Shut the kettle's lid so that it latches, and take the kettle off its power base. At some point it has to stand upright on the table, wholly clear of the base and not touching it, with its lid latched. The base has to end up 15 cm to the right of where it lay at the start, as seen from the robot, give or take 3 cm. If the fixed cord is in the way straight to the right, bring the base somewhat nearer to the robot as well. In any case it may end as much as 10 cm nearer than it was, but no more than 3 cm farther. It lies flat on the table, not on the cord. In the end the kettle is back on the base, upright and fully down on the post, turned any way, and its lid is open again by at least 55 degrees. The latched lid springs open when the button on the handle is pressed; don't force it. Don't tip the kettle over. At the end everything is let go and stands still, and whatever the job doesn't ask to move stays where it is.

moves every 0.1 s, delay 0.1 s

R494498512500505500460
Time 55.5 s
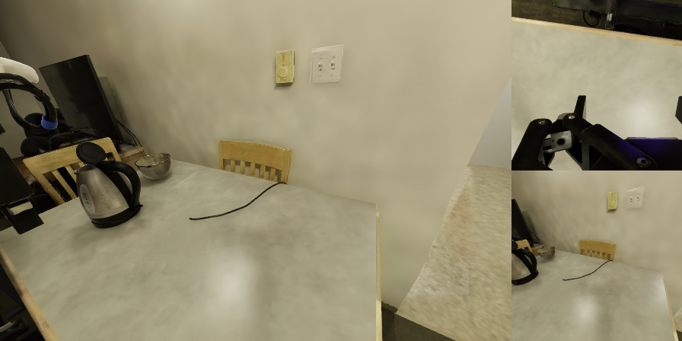C527 R410541298505600492407507537088e337444212

R487497523501509500460
R483496532501511500460
R484496530501511500460
R485495529500511500460
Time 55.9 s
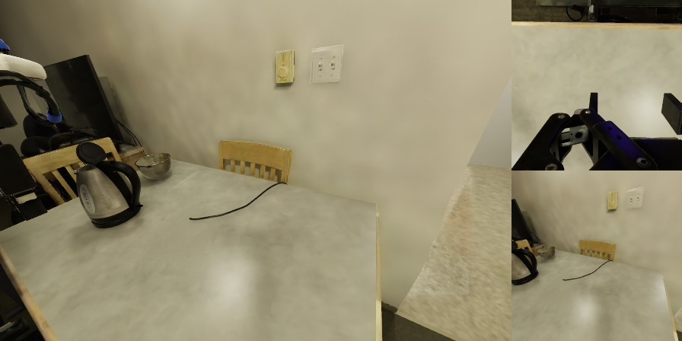C527 R405539307504600493413507549061e339442216

R484495530500511500460
R484496530501511500460
R484496529501511500463
R484496529501511500473
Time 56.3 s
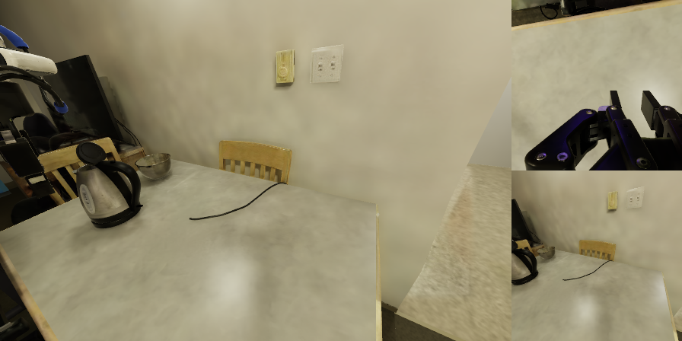C527 R398538319503600494423506563023e342439223

R484496530500511500482
R485495530501511500492
R484495529501512500500
R484495529501512500500
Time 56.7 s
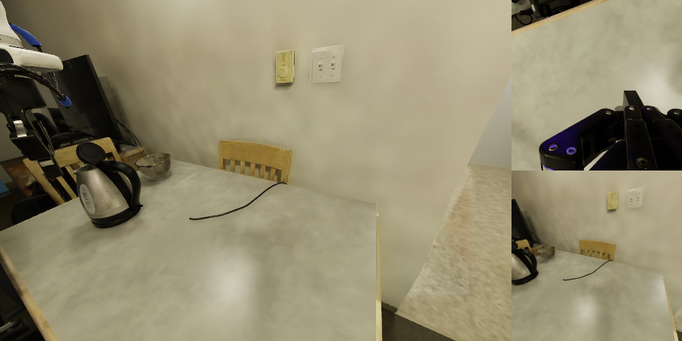C527 R392536332502600495435505576000e344436230

R484496529500511500500
R484496530500511500500
R484496529500511500500
R484496529501511500500
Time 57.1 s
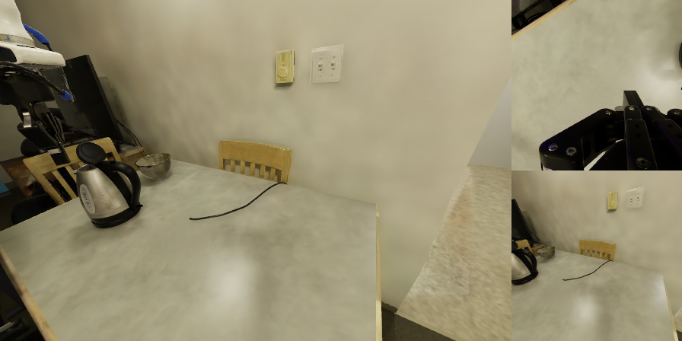C527 R385534344501600495449505586000e347435238

R485496529501511500500
R485495529501511500500
R485495529500511500500
R485496529500511500500
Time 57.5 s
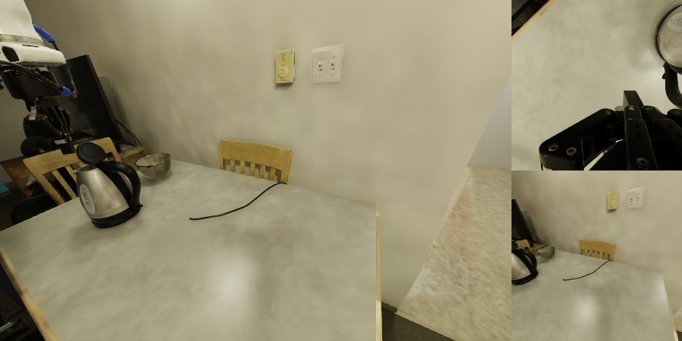C527 R378532357501600497464503593000e350435246

R485496529500511500500
R485496529501511499500
R486495529501512499500
R485495529500512499500
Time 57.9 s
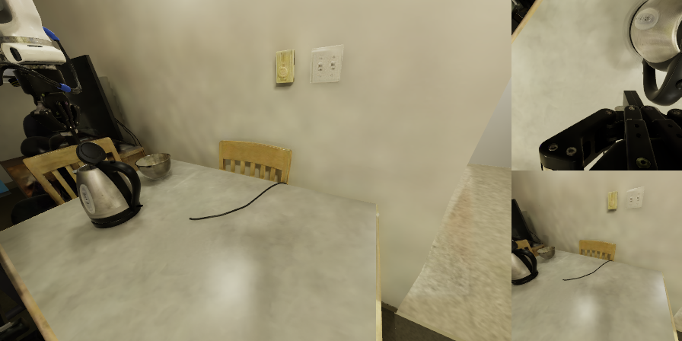C527 R371530369501600498481502598000e354435255

R485496529500511500500
R486495528500510500500
R488496524500509500500
R492497516500506499500
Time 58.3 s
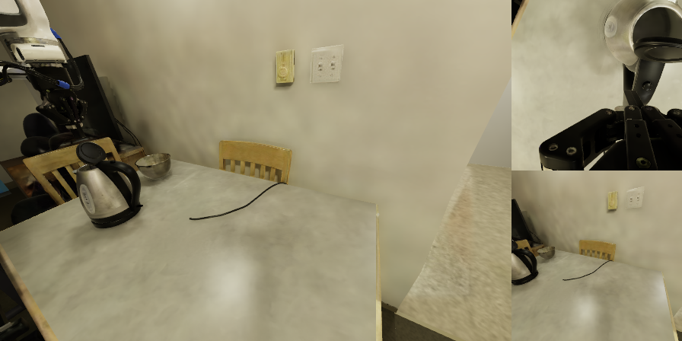C527 R365529381500600499497501600000e358436264

R493498513500505499500
R493498512500505500500
R493498512500504500500
R496499510500503500500
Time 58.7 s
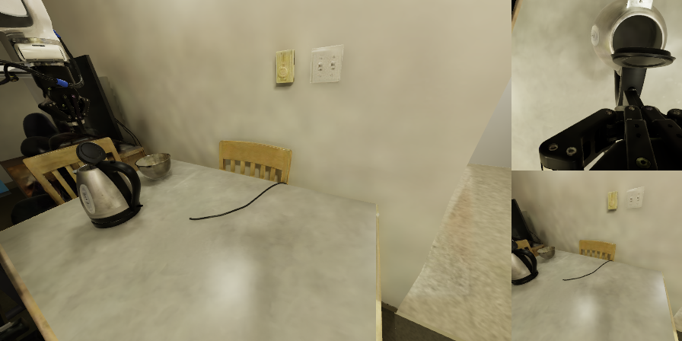C527 R362528387500600500505500600000e360438268

R496498507500503499500
R496498506500503500500
R498499504
R498500505500502500500
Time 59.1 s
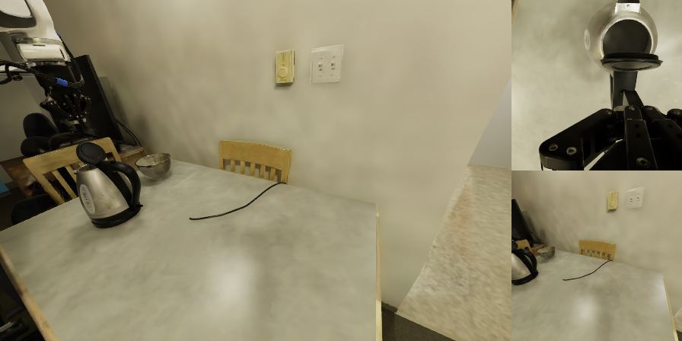C527 R361527389500600500509500600000e361439271

R497499506
R496499507500502499500
R498500504
hold
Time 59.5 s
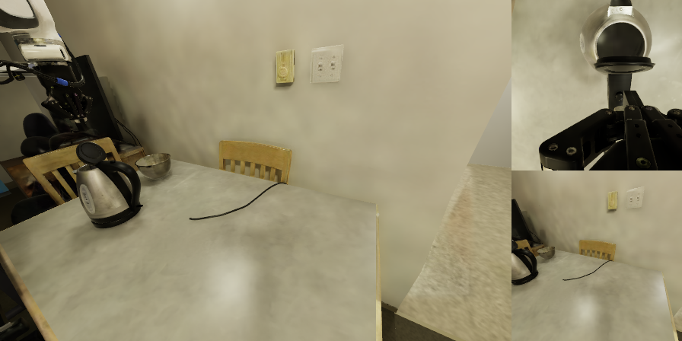C527 R360527392501600500512500599000e361439273

hold
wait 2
R502513501
R503526501
R500535503500499500500
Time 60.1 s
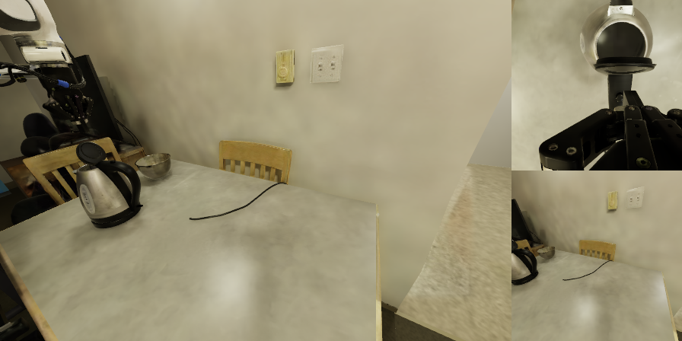C527 R360530392501600500512500599000e362440274

R496532503
R484523504
R476519504
R473517503
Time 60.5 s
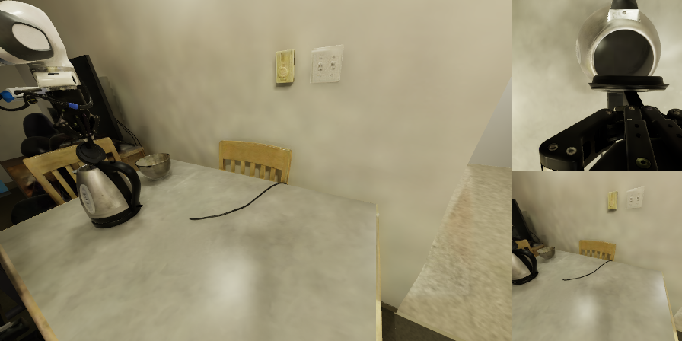C527 R356542393501600499511501599000e363442278

R477519502
R485519502
R490518502
R495514502
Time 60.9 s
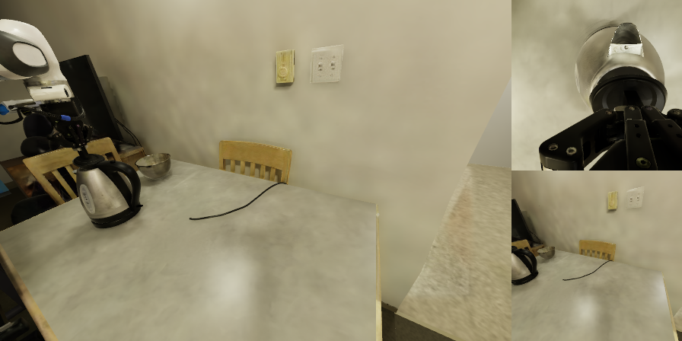C527 R347550394501600499511501599000e363443282

R498512501
R500509500
R500508500
R500506501
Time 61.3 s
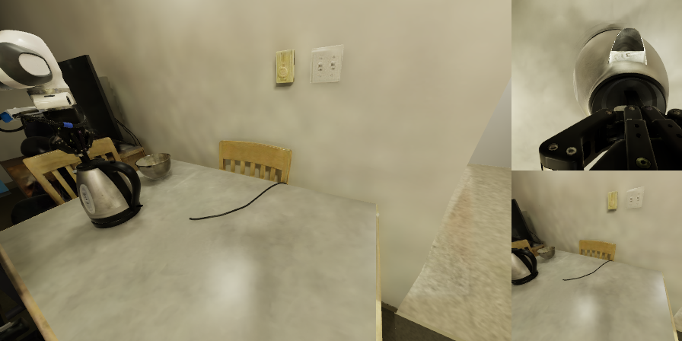C527 R346554394501600499511501599000e363444284

R500507501
R500505500
R500503500
R506490499
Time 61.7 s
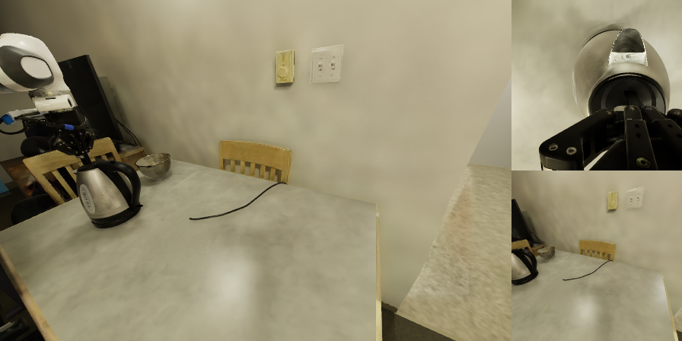C527 R346555394501600499511501599000e364444284

R512477499
R522476497
R524487495
R518500497
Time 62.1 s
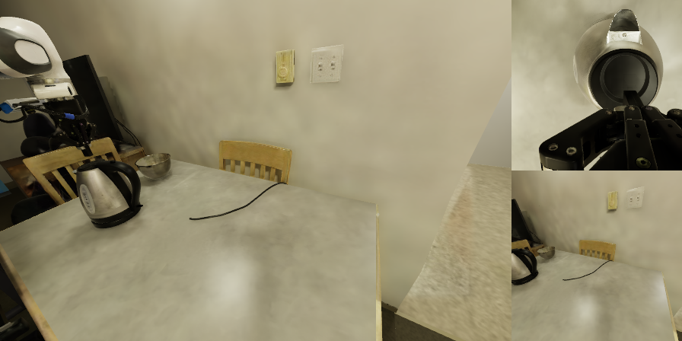C527 R353548393502600500511500599000e363443281

R513500498501499501540
R511498498501499501540
R513499498500500500540
R511500499500500500540
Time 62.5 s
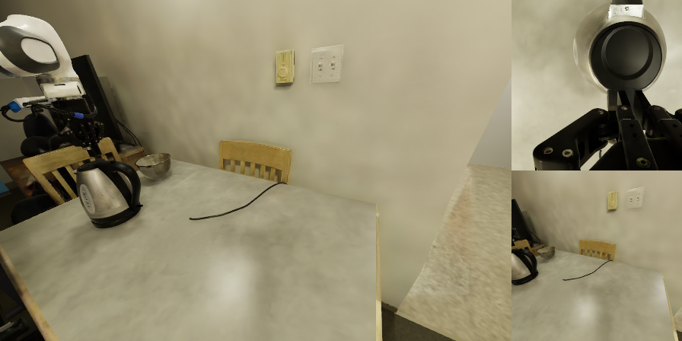C527 R359548393501600500511500599016e364442279

R507499499500500500540
R508499499500500500532
R505499499500500500523
R504499499500500501514
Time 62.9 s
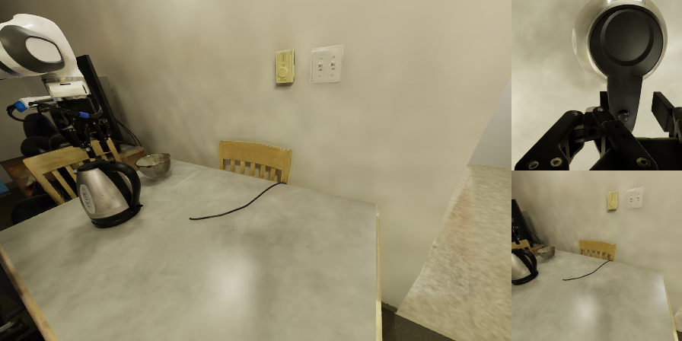C527 R363548392501600500511500599052e365442279

R506498498500499501505
R508498498
R505499498
hold
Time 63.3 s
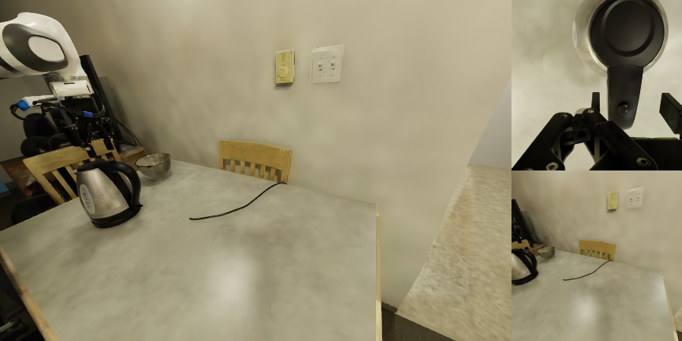C527 R365547392501600500510500599062e365442279

hold
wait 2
R500512499
R499522499
R500521501
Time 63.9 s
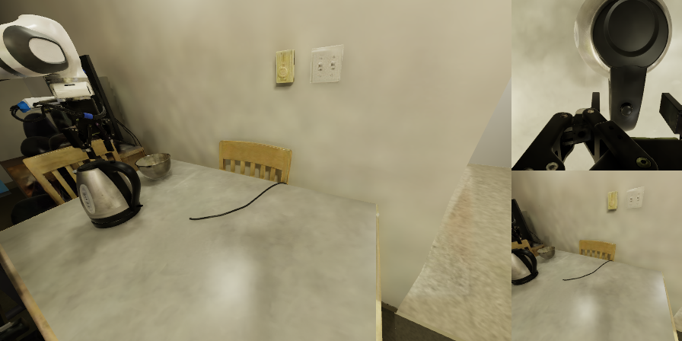C527 R365550391500600499510501599062e365442279

R500515502
R500511501
R500513501
R501512502
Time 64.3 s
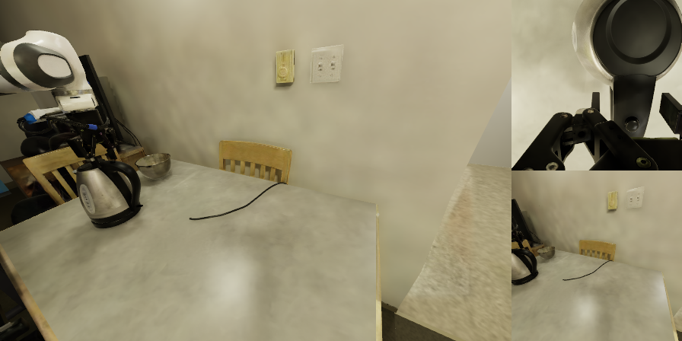C527 R365557391500600499510501599062e367443281

R501509502
R499508501
R500506501
R500505502501500499490
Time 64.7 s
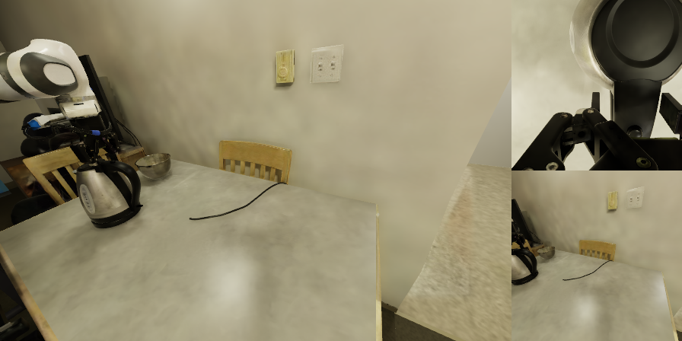C527 R365560391500600499510501599062e367444283

R500507502501500499490
R500509501500501500492
R501506501
R501501502
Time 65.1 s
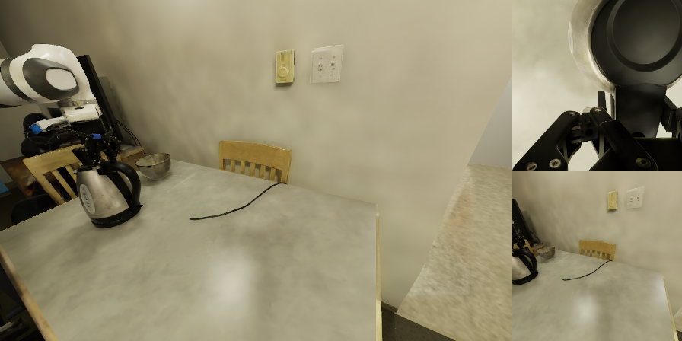C527 R365563391500600500511500599052e368445284

R499500502500500500460
R499500501500500500460
R500501501500500500460
R499502500500500500460
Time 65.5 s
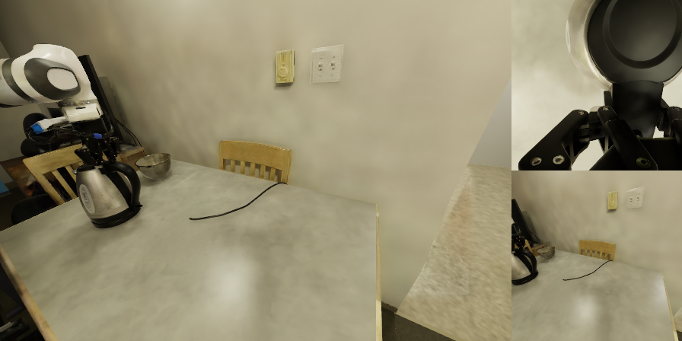C527 R365563392500600500511500599040e368445284

R499502500500500500461
R499502500500500500461
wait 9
R499487500
R499472500
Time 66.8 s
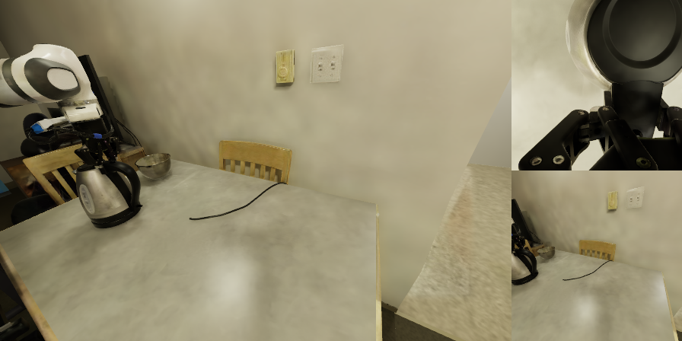C527 R365562392500600500511500599040e368445284

R508463506
R516464512
R525485518
R527497520
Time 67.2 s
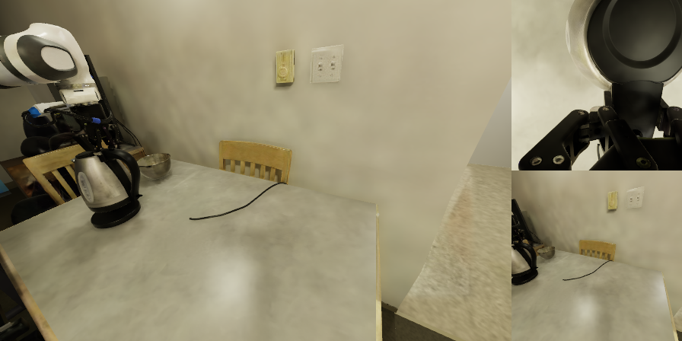C527 R369552394501600500511500599040e367444282

R528500522
R528496521
R527494521
R527496521
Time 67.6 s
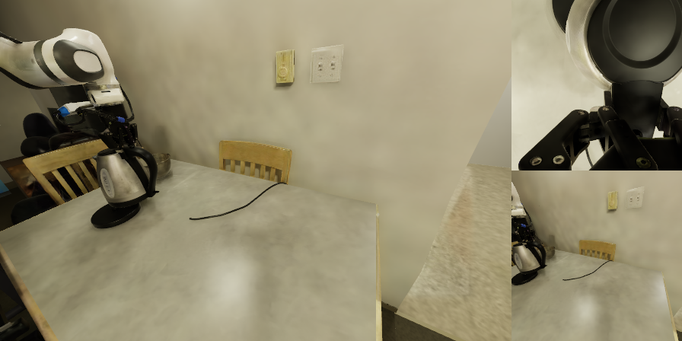C527 R381554403500600500511500599040e373449289

R527496521
R528496521
R528495521
R527495521
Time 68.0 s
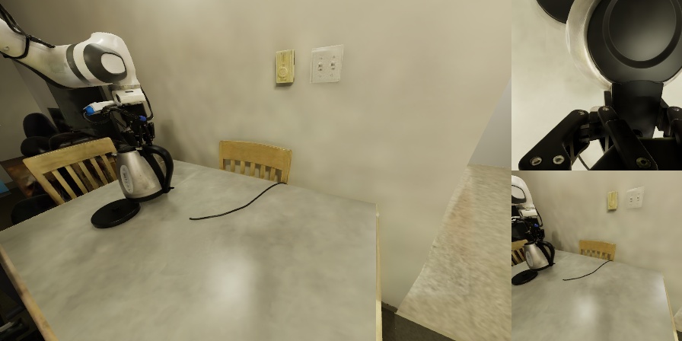C527 R392556411500600500511500599040e377456296

R528495521
R528495521
R527498521
R524501519
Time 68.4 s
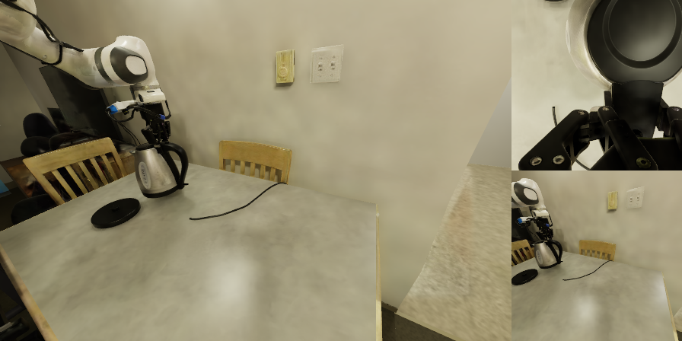C527 R403557419500600499511500599040e382465303

R514499512
R507502507
R503505504
R505506504
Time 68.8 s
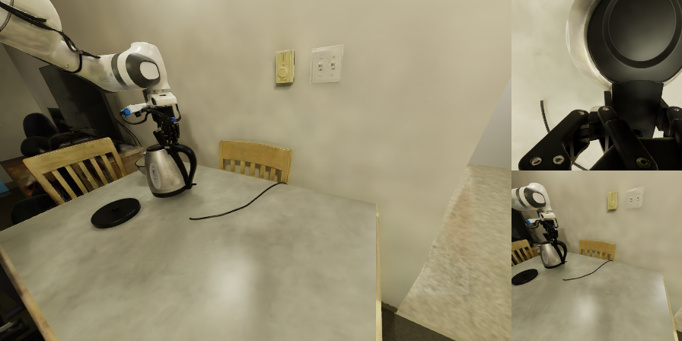C527 R408561423500600499511501599040e384471308

R505505504
R502501502
R500500501
R502501501
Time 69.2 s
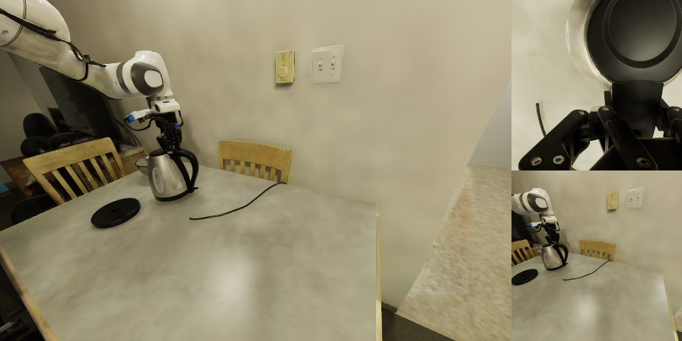C527 R409566423500600499511501599040e384474309

R503500502
R502497502
R501498502
R501501502
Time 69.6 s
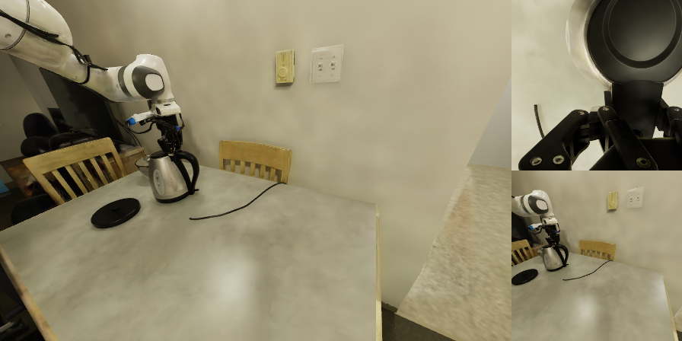C527 R409568423500600499511501599040e384474309

R501501502
hold
hold
R501501501500500499523
R501501501500500499522
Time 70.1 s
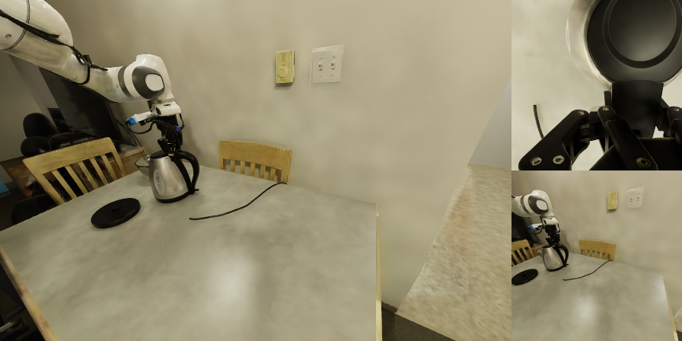C527 R409568424500600499511501599040e384474310

R501501500500500500522
R501498500501500500516
R501495499500500500507
R499498499
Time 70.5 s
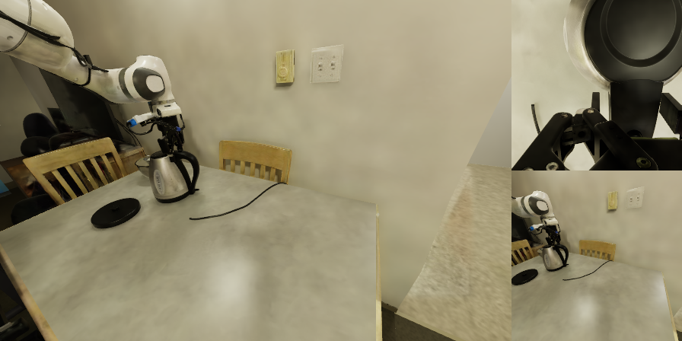C527 R410569424501600500511500599062e384475310

hold
hold
hold
hold
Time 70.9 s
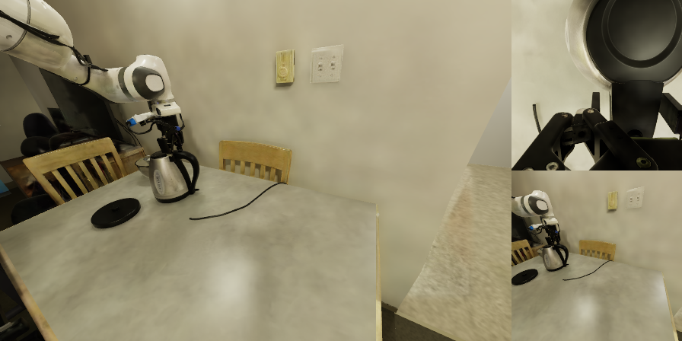C527 R409568424501600499511500599062e384474309

hold
R500480500
R499461500
R489459493500499500488
R479474488500499500488
R472494484500499500490
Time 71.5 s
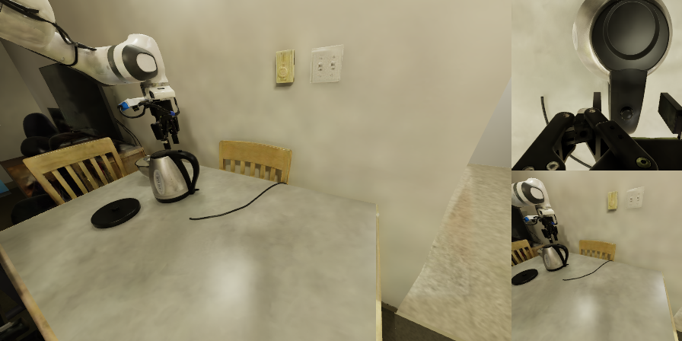C527 R407555423501600500510500599055e382469307

R470499484
R470501482
R470502483
R470501483500499500500
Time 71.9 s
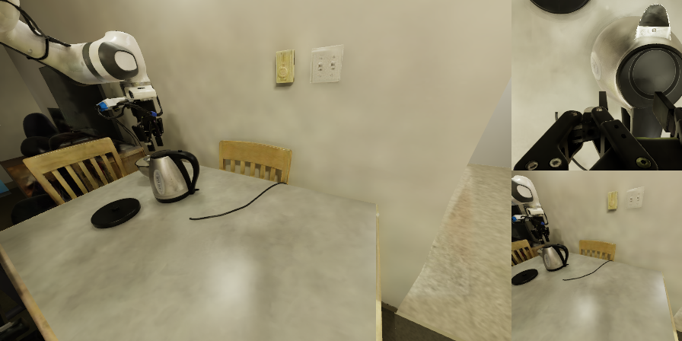C527 R394554416500600500509500600050e378460301

R469501483
R470501483
R470501482501499499500
R470502483
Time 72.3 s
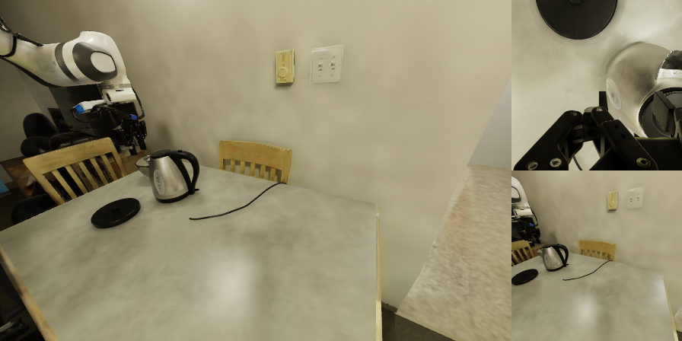C527 R381554409500600500508500600050e373453295

R469504483
R471508484500499500500
R473512484
R475517485
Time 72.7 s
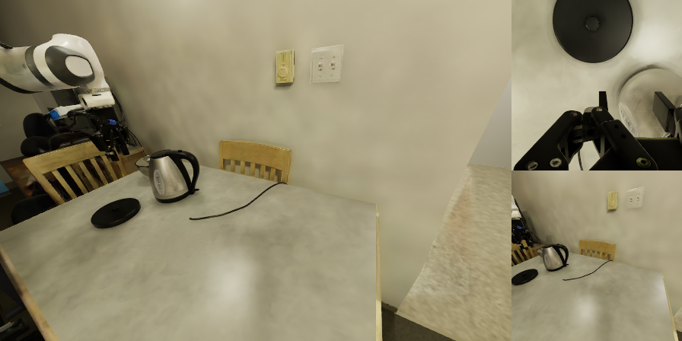C527 R368557403501600500506500600050e368449290

R476521486
R480525489
R483527490
R487530493
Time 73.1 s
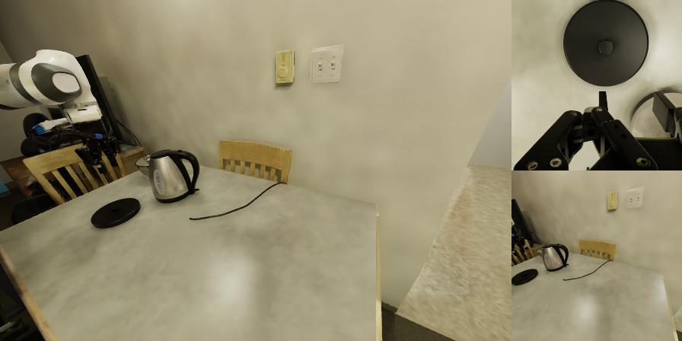C527 R358566397500600500506500600050e366448290

R489528495
R494518497
R496513497
R495513497
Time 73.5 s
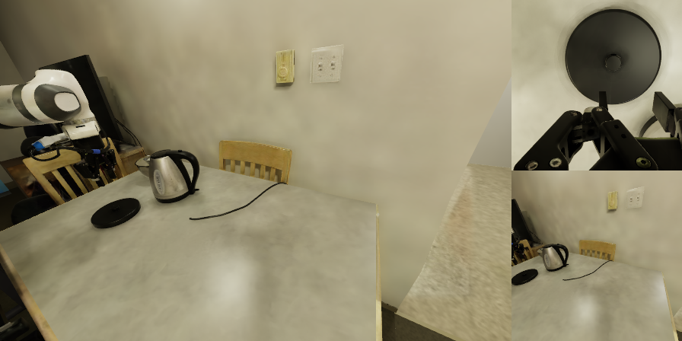C527 R354576395500600500506500600050e366450293

R495515497
R496512499
R498508499
R497508499
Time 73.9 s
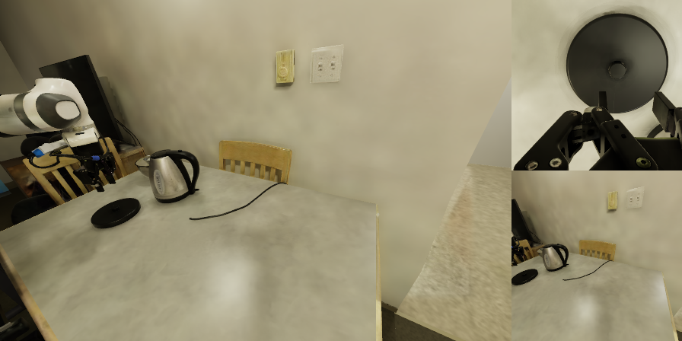C527 R352580394500600500506500600050e366451294

R498506499
R499505499
R499506499
R497508498
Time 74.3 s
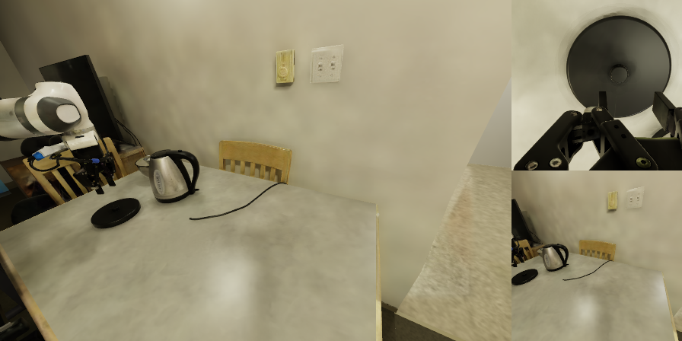C527 R351583394500600500506500600050e366452295

R498506499
hold
hold
hold
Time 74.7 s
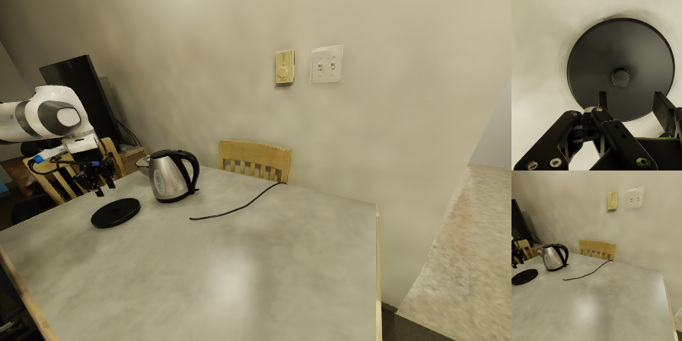C527 R351585393501600500506500600050e366453296

hold
R500512500
R499525500
R499532501
R500526501
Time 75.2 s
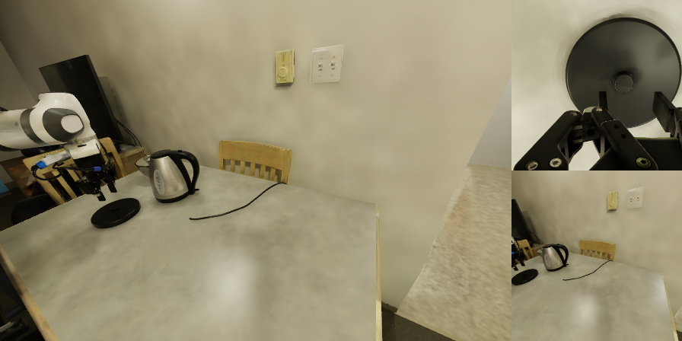C527 R350591393501600500506500600050e366455298

R501512502
R500510501
R500512501
R500513501
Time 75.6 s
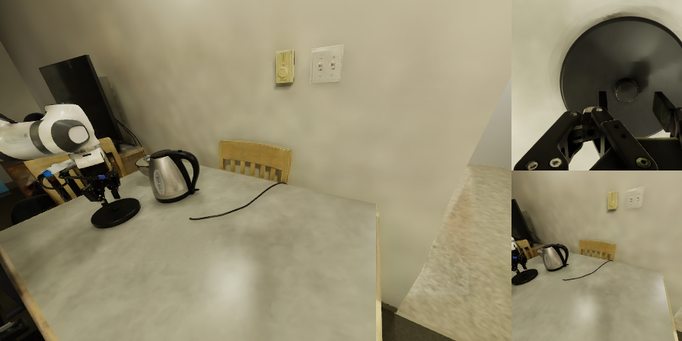C527 R351598393501600500506500600050e366458302

R500510501
R500506501
R500507501
R500508501500500500490
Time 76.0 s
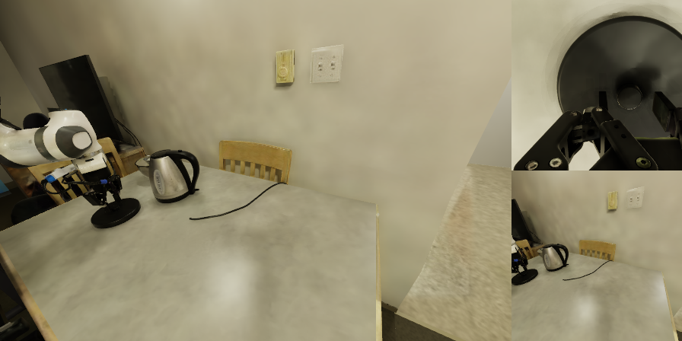C527 R351601393501600500506500600050e366460304

R500508501500500500490
R500507501500500500492
R500504501
hold
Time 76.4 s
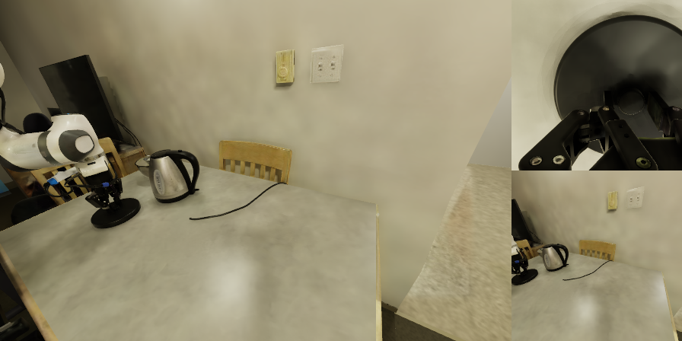C527 R351604393501600500506500600040e366462305

R500500500500500500460
R500500500500500500460
R500501500500500500463
R500501500500500500473
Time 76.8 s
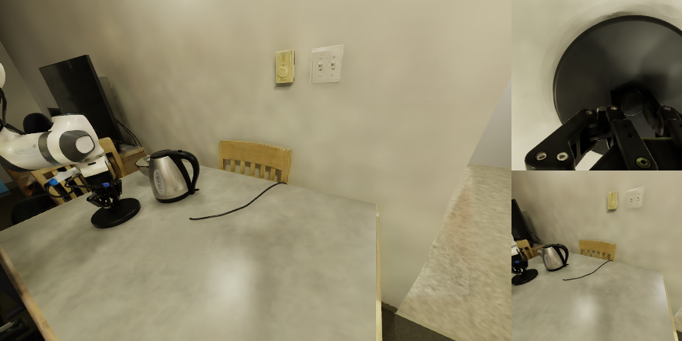C527 R351604393501600500506500600027e366462306

R500501500500500500474
R500501500500500500474
R505491497500500500474
R509481494
R520482488
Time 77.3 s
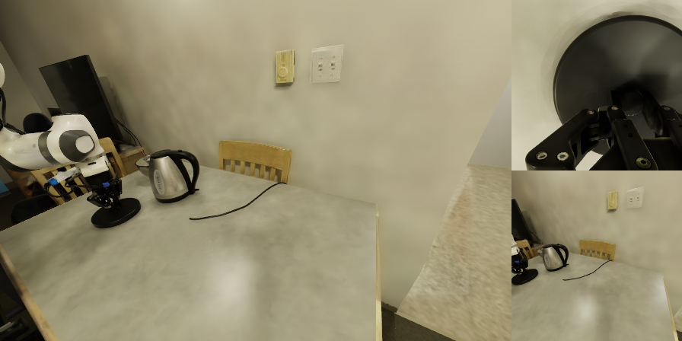C527 R352603393501600500506500600026e367461305

R525490483
R528500482
R527499484
R525496484
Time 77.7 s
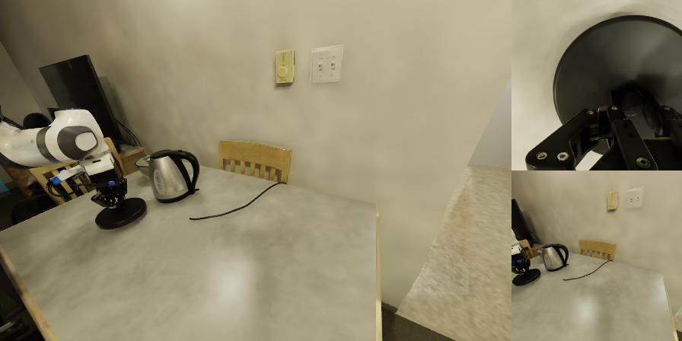C527 R363600387501600500506500600026e370457300

R525496484
R527498484
R526498485
R515497491
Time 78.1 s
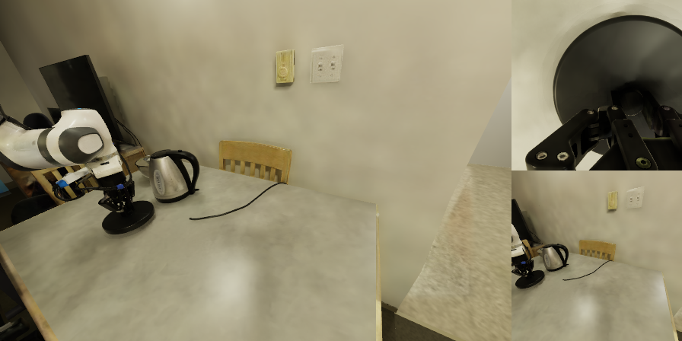C527 R374600380501600500506500600026e373454296

R511497492
R511497492
R513498491
R510500494
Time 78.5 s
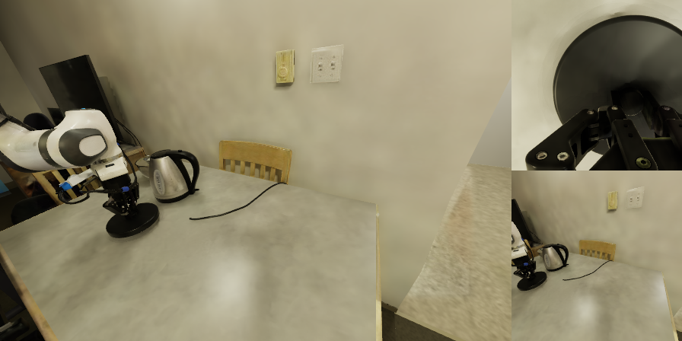C527 R380600376501600500506500600026e375453294

R505502496
R505502497
R504504499
R501505500
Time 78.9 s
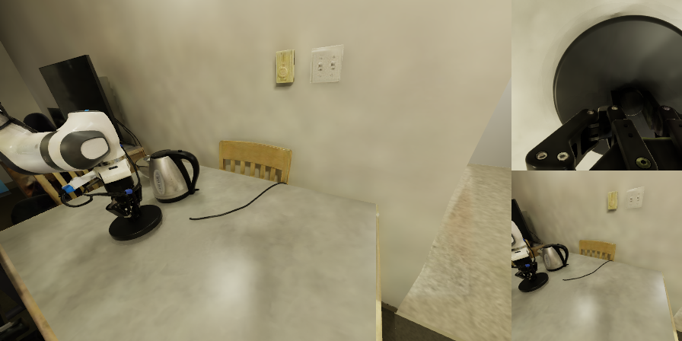C527 R383601374501600500506500600026e376453293

R500506501
R500505501
R500505502
R500502501
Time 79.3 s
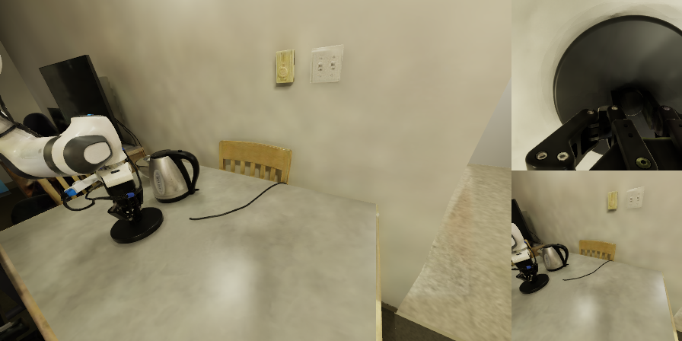C527 R383604374501600500506500600026e376454295

hold
R500499501500500500522
R500499501500500500522
R500499501500500500522
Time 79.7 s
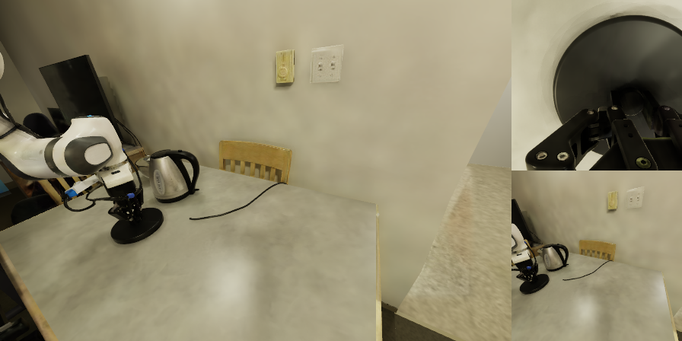C527 R383604374501600500506500600030e376454295

R500500500500500500515
R500500499500500500506
hold
hold
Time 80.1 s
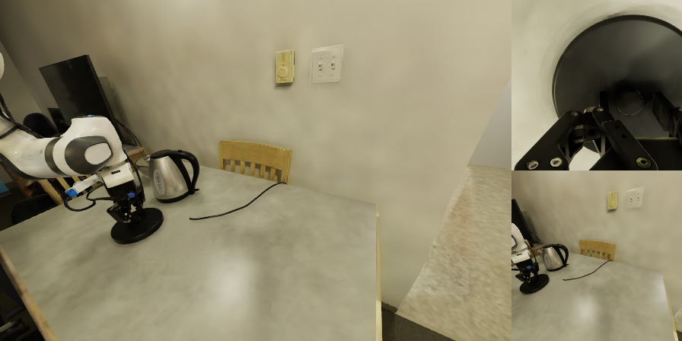C527 R383604375501600500506500600048e376454294

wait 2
R501481502
R501462503
R504447507499500500514
R506448512499500501514
R509452517499499501511
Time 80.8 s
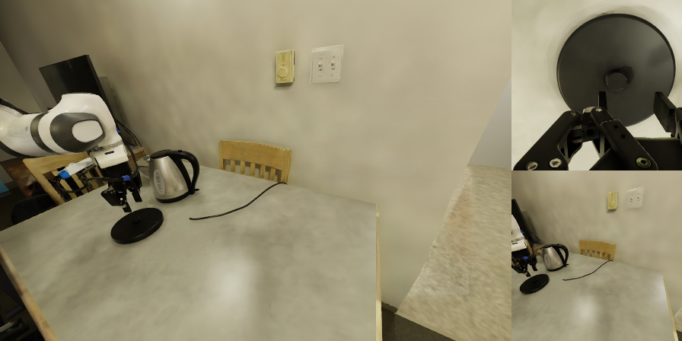C527 R385588377502600501506499600055e373448287

R509452517
R508452518
R508455519
R510466520
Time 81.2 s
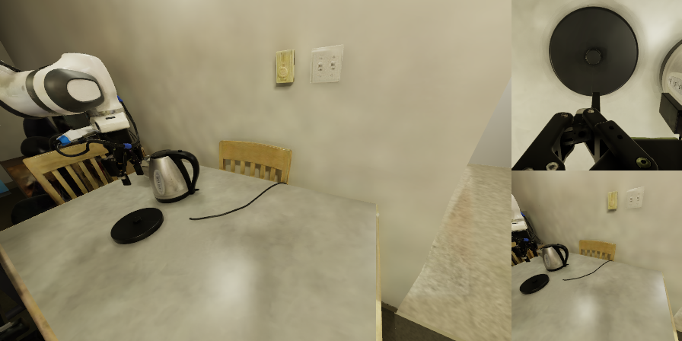C527 R389567385502600500505500600062e371445282

R510475520
R511483523
R513484526
R515488528
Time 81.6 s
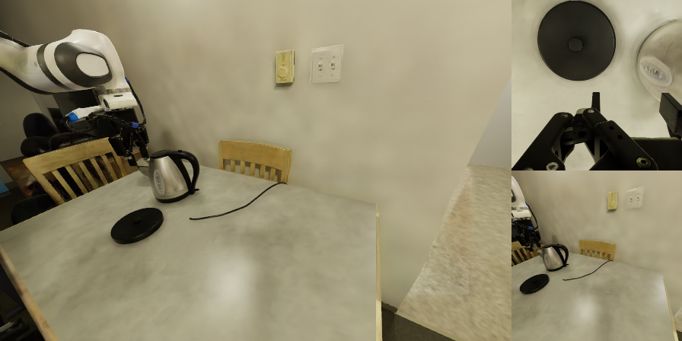C527 R393556395501600500506500600062e372446285

R515491529
R515497530
R516498531
R515499530
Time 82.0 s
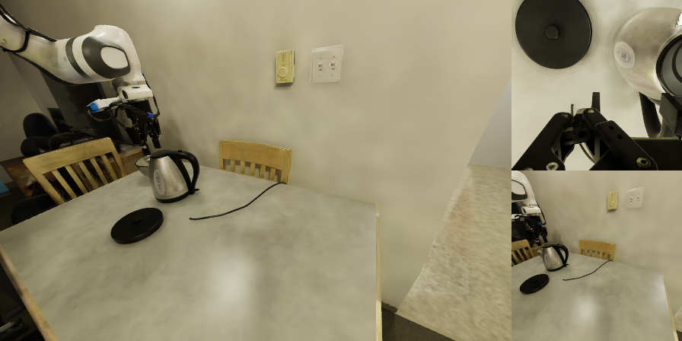C527 R400553407501600500506500600062e376453293

R513499527
R509500517
R507500514
R507499513
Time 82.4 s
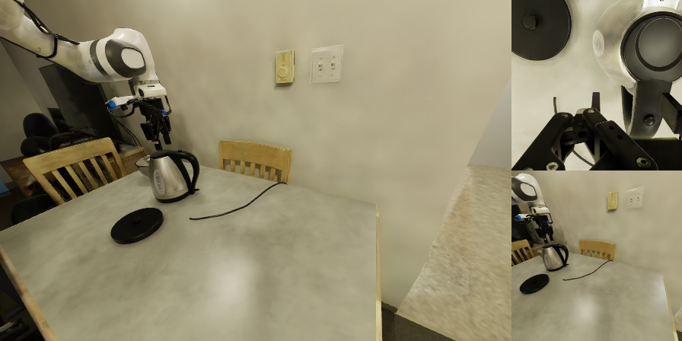C527 R404553416501600500506500600062e379461301

R507500513
R506501510
R505500508
R504499507
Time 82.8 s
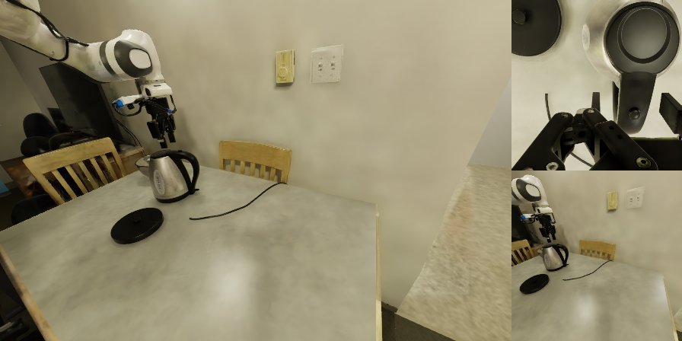C527 R407553421501600500506500600062e380466305

R503500504
R503500504
R503500506
R504500507
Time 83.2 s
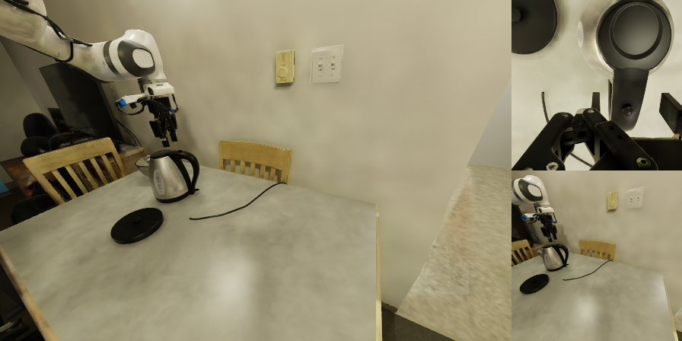C527 R408553423501600500505500600062e381469307

R503501505
R501500501
hold
hold
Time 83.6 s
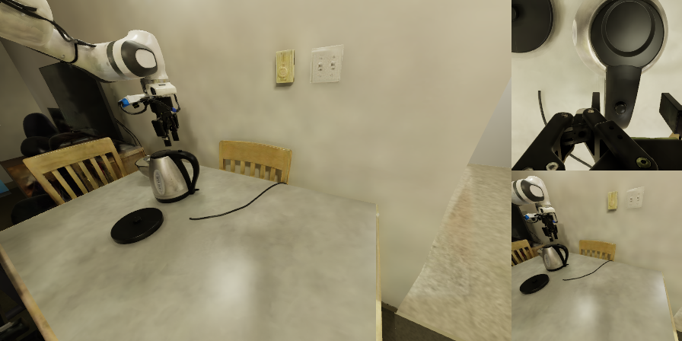C527 R409553425501600500505500600062e381471309

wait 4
R501513498500503500500
R501523497500505500500
R501521499501503500500
R500514501
R500511500
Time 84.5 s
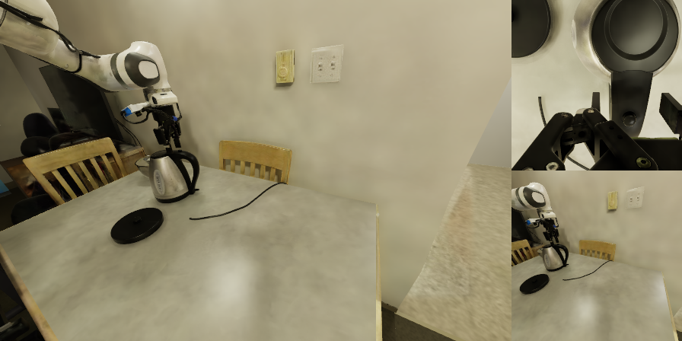C527 R409560423501600499509501600062e381471309

R500514500
R500513502
R500509502
R499507501
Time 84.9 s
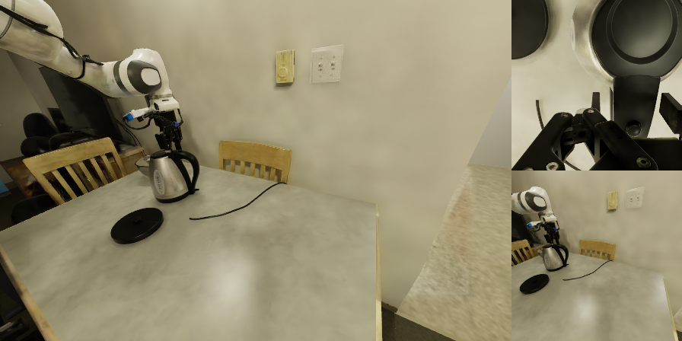C527 R409565423501600499509500600062e381472309

R500505501
R500506501500501500490
R500507502500501500490
R499508502501501500492
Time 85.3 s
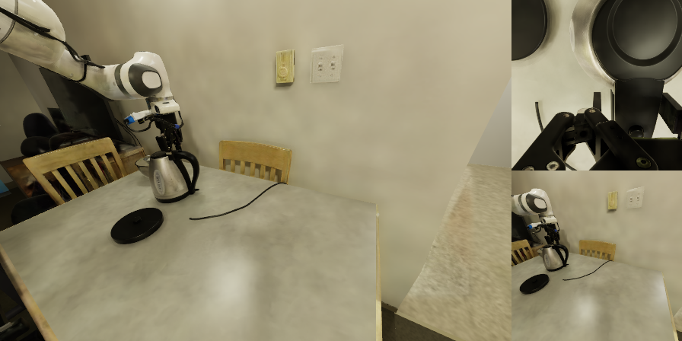C527 R409567423501600499510501599056e382473309

R500505502
hold
R500500501500500500460
R500500501500500500460
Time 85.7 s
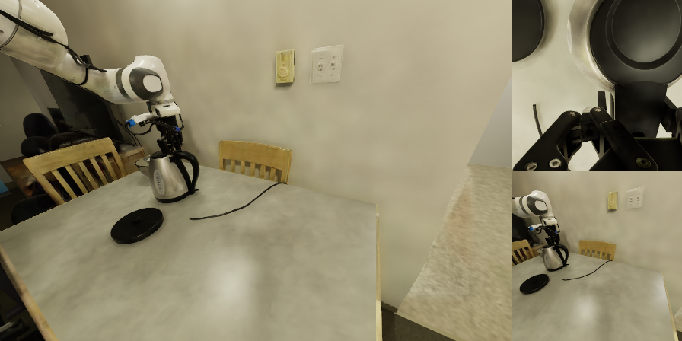C527 R409569423501600500511500599051e382473310

R499500501500500500460
R499501500500500501460
R499501500500500501461
R499501500500500501461
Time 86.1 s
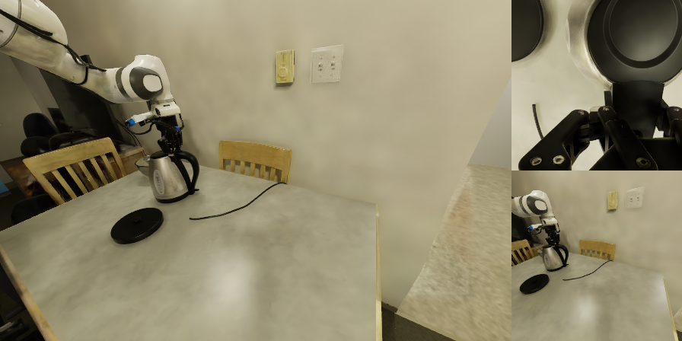C527 R409568423501600500511500599040e382473310

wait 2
R499484500
R499468499
R499455493
R498453486
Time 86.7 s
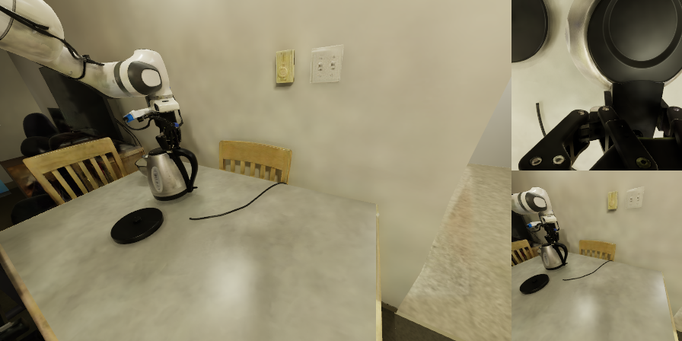C527 R409562423500600500511500599040e381471308

R496471476
R495483471
R495492468
R494493468
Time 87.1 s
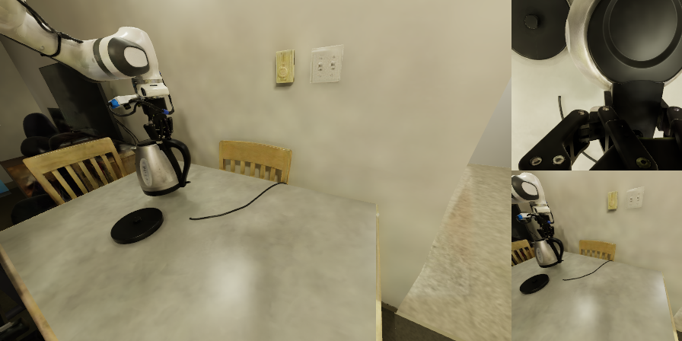C527 R406552413500600499510501599040e379460300

R494494469
R494495469
R494494468
R494495468
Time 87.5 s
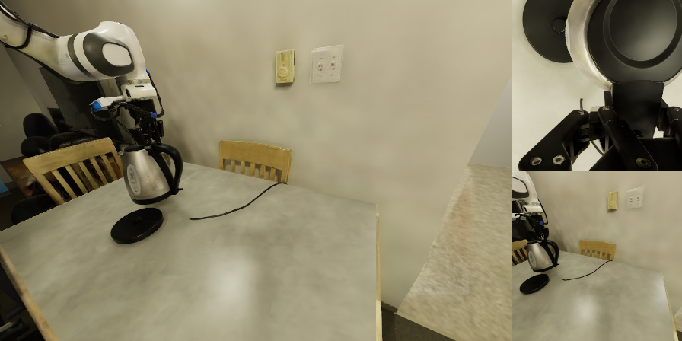C527 R403552399500600499511501599040e375450289

R494494468
R494495469
R494495470
R495495474
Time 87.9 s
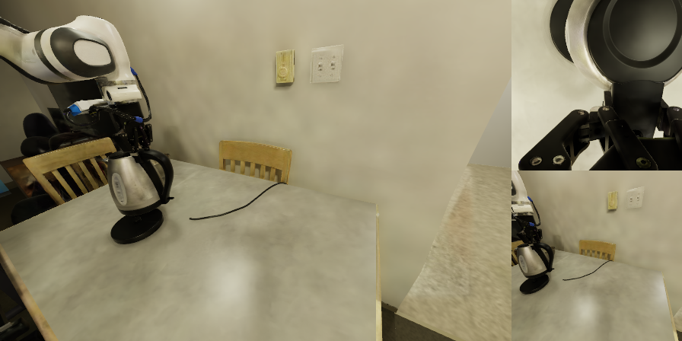C527 R400552386500600499511501599040e371443279

R498494483
R499496487
R499497489
R499497489
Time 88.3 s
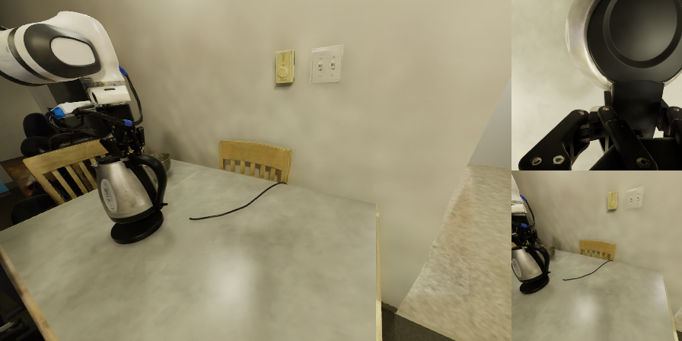C527 R399553378500600499511501599040e368440273

R499497492
R500498494
R501500495
R502497497
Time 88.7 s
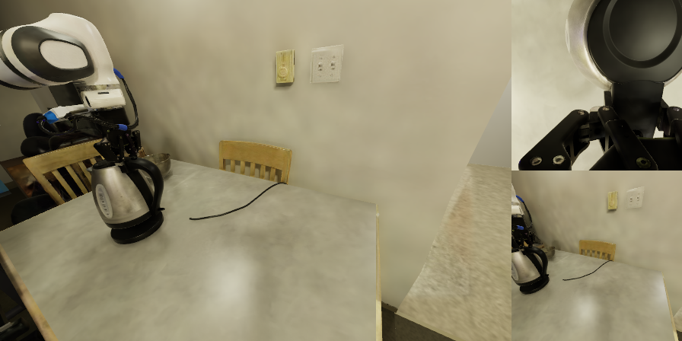C527 R397554374500600499510501599040e367439270

R502497499
R501499499
R501502499
hold
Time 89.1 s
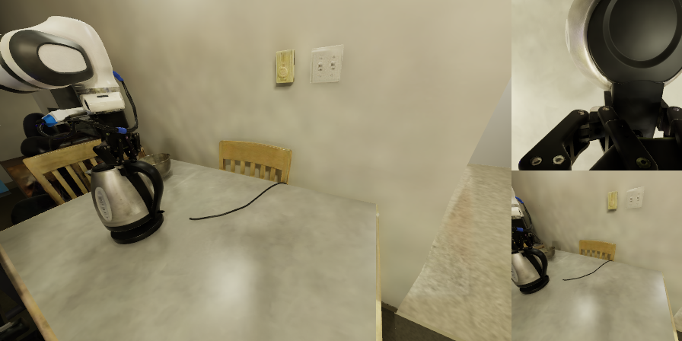C527 R397556373500600499511501599040e367439270

R502496502
R502495502
R502495502
R502496501
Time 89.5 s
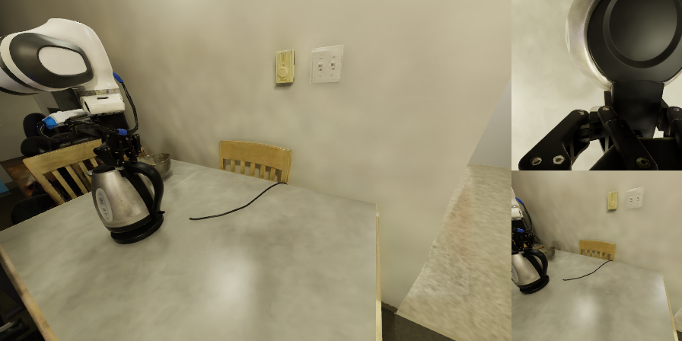C527 R398556373500600500511500599040e367439270

R501498500
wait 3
R500505500
R501510499
R501510500
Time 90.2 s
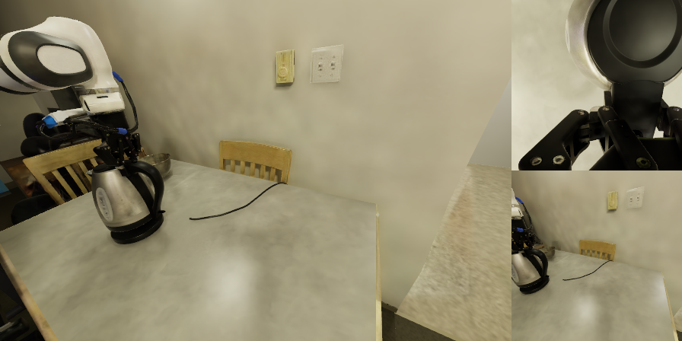C527 R398557373500600500510500599040e367439270

R501508502
R500506502
R500508502
R500509501
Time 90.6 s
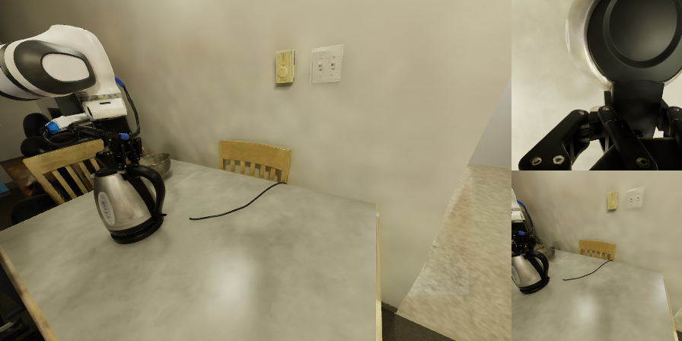C527 R398560373500600500510500599040e367439271

R500508501
R500508501
R500505502
R500501502
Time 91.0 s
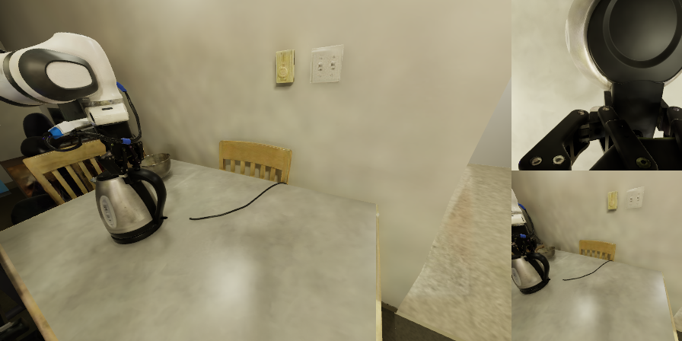C527 R398563373500600500510500599040e368440272

hold
hold
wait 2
R500500500500500499517
R500499500500500499517
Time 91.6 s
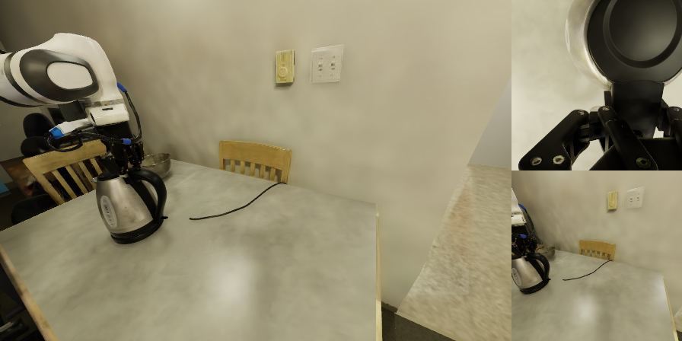C527 R398563373500600500510500599040e368440272

R500499500500500500517
R500500499499500500511
R500488498
R500472500
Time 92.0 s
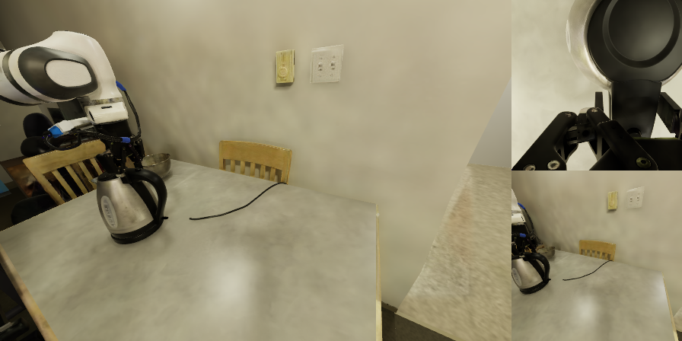C527 R398561373501600500511500599057e368439271

R502466498
R504474497
R511489498500499501460
R515494498500499501460
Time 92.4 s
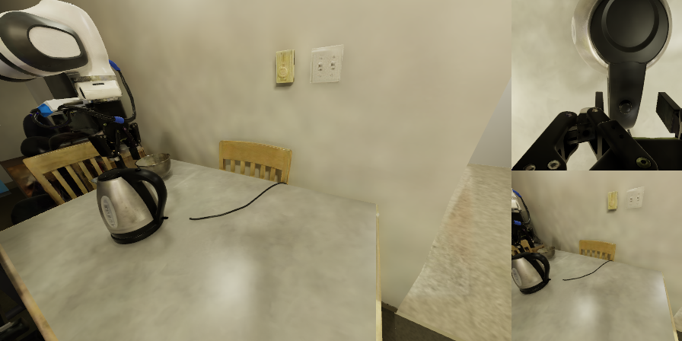C527 R400549373501600500510500599055e365438267

R510504498500500500460
R503511500500500500460
R499513501500500500466
R501510501500500500475
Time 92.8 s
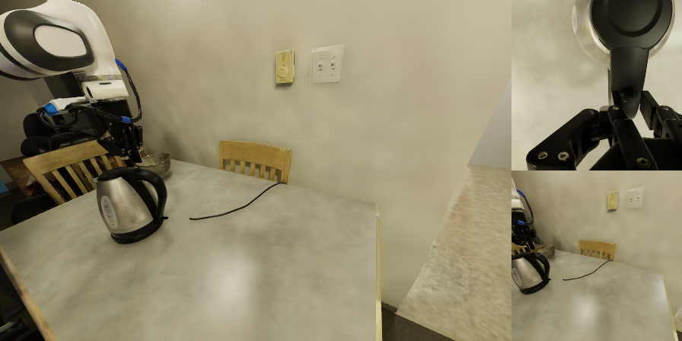C527 R403550372500600500510500600020e366438268

R500507500500500499485
R500509500500500499495
R500507500
R501504500
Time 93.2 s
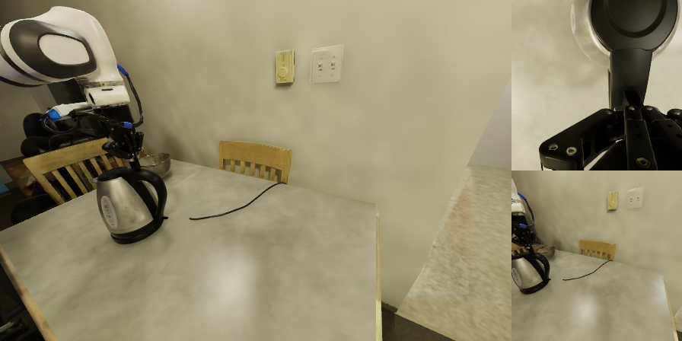C527 R403553372501600500510500599000e367438269

R501494500
R501487500
R500489499
R499497499
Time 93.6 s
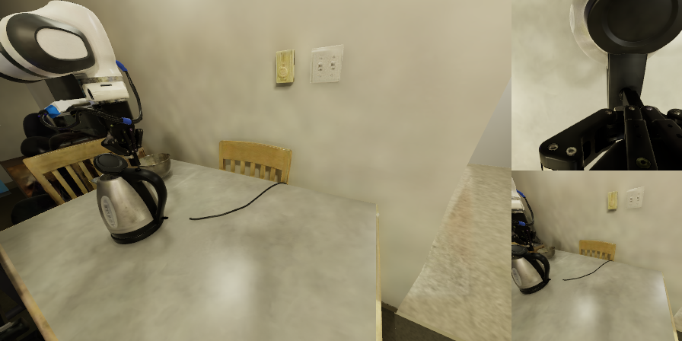C527 R403550373501600500510500599000e366438268

R499504499
R500503500
R500502500
R500502500
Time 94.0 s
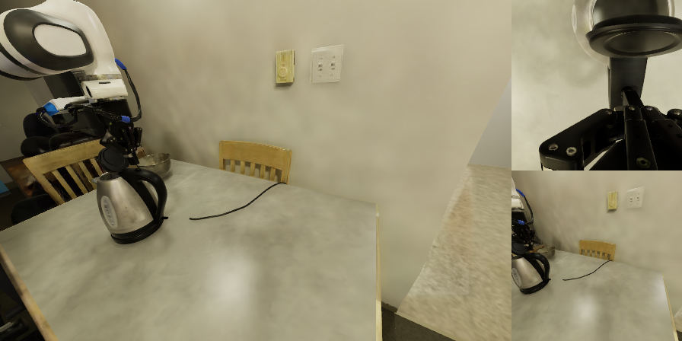C527 R403549372501600500510500599000e366438268

hold
hold
hold
hold
R506483500500500500540
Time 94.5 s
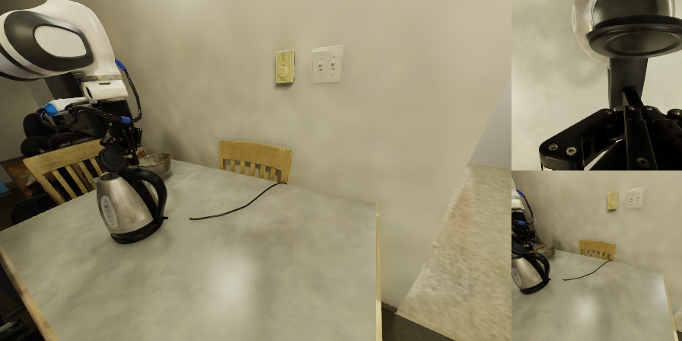C527 R403550372501600500510500599000e366438267

R512466499500500500540
R513458497499500501540
R509465497499500501540
R504485500500500500540
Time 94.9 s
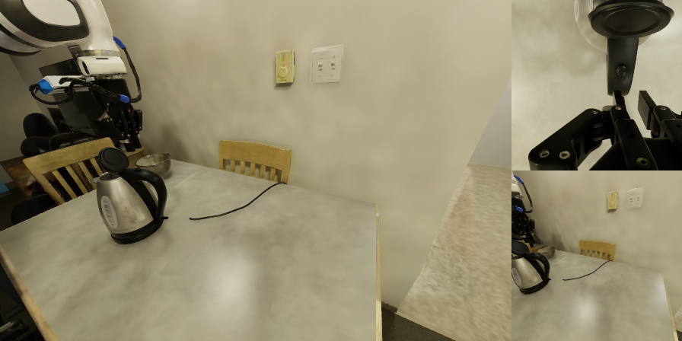C527 R407537372501600500510500599025e365437265

R501496499500500500540
R499502498500500500540
R500500500500500500540
R500499499500500500531
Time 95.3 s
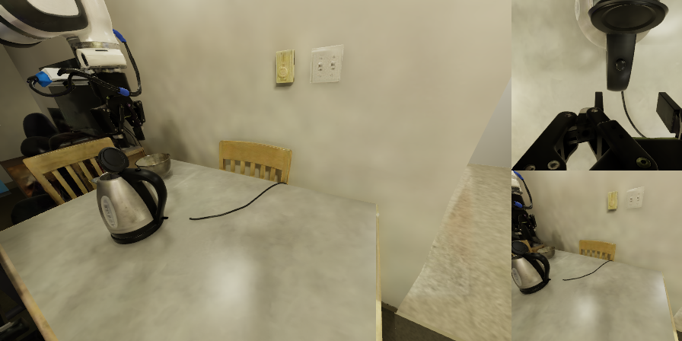C527 R408535372501600500510500599061e365437264

R499499499500500500522
R499499499500500500513
hold
hold
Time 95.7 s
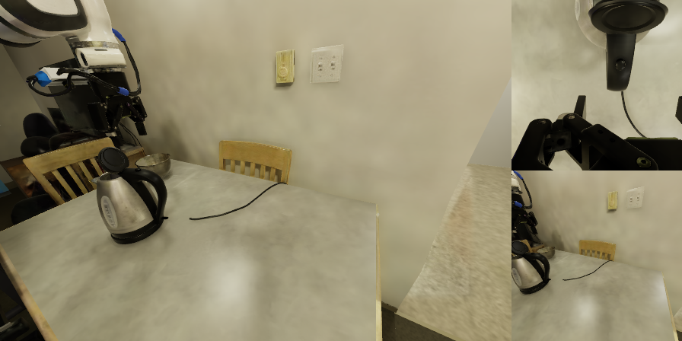C527 R408535372501600500510500599088e365437264

hold
hold
hold
hold
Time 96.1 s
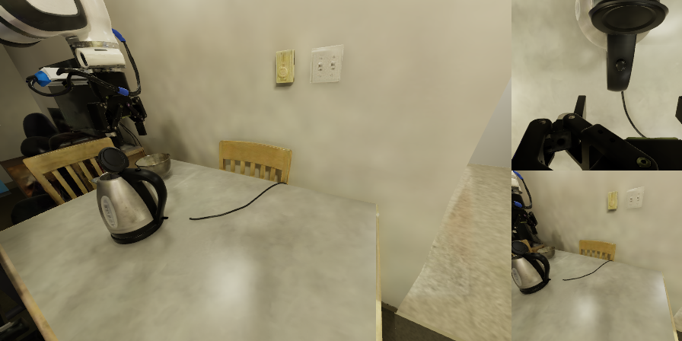C527 R408535372501600500510500599088e365437264

hold
hold
hold
hold
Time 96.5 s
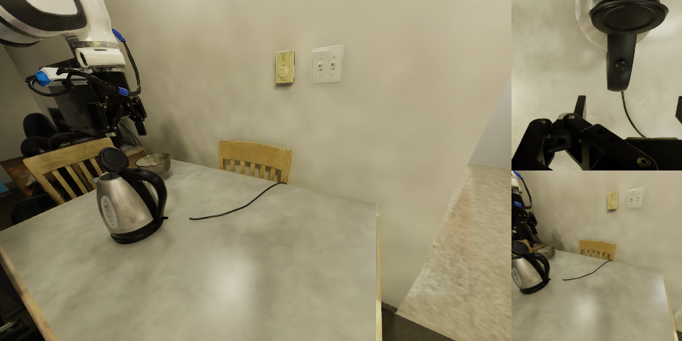C527 R408535372501600500510500599088e365437264

hold
hold
hold
hold
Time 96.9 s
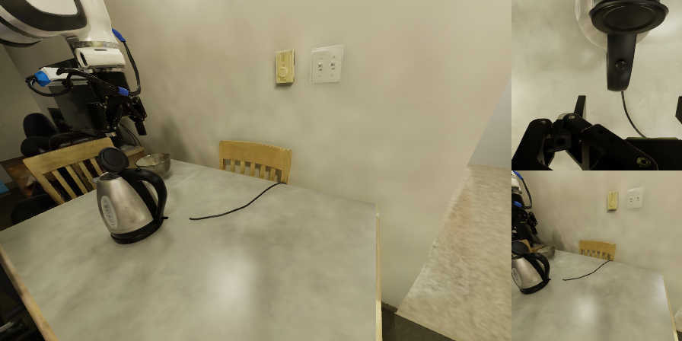C527 R408535372501600500510500599088e365437264

done
